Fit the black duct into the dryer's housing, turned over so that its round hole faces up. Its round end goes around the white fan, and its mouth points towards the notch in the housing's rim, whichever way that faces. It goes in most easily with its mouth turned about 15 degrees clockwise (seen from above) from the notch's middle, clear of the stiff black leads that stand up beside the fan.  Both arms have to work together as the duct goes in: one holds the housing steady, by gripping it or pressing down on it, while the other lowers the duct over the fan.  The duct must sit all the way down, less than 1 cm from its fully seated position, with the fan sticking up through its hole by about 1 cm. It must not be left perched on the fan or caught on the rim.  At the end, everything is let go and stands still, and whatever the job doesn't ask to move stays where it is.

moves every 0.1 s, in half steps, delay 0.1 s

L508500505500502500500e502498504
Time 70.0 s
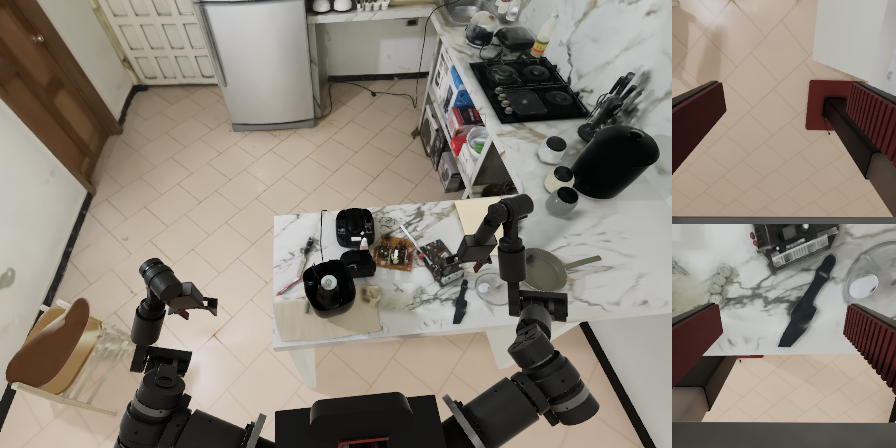C556 R603792392500600501600500506087e632761348 L378792357501600502599499510086e355765315

L531502516500508496500e507496512
L563502531502516494500e514490525
L596502545501524492500e523482540
L624500553501530490500e532474552
L642498553501534490500e539466559
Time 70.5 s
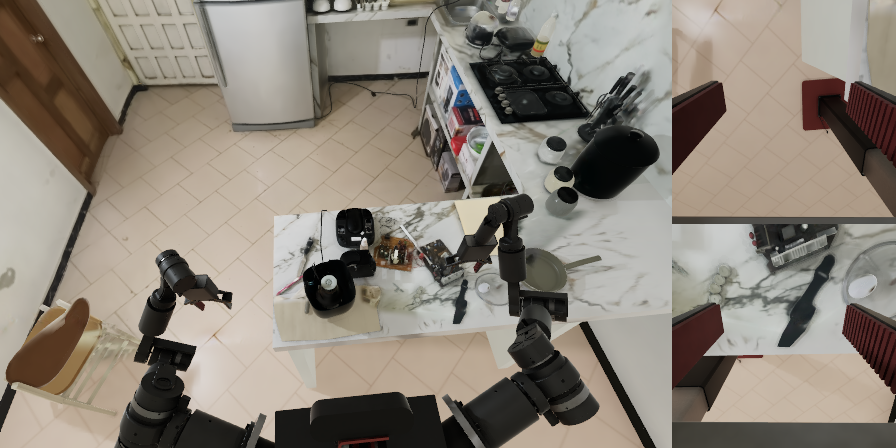C556 R603792392500600501600500506087e632761348 L393792365506600503600494498086e358761322

L662498552501536490500e545458567
L670500545501534490500e549450568
L675500539501534490500e553440570
L669500533501530492500e557432566
L661502532502524494500e561424564
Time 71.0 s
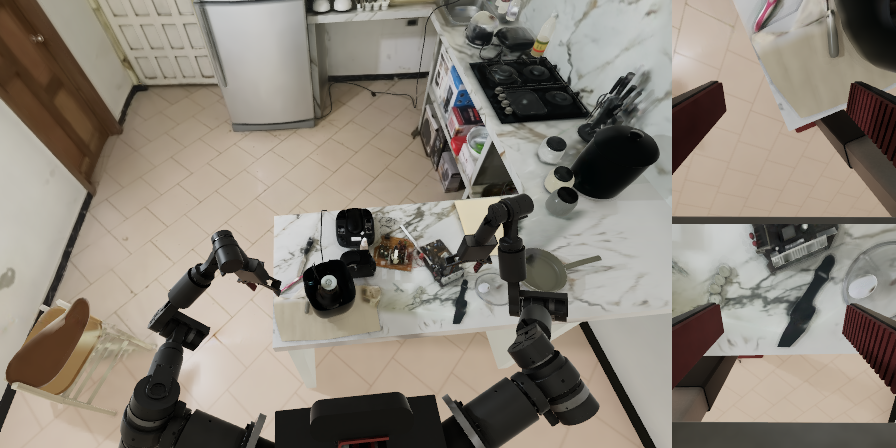C556 R603792392500600501600500506087e632761348 L436792378516599501594486469086e370748339

L651502537504520496500e565418559
L632502542506514498500e562416549
L618500553508508497500e559414542
L601496565510502497500e557414534
L582492572512498497500e552420524
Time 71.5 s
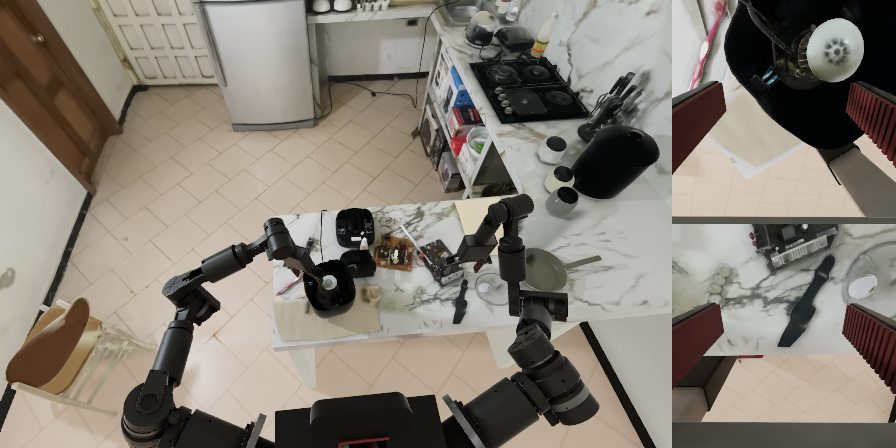C556 R603792392500600501600500506087e632761348 L471793391519598504589484457086e386727352

L568482581516496495500e545424517
L554476582516496495500e539432511
L542472581516496497500e537438507
L529472568514494497500e530452504
L520478549510496497500e520466500
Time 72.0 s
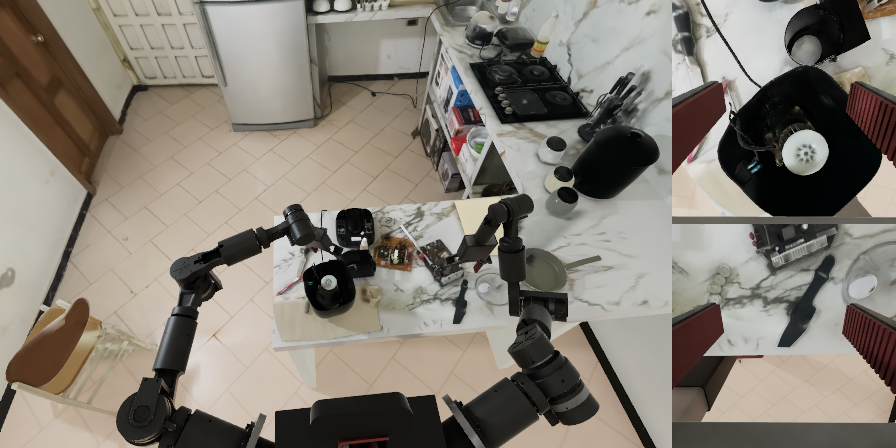C556 R603792392500600501600500506087e632761348 L486787413523596518590486459086e396709356

L512488527506498498500e512480501
L506498506e506494500
L504502496
L504504494
L503504492
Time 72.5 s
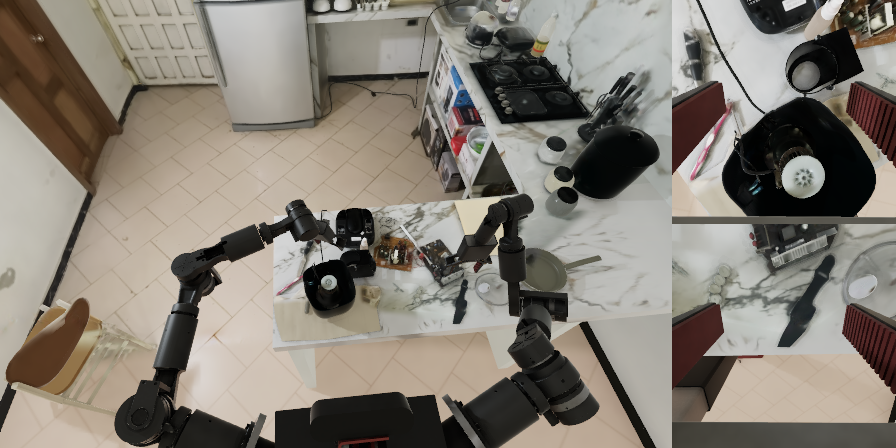C556 R603792392500600501600500506087e632761348 L488784419524594523591487460086e398705356

L503504492
L503506492
L504504494
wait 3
L500500500500500500460
L500500500500500500460
L500500500500500500461
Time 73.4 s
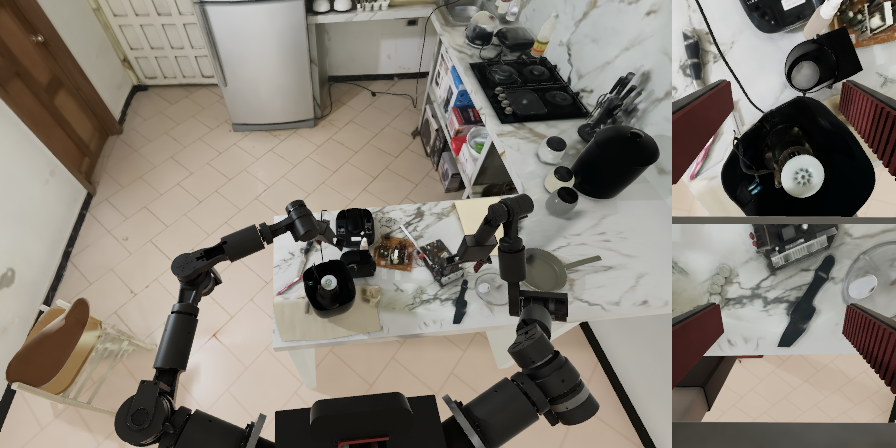C556 R603792392500600501600500506087e632761348 L488784418524594523591487460068e398705356

L500500500500500500481
hold
hold
hold
hold
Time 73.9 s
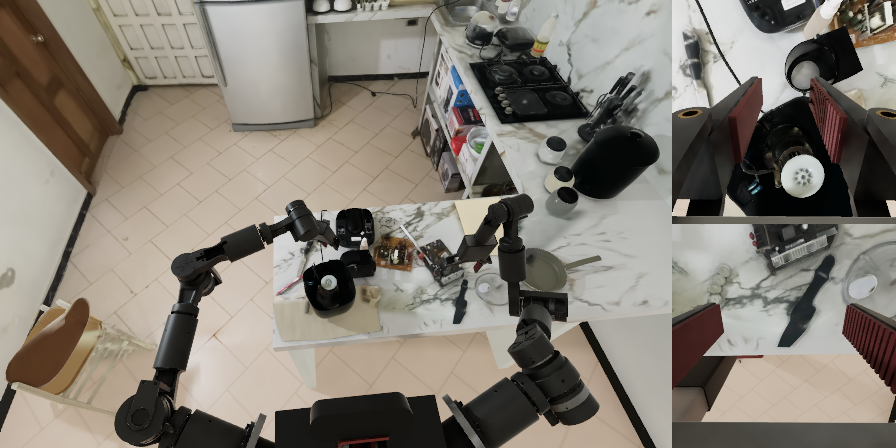C556 R603792392500600501600500506087e632761348 L488784418524594523591487460037e400706356

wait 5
L513536509498502500500e520516498
L536618523498506500500e558556494
L546680529500506500500e581588484
L533652518500504502500e567576481
L514576503e537538487
L504518498
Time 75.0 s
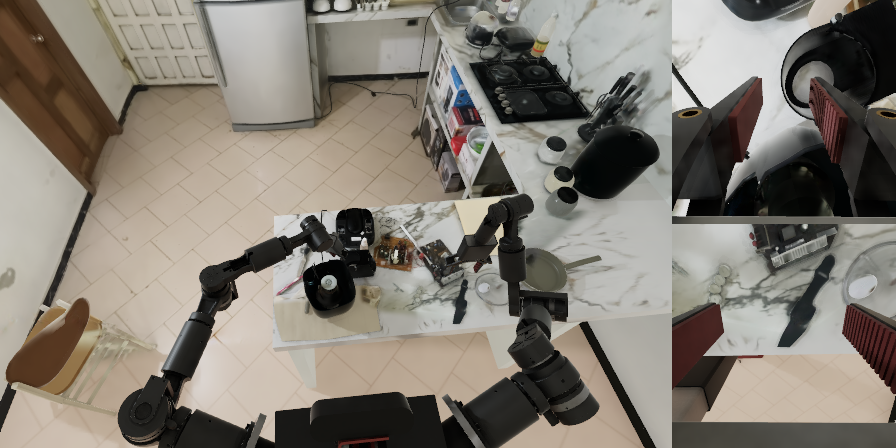C556 R603792392500600501600500506087e632761348 L496813423524595521589487455037e411718353

hold
hold
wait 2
R496500502500500506500 L502506504
R494500502499500514500 L504512506
R490500503497500516500 L501514508
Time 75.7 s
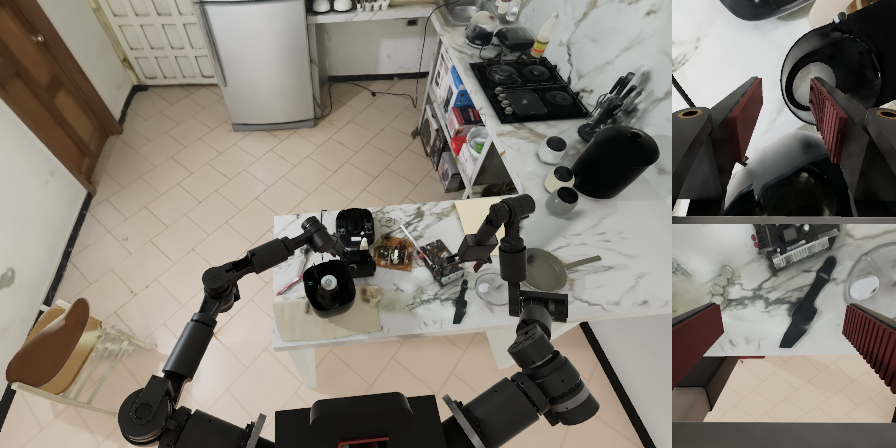C556 R603792393497600502600503506087e632761348 L496814424524595522589487456037e413719353

R486500505499500516500e523498492 L504514504
R484500507499500518500e529496490 L502514504
R488500505499498516500 L504514504500498500500
R488500505499500516500 L502514504500498500496
R486500507497500516500 L502512504
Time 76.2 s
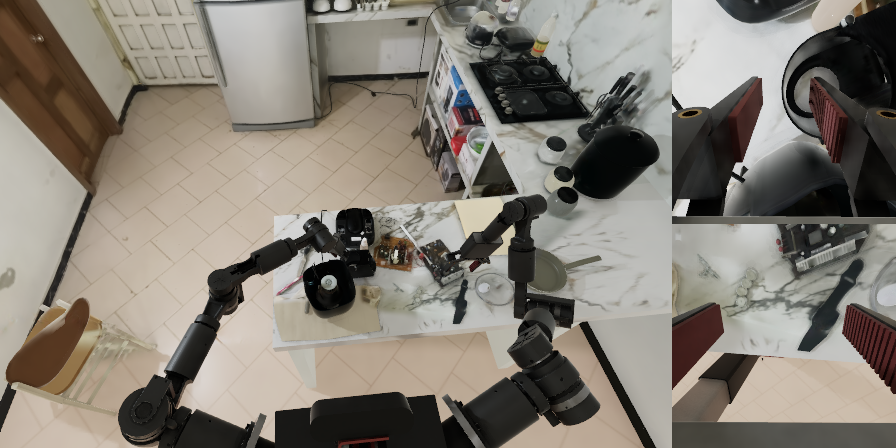C556 R599792394482598500598518506087e636762345 L497817425524595522589487456037e416721352

R486502507497500516500e517500491 L502512504500500500492
R486500505499500516500e521500488 L504512502500500500495
R488500505499500516500 L502512502500498500493
R486500507499500516500 L502510502500500500495
R486500505497500516500 L502506502500500500472
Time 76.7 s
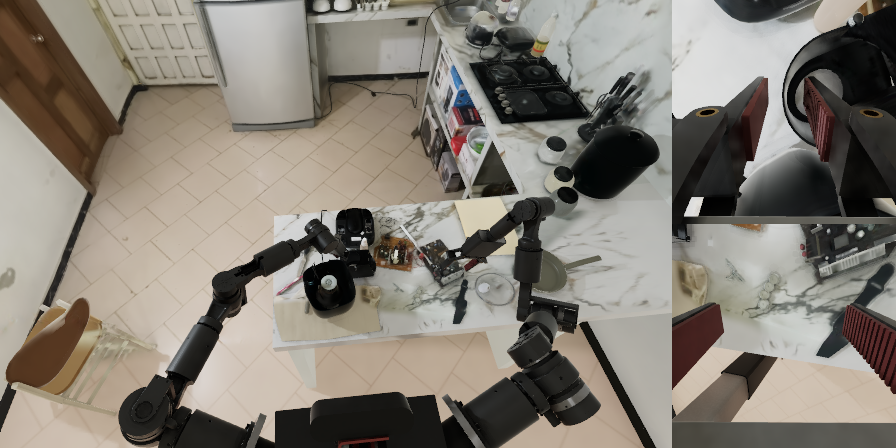C556 R596792396468595499594532506087e638763343 L497820426524594522589487456026e418723351

R486500505497500516500 L500502500500500500476
R486500507499500518500e513504489 L500500500500500500488
R486500507499500516500e515504487
R488500505499500516500
R486498505499500516500
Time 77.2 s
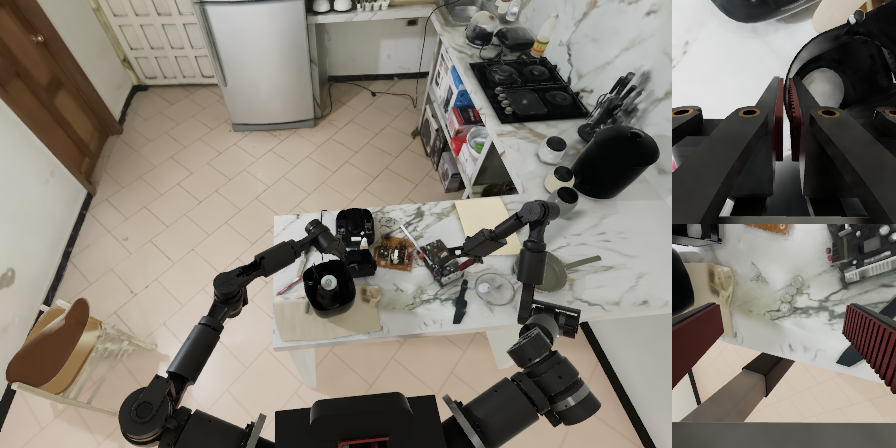C556 R592792397454589498588546506087e638764341 L498820426525594522589487456004e419722351

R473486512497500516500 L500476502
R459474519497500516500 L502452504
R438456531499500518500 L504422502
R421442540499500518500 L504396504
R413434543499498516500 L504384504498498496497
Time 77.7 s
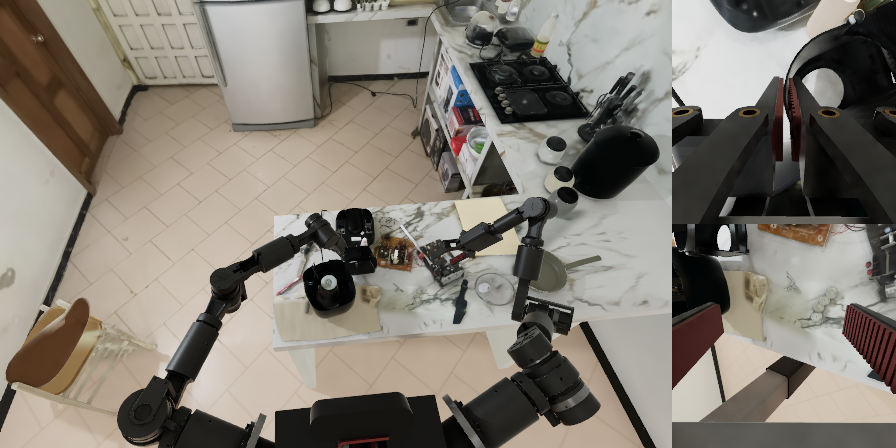C556 R582786402441581497580559505087e634763345 L498810426524595522589488456004e418718352

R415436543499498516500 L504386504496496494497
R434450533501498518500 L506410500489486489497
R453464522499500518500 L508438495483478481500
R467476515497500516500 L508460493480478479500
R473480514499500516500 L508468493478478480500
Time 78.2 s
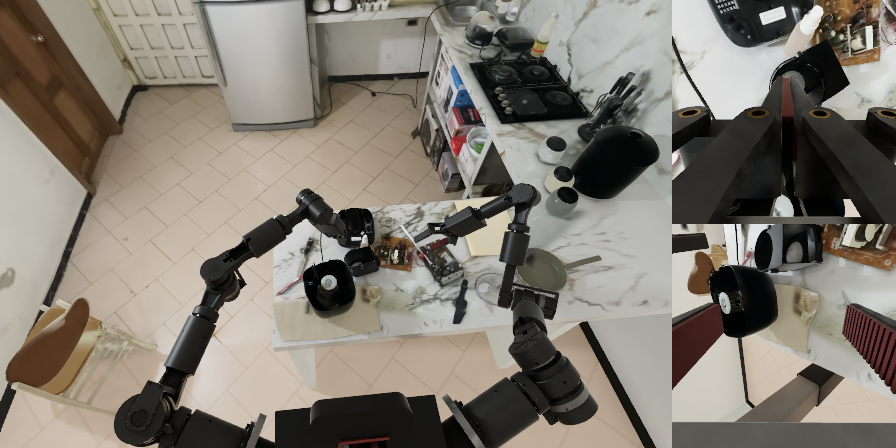C556 R565774410430571495571570505087e624758353 L499788425531594516591475468000e416707354

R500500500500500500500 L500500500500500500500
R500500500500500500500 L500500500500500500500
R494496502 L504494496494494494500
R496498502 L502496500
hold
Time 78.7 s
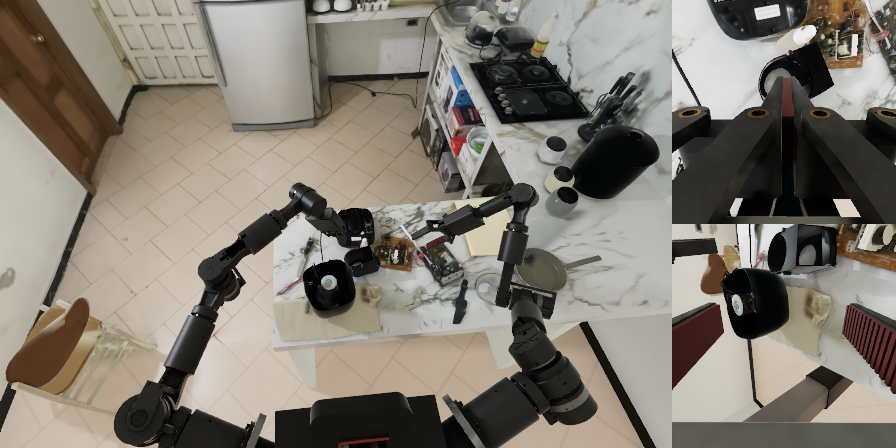C556 R563772412427568495568574504087e623758354 L500785425536593512592468476000e415707354

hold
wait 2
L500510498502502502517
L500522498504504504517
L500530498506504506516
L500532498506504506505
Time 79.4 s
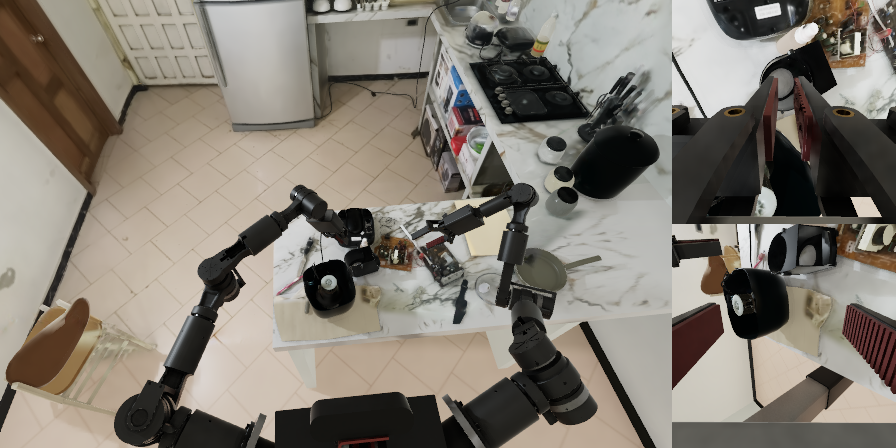C556 R563772412427568495568574504087e623758354 L500788425535593513592470474014e414708354

L498530498504504506500
L498530498504502506500
L500520498
L500520498504504502519
L500526500504504504519
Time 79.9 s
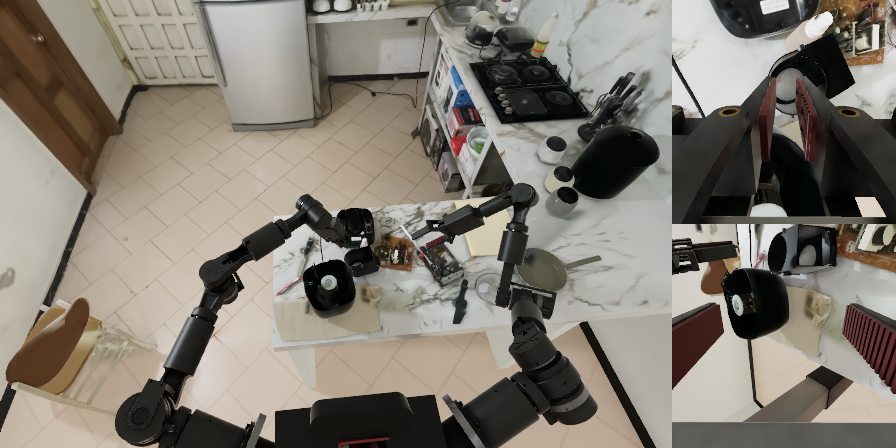C556 R563772412427568495568574504087e623758354 L500794424531594516592474471018e414711354

L498532498504504506513
L498528500504502506500
L500528496504502504500
L500524498504504504500
L500522498504504504500
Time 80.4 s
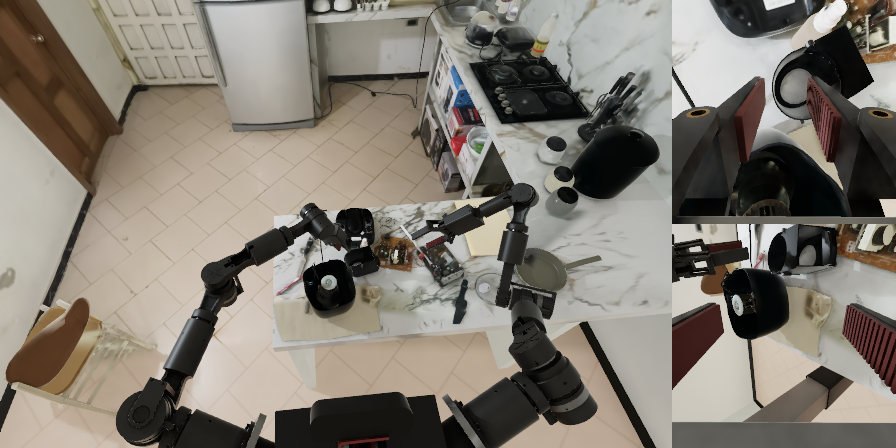C556 R563772412427568495568574504087e623758354 L500801424528594519592479467033e414713353

L500520498504502504506
L500520498502502504506
L500518498502502504505
L500514498
L500512500502502502500
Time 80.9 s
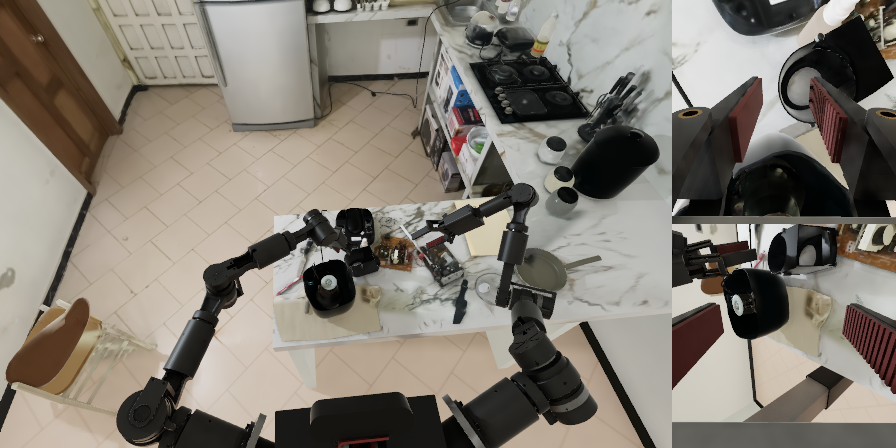C556 R563772412427568495568574504087e623758354 L499805424526594522592483465037e415715353

L500512500
L500512498502502502500
L500510498
L500510500
L500508500502500502500
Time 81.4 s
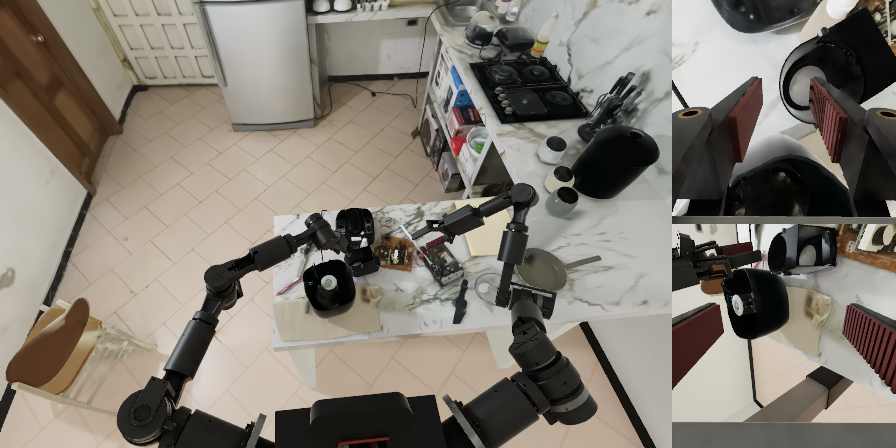C556 R563772412427568495568574504087e623758354 L499808424525594523592484464037e415716353

L500508500
L500508498
L498506500502502502500
L500506500
L500506498
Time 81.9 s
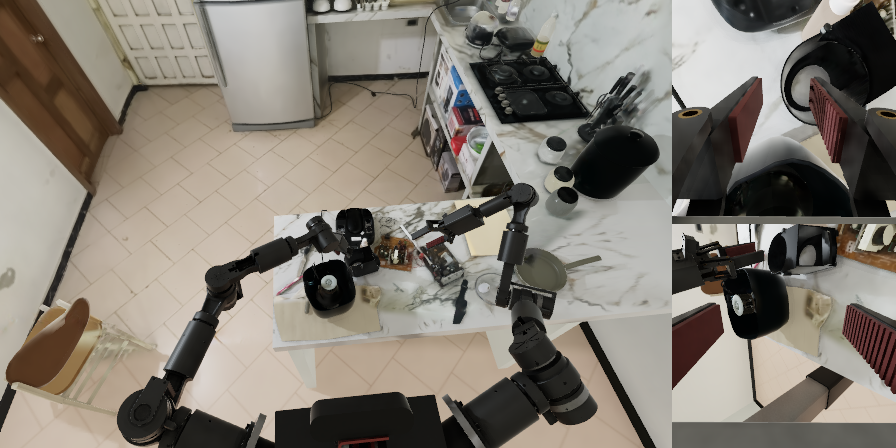C556 R563772412427568495568574504087e623758354 L499810424524594524592486463037e415717353

L500506500
L500504500
L498504500
L500506498502502502500
L500506500
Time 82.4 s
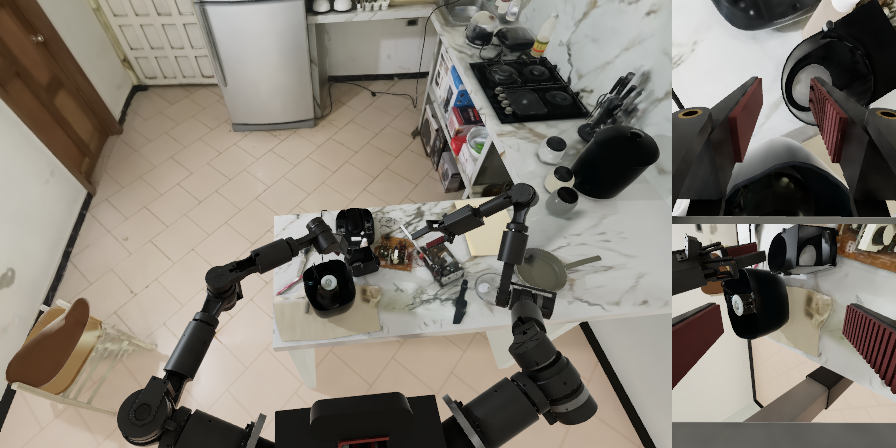C556 R563772412427568495568574504087e623758354 L499811424524594524592487462037e415718353

L500506500
L500506500
L500504500
hold
hold
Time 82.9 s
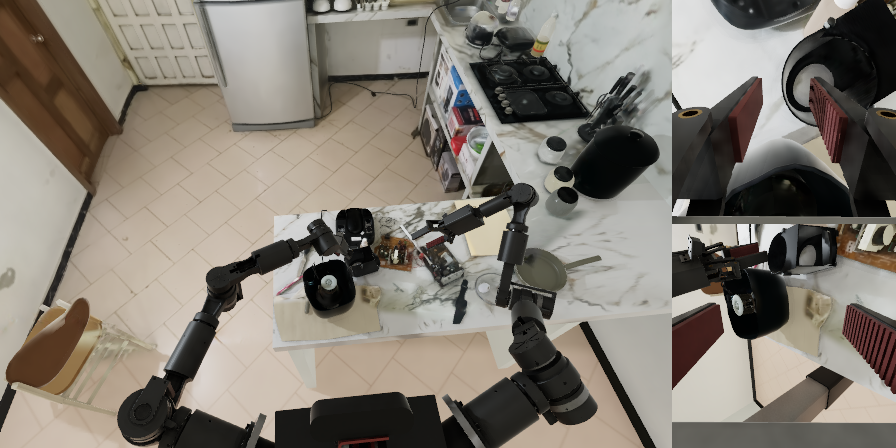C556 R563772412427568495568574504087e623758354 L499812424523594525592487462037e415718352

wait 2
L500508502
L504514504
L506518504
L506518502
L504516502500502500500
L504516502
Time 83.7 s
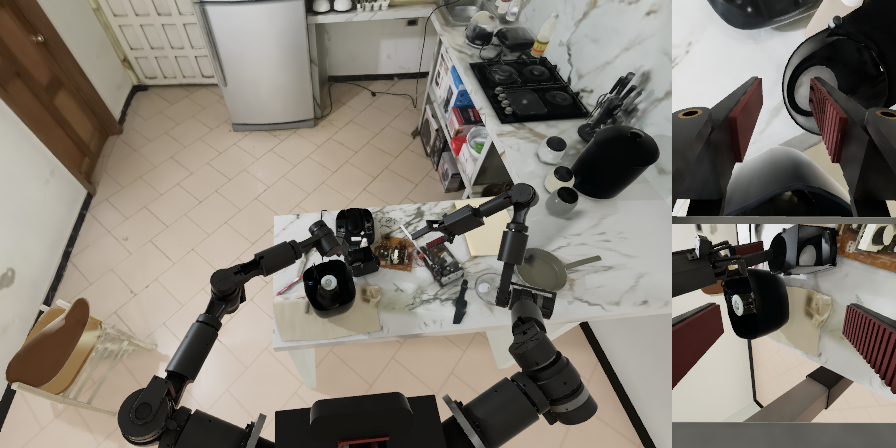C556 R563772412427568495568574504087e623758354 L500816425523594525591488461037e418720351

L504516502500500500496
L504516502
L504516502500500500492
L504514504500500500495
L504512502500500500493
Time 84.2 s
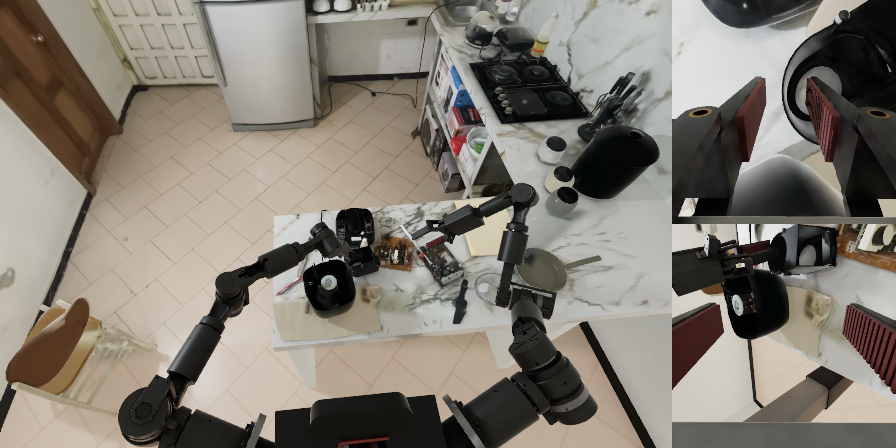C556 R563772412427568495568574504087e623758354 L501819426523594525591488461030e420722350

L504510502500500500495
L502508500500500500473
L502502500500500500476
L500500498500500500488
hold
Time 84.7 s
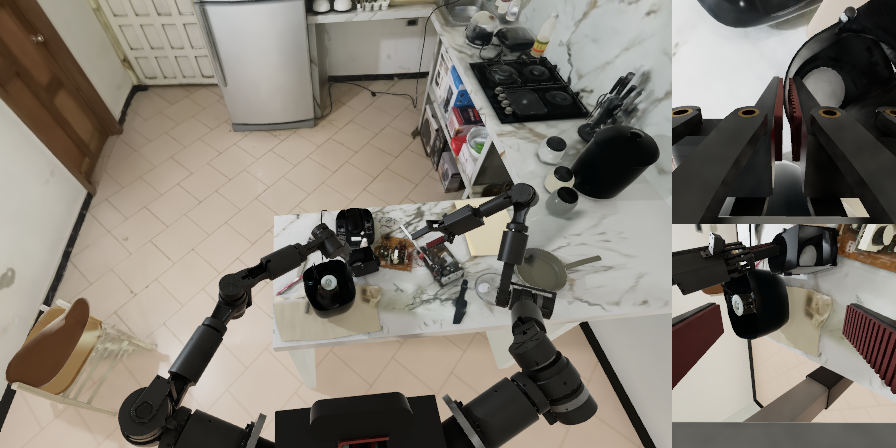C556 R563772412427568495568574504087e623758354 L502821426523594526591488461004e422723349

hold
hold
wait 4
L502478496
L504454494
L504418494
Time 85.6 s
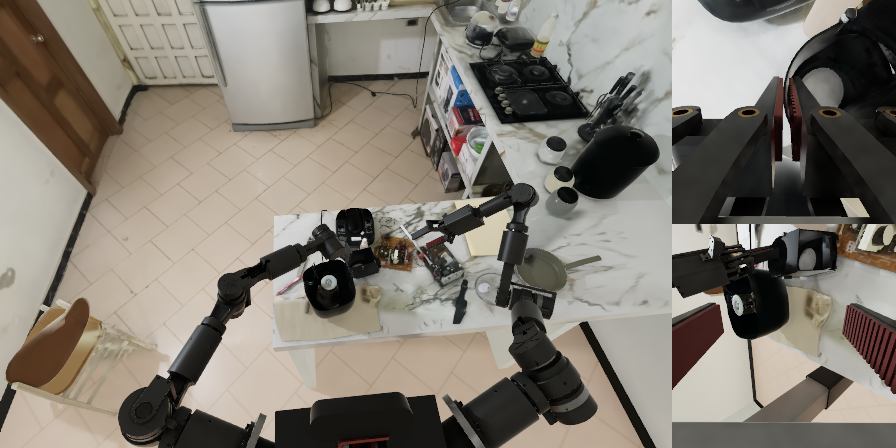C556 R563772412427568495568574504087e623758354 L502819425523594525591488461004e421722350

L504394494
L502382500498500498496
L500382500496498494496
L498410496491488487496
L496432494484480479496
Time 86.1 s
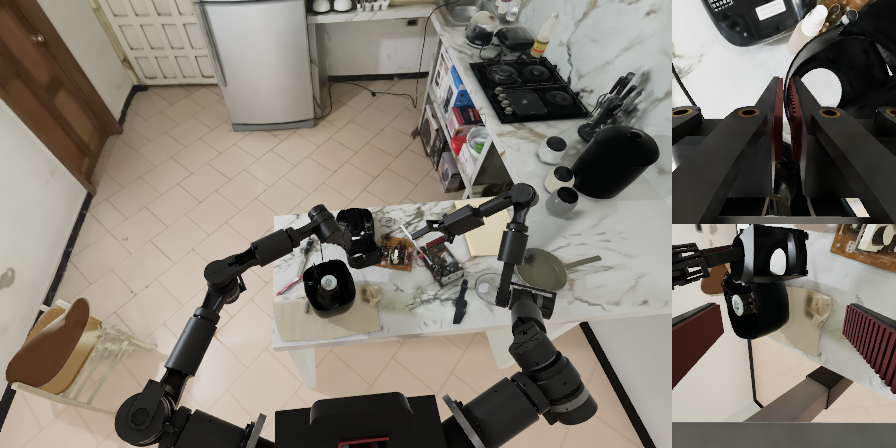C556 R563772412427568495568574504087e623758354 L503794423525594523592484463004e416710353

L491452493480478475496
L489460493480478475496
L489462493480478477496
L491462493480480477496
L491464493482480475496
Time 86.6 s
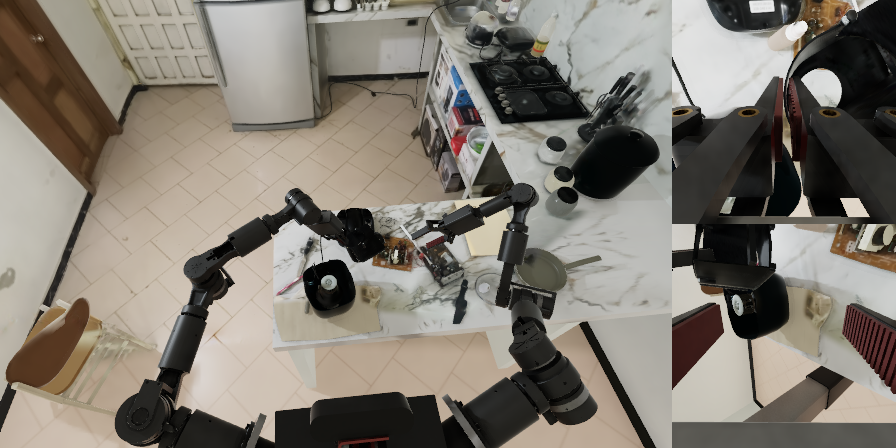C556 R563772412427568495568574504087e623758354 L501782421541590513591461486004e404708355

L489464493482478475496
L489464491480478477496
L489464493480480477496
L489462493480480475496
L487464493480478475496
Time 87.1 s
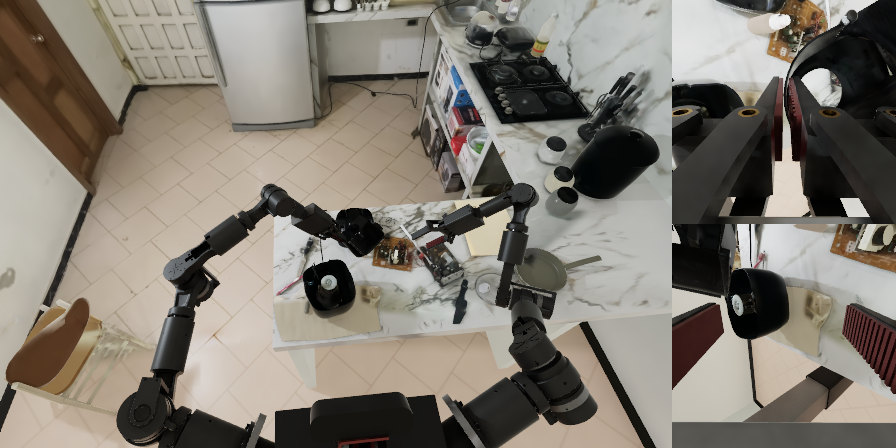C556 R563772412427568495568574504087e623758354 L499773418558581507581442512004e390710355

L489462493482478475496
L489462491482480477496
L489464491480480477496
L489464493480478475496
L487464493482478475496
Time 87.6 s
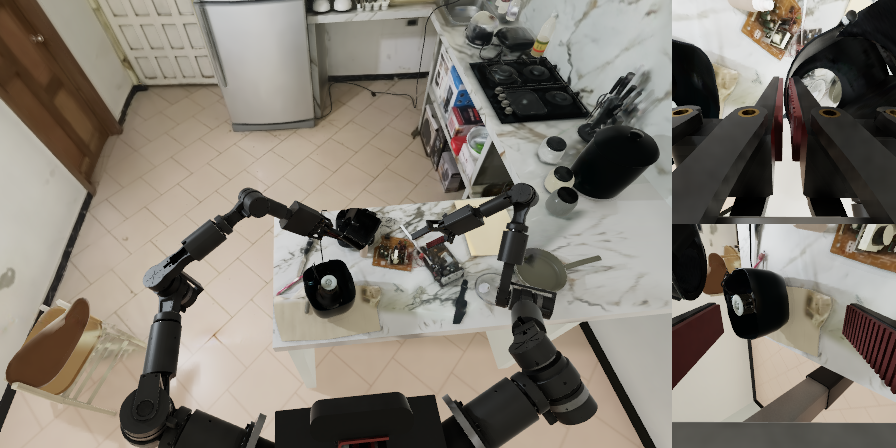C556 R563772412427568495568574504087e623758354 L497763416573568507561431538004e376715353

L487466493482480477496
L489464493482480477496
L489462493482478477496
L487464491480478477496
L487464491482480477496
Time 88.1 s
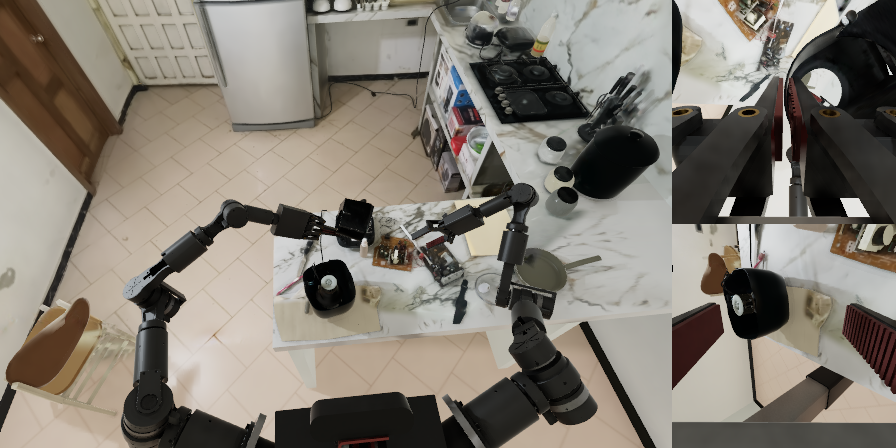C556 R563772412427568495568574504087e623758354 L495754414584553512536430561004e362720347

L487464493482480475496
L487464493482478475496
L487466491480478477496
L489464491482480477496
L492478497491490487496
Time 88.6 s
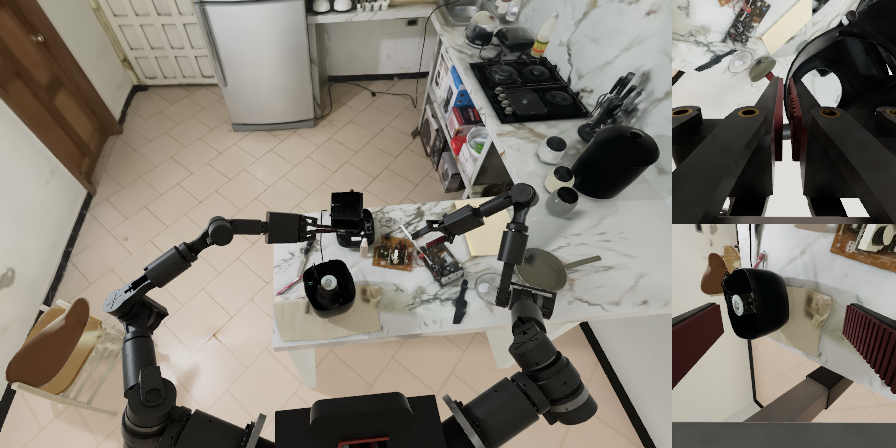C556 R563772412427568495568574504087e623758354 L492745411591537521507438578004e351723340

L496496498
hold
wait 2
R466484507501498512500e482504501
R386442525501496546500e434510505
R306392539498496580500e382514503
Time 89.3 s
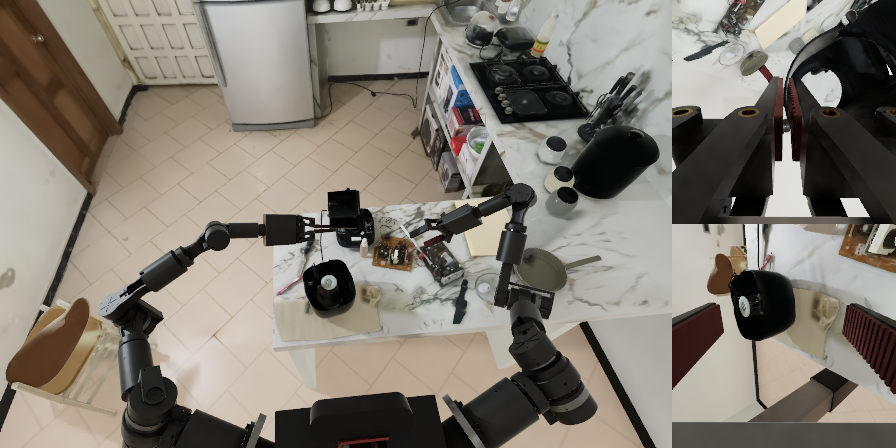C556 R557769413421561495561579506087e619758354 L491743411591534523503440580004e348724338

R276356539491496595500e354508499
R306356531488498585500e363496494
R375398517490500557500e405494491
R446452504494498525500e456496495
R488490499
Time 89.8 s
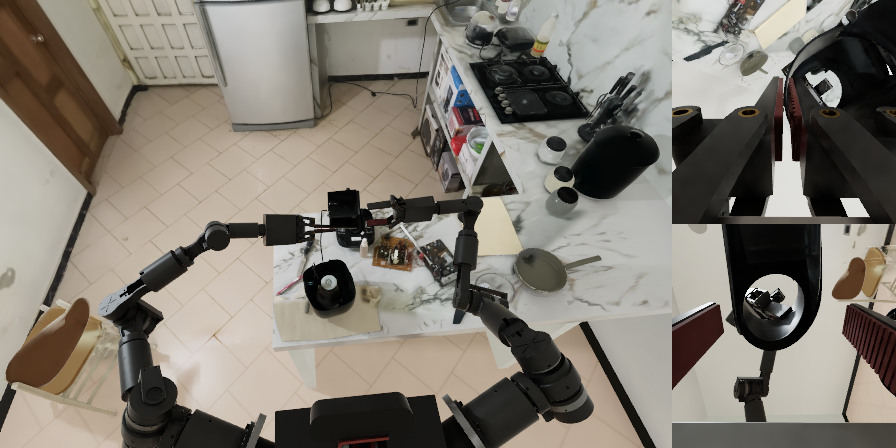C556 R514740421400502492502600501087e591760353 L491743411591534523503440580004e348724338

hold
hold
hold
R492500499500502500500
R484500499500504502500
R482500499
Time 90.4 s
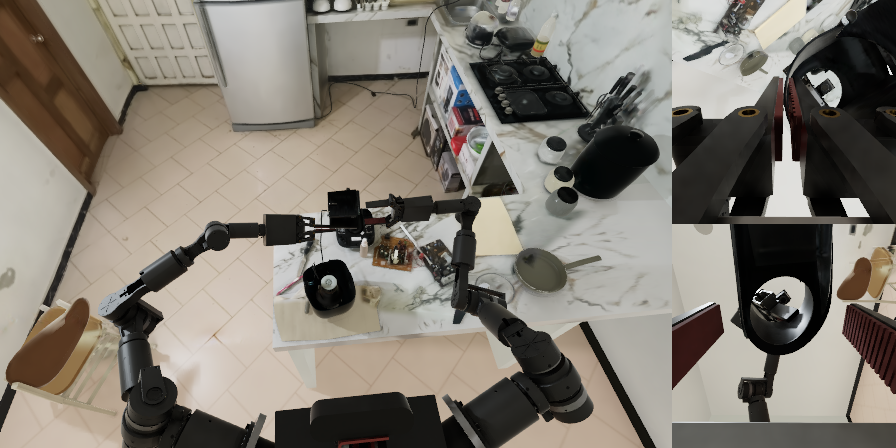C556 R513739421400500493500600501087e590760353 L491743411591534523503440580004e348724338

R482500497
R484500497500502500500
R488500499
R488500499
R488500499
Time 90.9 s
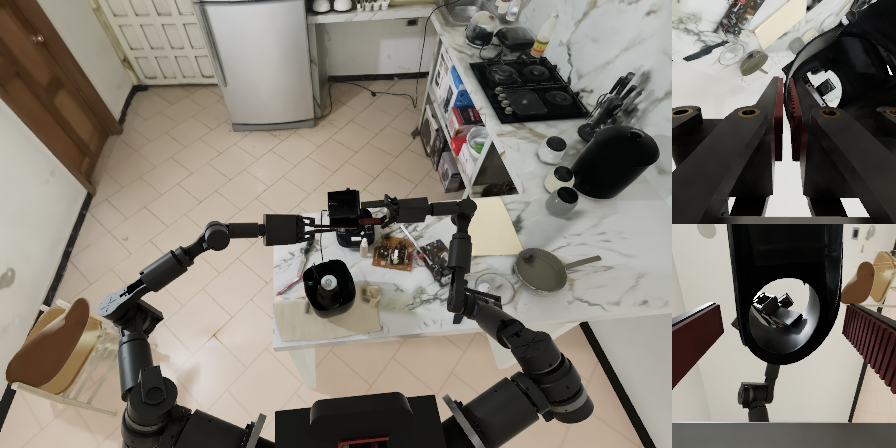C556 R509739421400499494499600501087e587761351 L491743411591534523503440580004e348724338

R488500499
R492500499
R494502498
R494502500
R492504501
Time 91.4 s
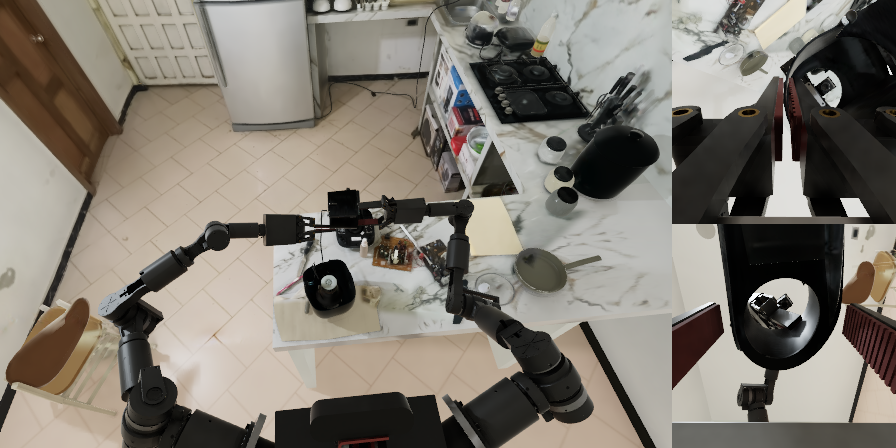C556 R507739421400499494499600501087e586761350 L491743411591534523503440580004e348724338

R492504499
R494504498
R494502500500500502500
R494500500500500504500
R494500500498500506500
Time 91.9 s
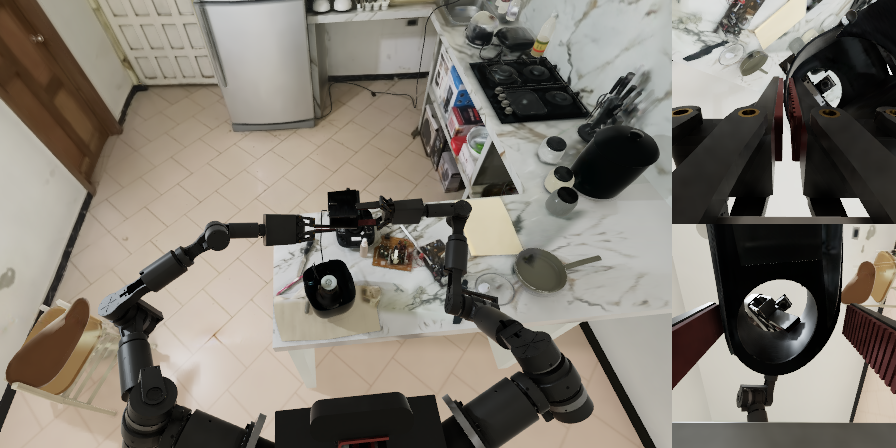C556 R505740421400499494499600501087e585761350 L491743411591534523503440580004e348724338

hold
R498500498498500506500
R496500498501500508500
hold
R496498500498500506500
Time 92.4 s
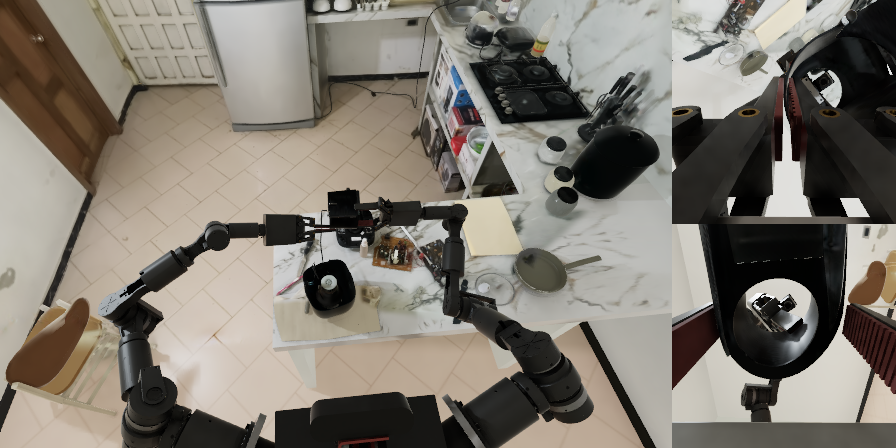C556 R504740420400494494494600501087e584762349 L491743411591534523503440580004e348724338

R496496500499500508500
R498500500498500506500
R498496500498500506500
R498492500499500508500
R498496500500500506492
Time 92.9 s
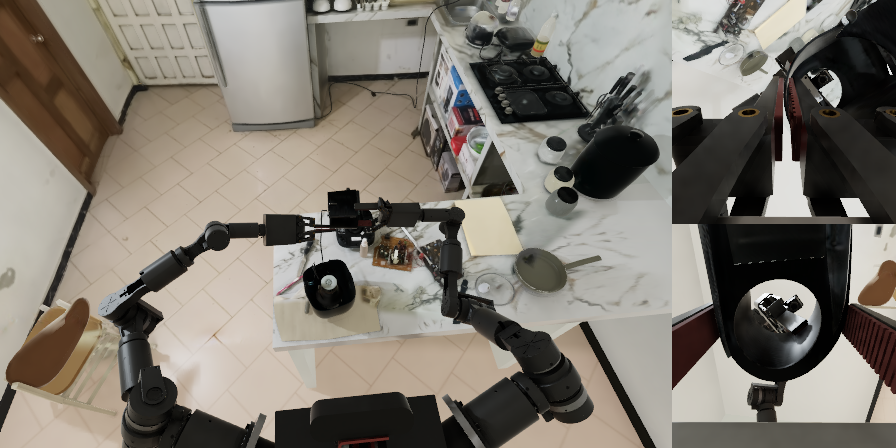C556 R503739420401488494488599500087e582762348 L491743411591534523503440580004e348724338

R498500500500500502492
R500500500500500500483
R500500500500500500483
R500500500500500500492
R500500500500500500492
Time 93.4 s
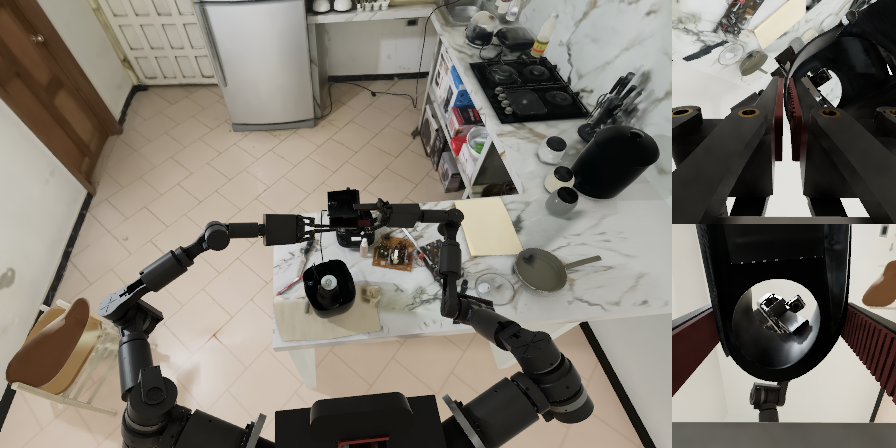C556 R503739420401486494486599500081e582762348 L491743411591534523503439580004e348724338

R500500500500500500492
hold
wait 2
L500500500500500500527
L500500500500500500527
L500500500500500500523
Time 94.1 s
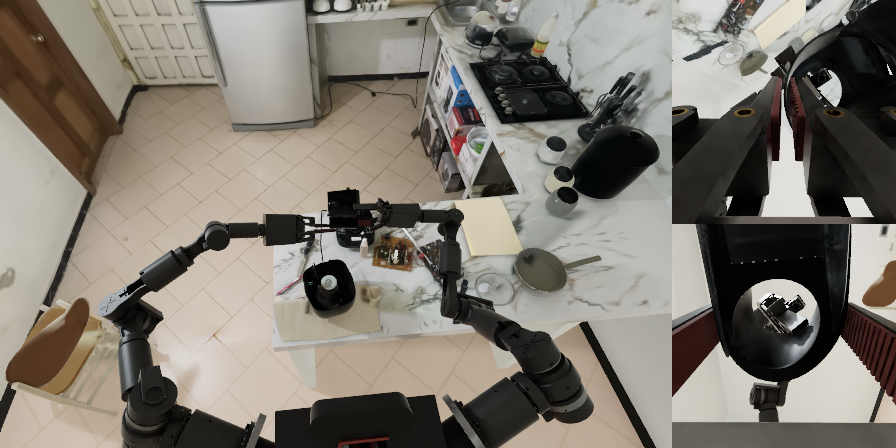C556 R503739420401486494486599500081e582762348 L491743411591534523503439580015e348724338

L500500500500500500507
hold
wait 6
L474496500e483496489
L426490498e455496467
L415488496e451498460
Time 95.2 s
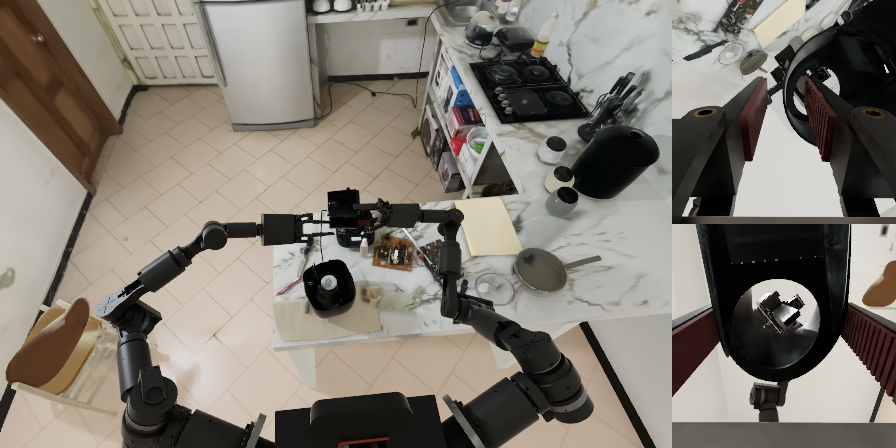C556 R503739420401486494486599500081e582762348 L487742411592534522503439579029e347724337

L452494500e472498476
L488498501
hold
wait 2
L506526477496502506500e500496500
L518596420488512525500e502494504
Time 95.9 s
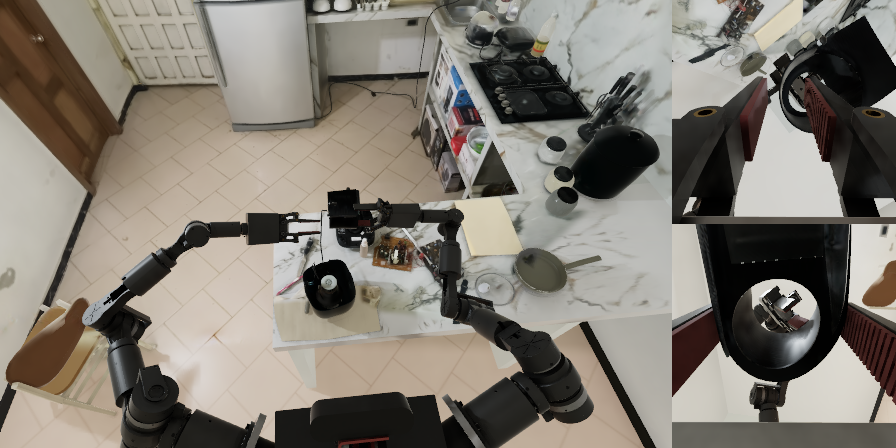C556 R503739420401486494486599500081e582762348 L479742410591534523503440580029e341723332

L517670356477522546500e509492509
L494710320474524558500e511490511
L464704322478520560500e509490509
L445668352484514553500e509492507
L455602409493510535500e506494506
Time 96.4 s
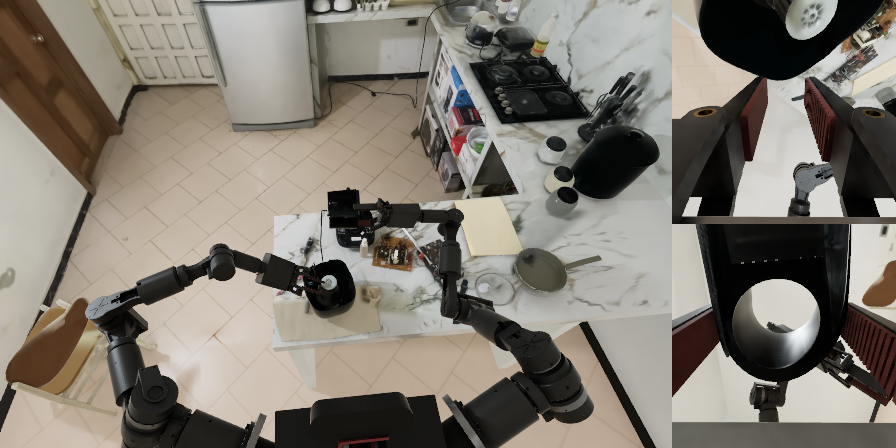C556 R503739420401486494486599500081e582762348 L477785373570572499535466587029e343721334

L481538465497504514500e504498504
L496506494
hold
hold
hold
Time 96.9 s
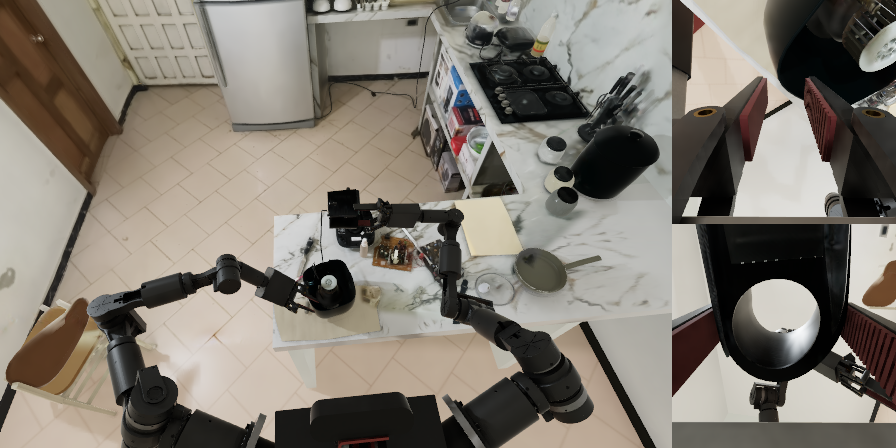C556 R503739420401486494486599500081e582762348 L472795365561579496541473587029e344721335

L510520501502498500500e504510502
L528552500500492500500e514526505
L531558492500490500500e518530505
L517532491e508518501
L506510496
hold
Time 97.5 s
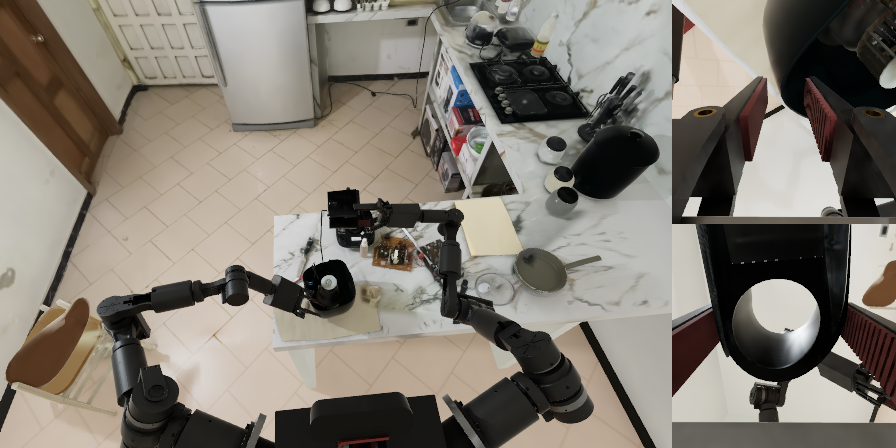C556 R503739420401486494486599500081e582762348 L477803364561579499537473589029e346725336

hold
hold
L500500500500500500471
L500500500500500500471
L500500500500500500481
L498500500500500500490
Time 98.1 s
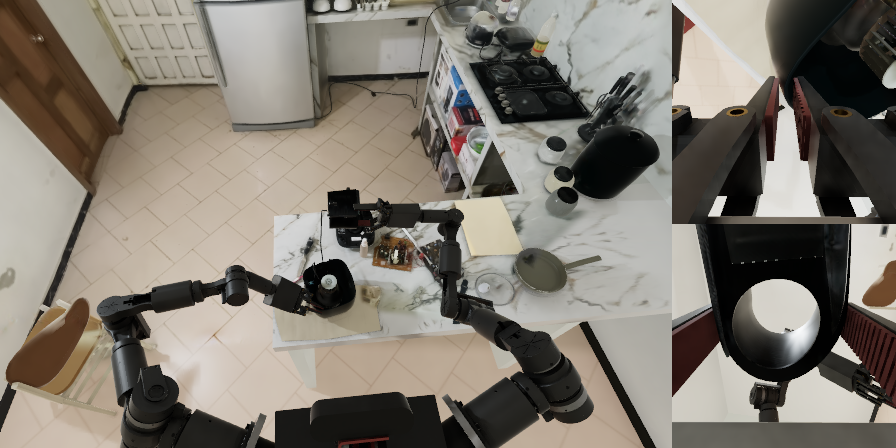C556 R503739420401486494486599500081e582762348 L477803364561579499536473589011e346725336

L500500500500500500490
L500500500500502500490
hold
hold
hold
hold
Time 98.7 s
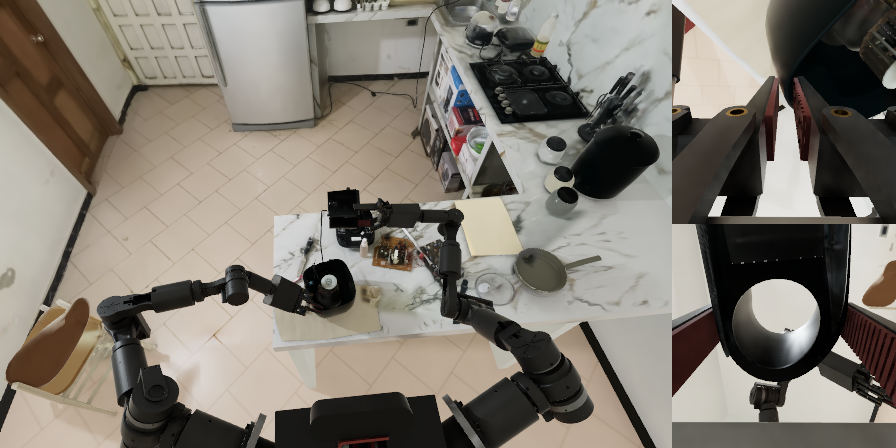C556 R503739420401486494486599500081e582762348 L477803364561579499537473589011e346725336

R489502493500498496490e498498500
R462510469499488484490e491488509
R429522439499476466490e485472519
R414534418502470448490e478456528
R419550414505472433490e474448530
R440558420510478423490e472440532
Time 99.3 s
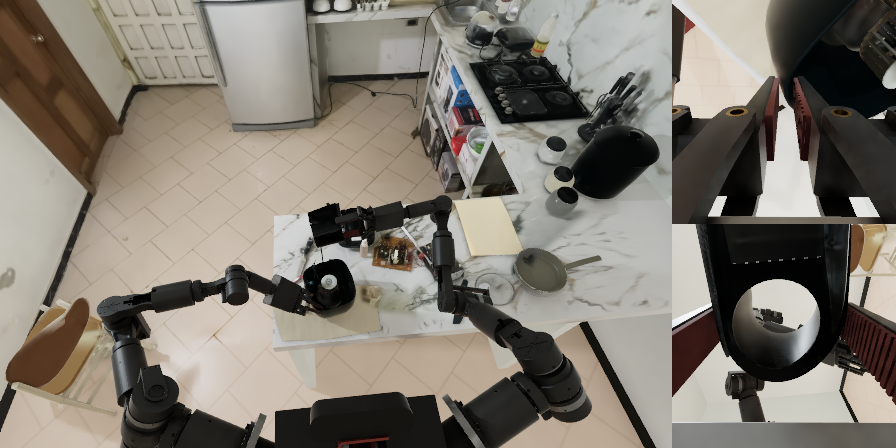C556 R489745407404515478516599498081e578756352 L477803364561579499537473589011e346725336

R470564442516488419490e474434532
R500560472522498418490e476430530
R526548500524508422490e478430528
R542526523527516432490e482434523
R547506535528520446490e487444517
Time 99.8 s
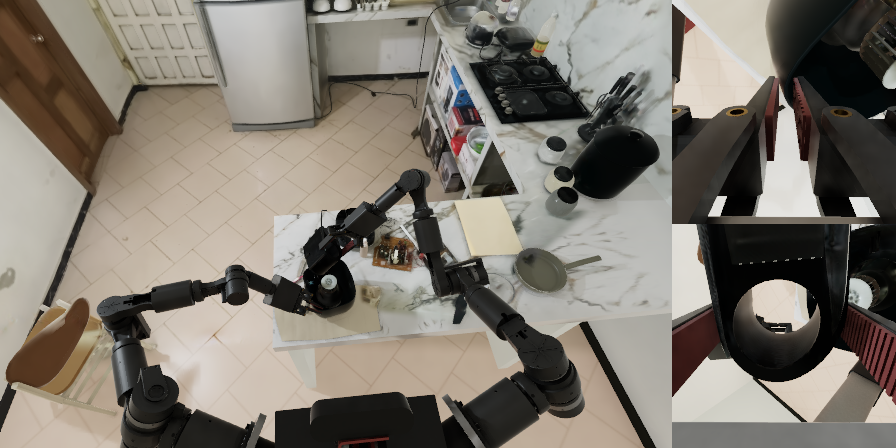C556 R487761398438577482577564508081e573740359 L477803364561579499537473589011e346725336

R541494533525518462490e491460511
R526492524516512477490e494474506
R509494511505504492490e498488504
R502498504
hold
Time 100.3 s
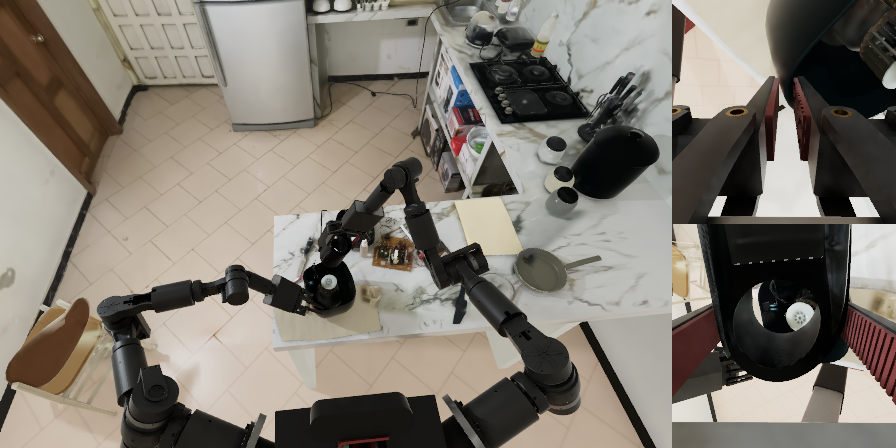C556 R494760404458591500591542506081e570731361 L477803364561579499537473589011e346725336

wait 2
R491508493500500496490e490496497
R470528472497500484490e465478489
R452552451496498468490e436456477
R453562439499496456490e417438466
R472558442504498452490e417434458
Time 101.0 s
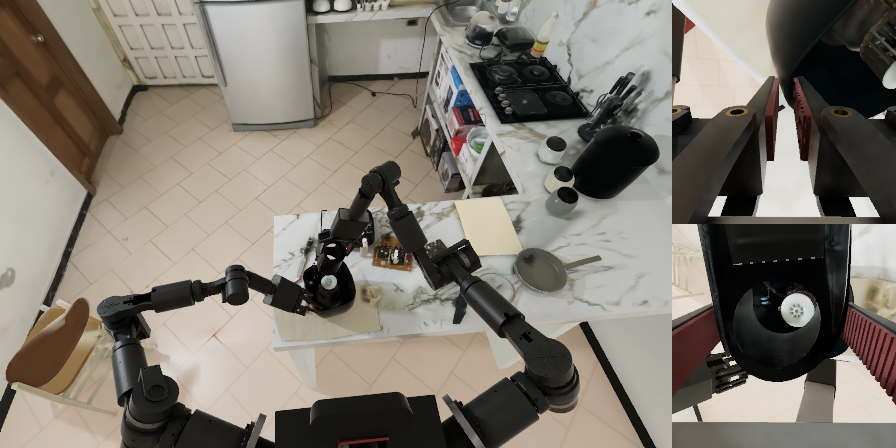C556 R488768398474596498596526505081e563726359 L477803364561579499537473589011e346725336

R493544458511500455490e431442459
R502524478510500469490e456460471
R501506492505498488490e481482487
hold
hold
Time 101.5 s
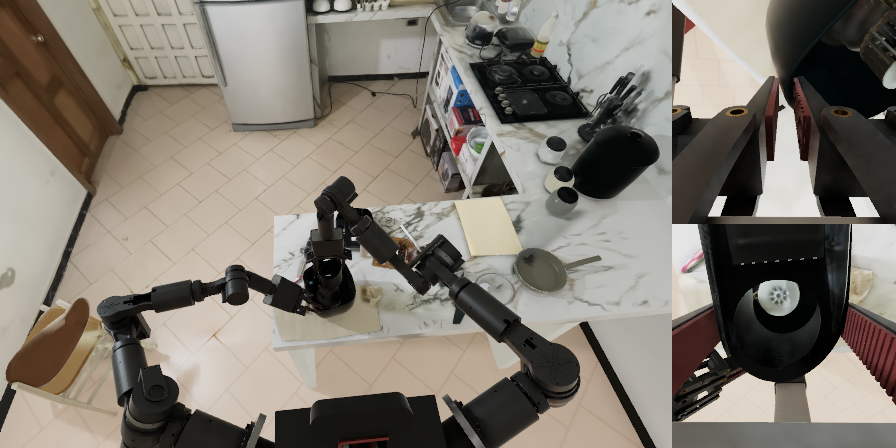C556 R486776390500600503600500506081e550716352 L477803364561579499537473589011e346725336

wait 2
R500508500
R500516502
R500520504
R500520504
R500518502
R500518502
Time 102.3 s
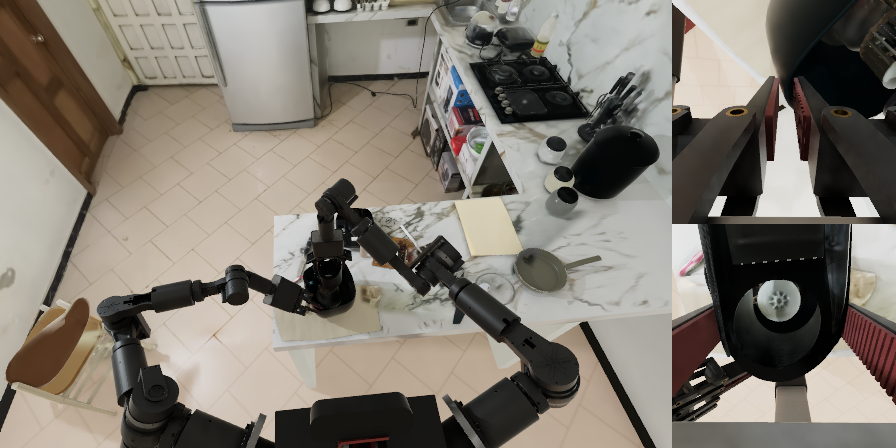C556 R486779392499600503600500506081e550718352 L477803364561579499537473589011e346725336

R500520502
R500520502
R500520500
R500520498
R500520500e508504505
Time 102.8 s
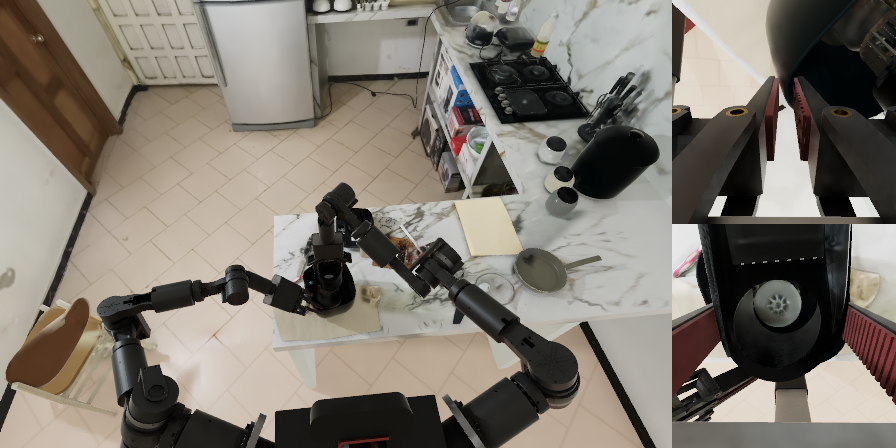C556 R486784392500600503600500506081e551720352 L477803364561579499537473589011e346725336

R500520500e511502507
R502520502
R500518500
R500518500
R500520500
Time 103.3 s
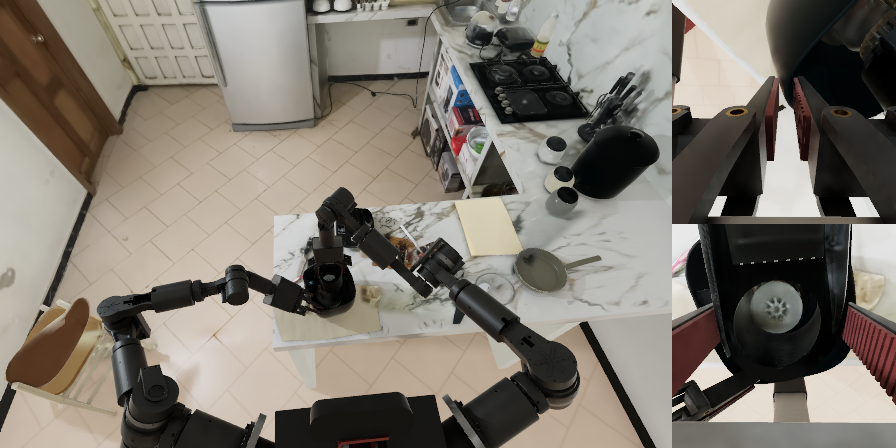C556 R486789392500600503600500506081e553722352 L477803364561579499537473589011e346725336

R500520498
R500520500
R500520500
R500518500
R500518500
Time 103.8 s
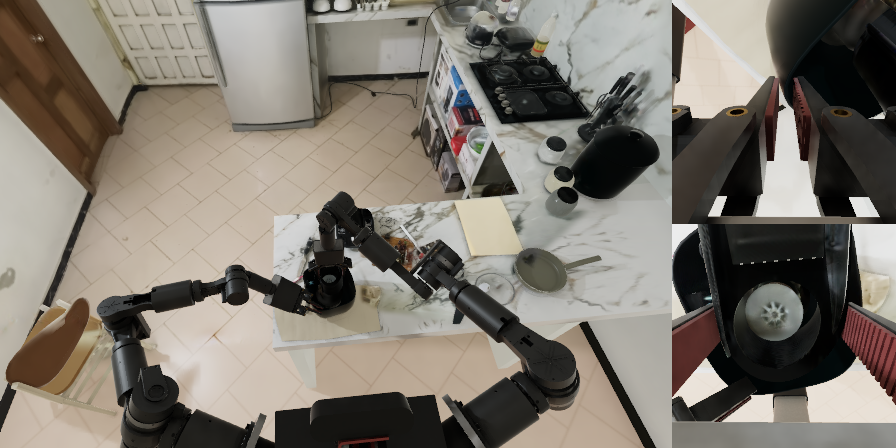C556 R487794392500600503600500506081e553725352 L477803364561579499537473589011e346725336

R498520500
R498520498
R498520498500502500490
R498520498e504498504
R496518498e504496504
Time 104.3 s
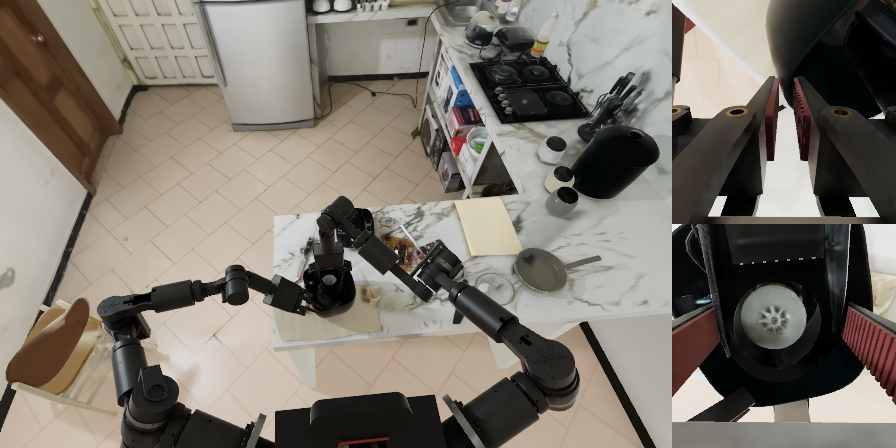C556 R486799392500600503600500505081e554727351 L477803364561579499537473589011e346725336

R498518500
R498518500500502500490
R496520498
R496520498
R498520500
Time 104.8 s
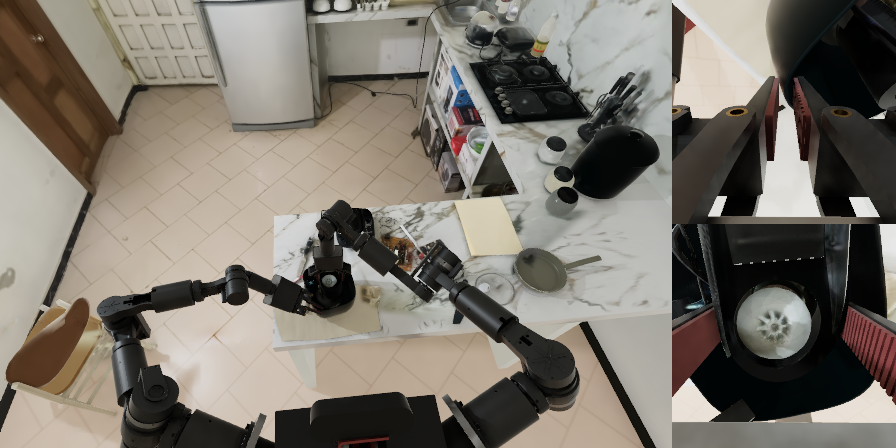C556 R486803392501600504600499504081e554728351 L476803364561579499537473589011e346725336

R498518500
R498512498
R498510498
R498512498
R498512500
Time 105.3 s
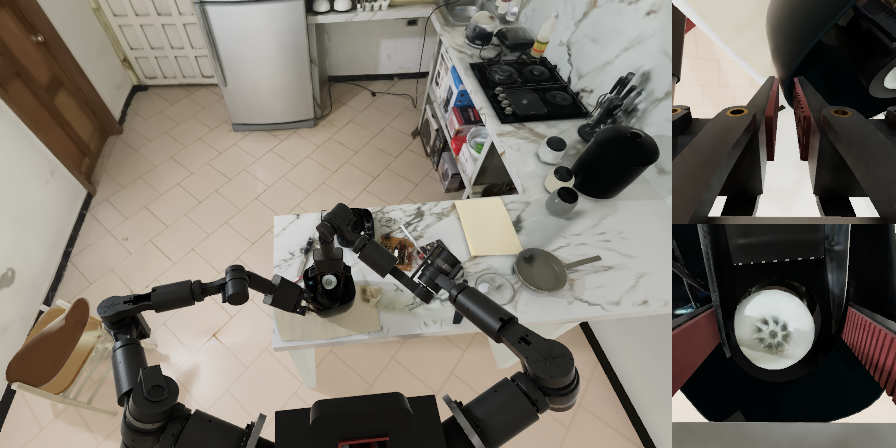C556 R486807392501600504600499504081e555729351 L476803364561579499537473589011e346725336

R498508500
R498508500500498502490
R500510500498494504490e517504511
R500506498e517502511
R502504500500494504490
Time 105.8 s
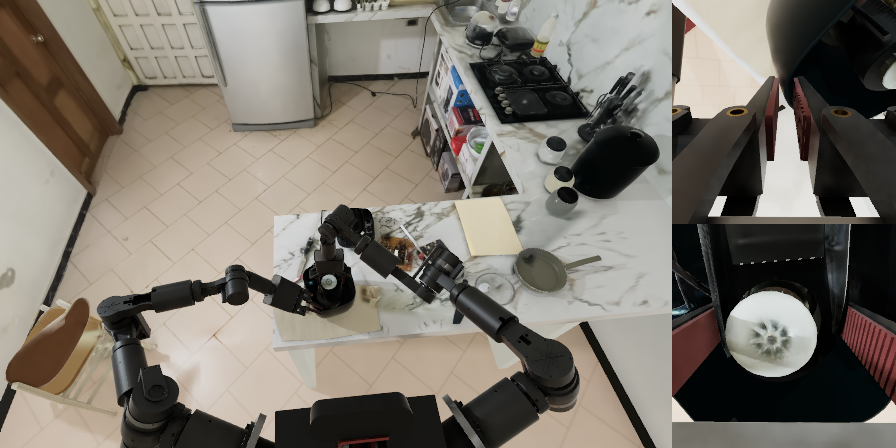C556 R486809392499600503600501506081e556731352 L476803364561579499537473589011e346725336

R502506500498492504490
R504508500498492504490
R502506500498492506490
R502506500498494504490
R504506500498496502490
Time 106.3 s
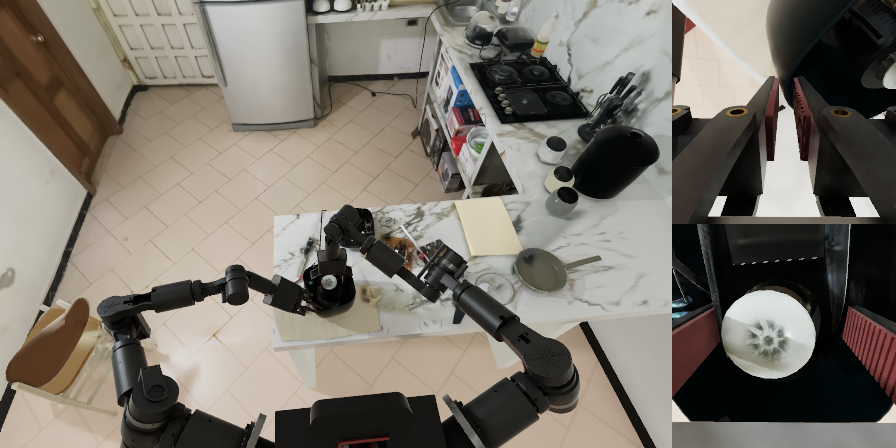C556 R486810392495600502599505512081e560734353 L476803364561579499537473589011e346725336

R502504500500494502490
R502506500500494504490
R504508500
R504508500
R502506498
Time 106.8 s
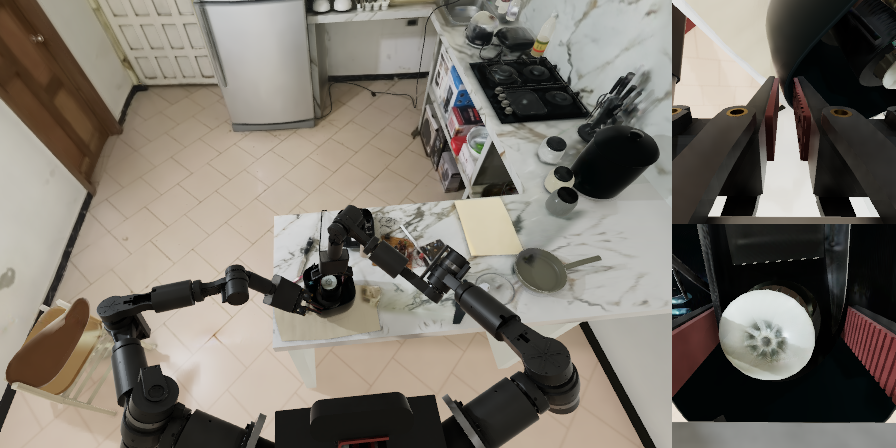C556 R486810392492600502599508515081e563736354 L476803364561579499537473589011e346725336

R502508498
R500500500
R500500500
hold
hold
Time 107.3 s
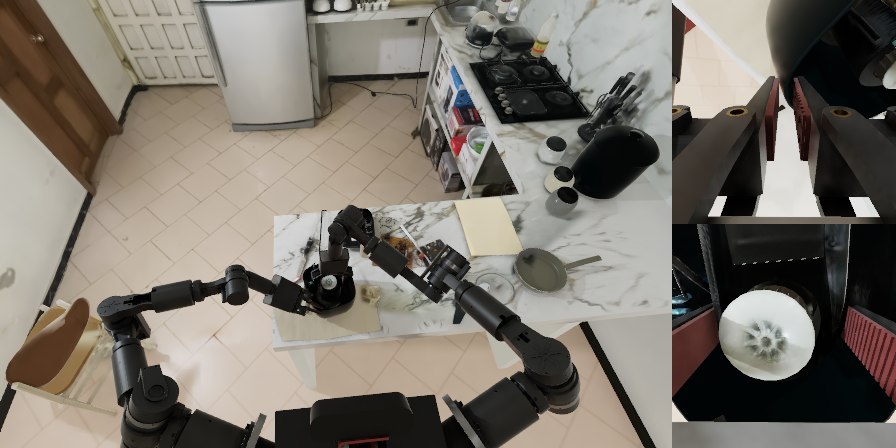C556 R486811392491600502599508515081e563736354 L476804364561579499537473589011e347725336

hold
hold
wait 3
R502502500500500500514 L500500500500500500516
R504504500500500500505 L500500500500500500516
R504504500 L500500500500498500514
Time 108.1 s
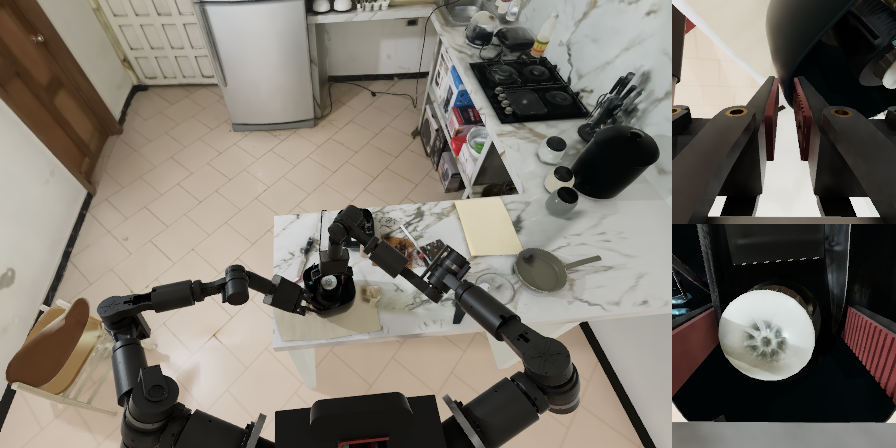C556 R486811392491600502599508515083e563736354 L476803364561579499537473589016e346725336

L500500500500498500505
L498492500
L494482500
L492476501
L490474501e491500493
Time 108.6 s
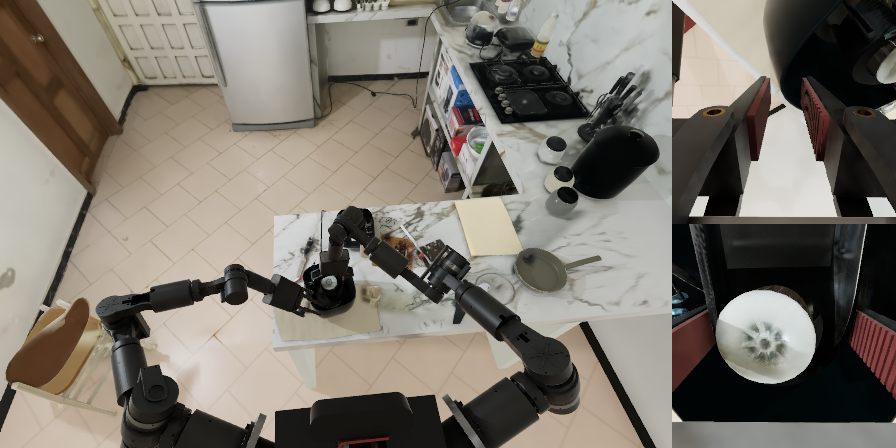C556 R486811392491600502599508515085e563737354 L476801364561579499537473589024e346724335

L492478501e494504494
R503500488 L499480492
R504500476 L505480484
R504500480 L505486486
R500500478 L503484488
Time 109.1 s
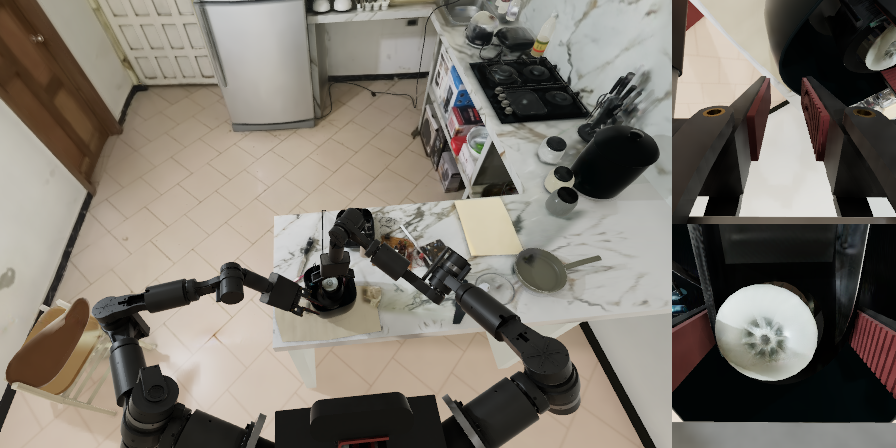C556 R487811390492600502599508515085e564738354 L476796362561579499537473589024e345724335

R500500472 L505480484
R500498474 L505482486
R500490474 L505480484e500508498
R498482474 L506476479e502508498
R496462480 L510468471
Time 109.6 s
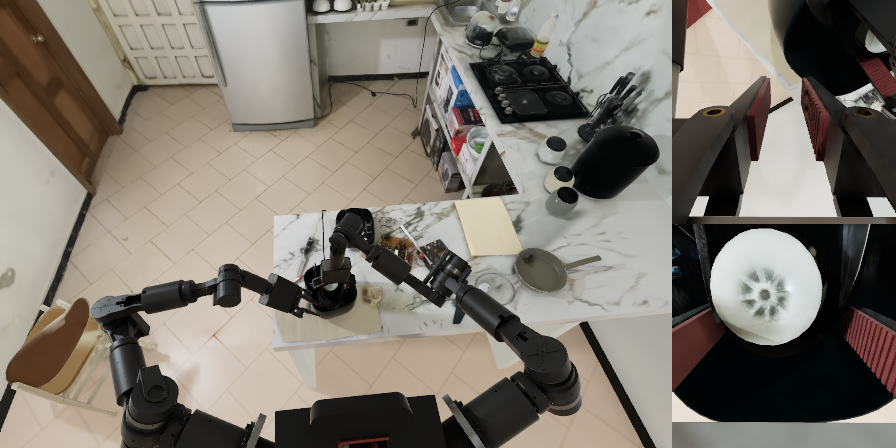C556 R488811384492600502599507515085e566741353 L476791360561579500537472589024e344723335

R499444488 L512462467
R500432494 L511458465
R496426500 L513456463
R496456502 L508474479e506504504
R498484502 L504492494e502510500
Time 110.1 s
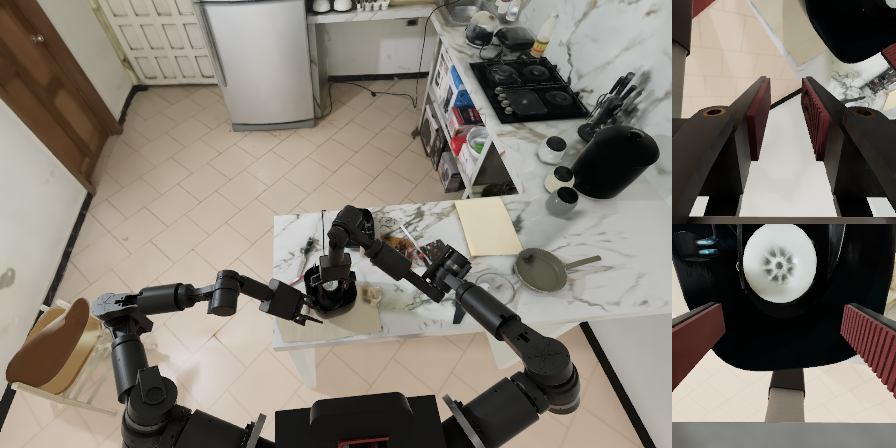C556 R487797381492600502599507516085e564736354 L479781350561579499537472589024e346721336

hold
hold
hold
hold
hold
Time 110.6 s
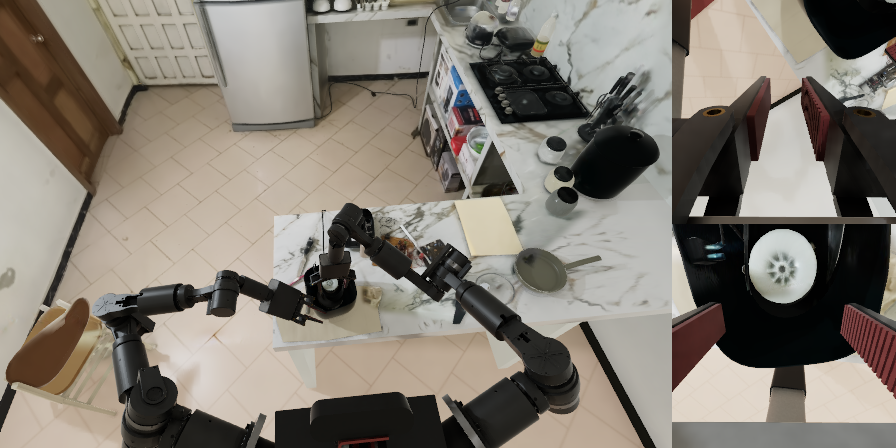C556 R487795381492600502599507515085e563735355 L480780350561579499537472589024e346722336

hold
hold
hold
hold
hold
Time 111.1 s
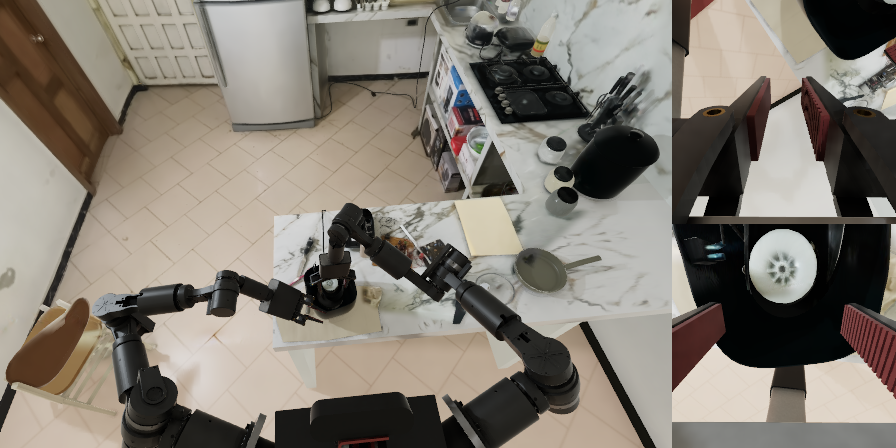C556 R487795381492600502599507515085e564735355 L480780350561579500537472589024e346722336

hold
hold
hold
hold
hold
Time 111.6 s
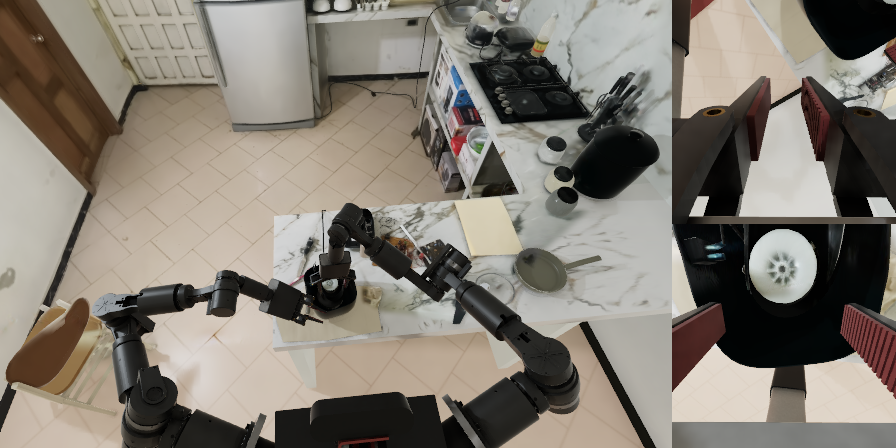C556 R487795381492600502599507515085e564735355 L480780350561579500537472589024e346722336

hold
hold
hold
hold
hold
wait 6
done
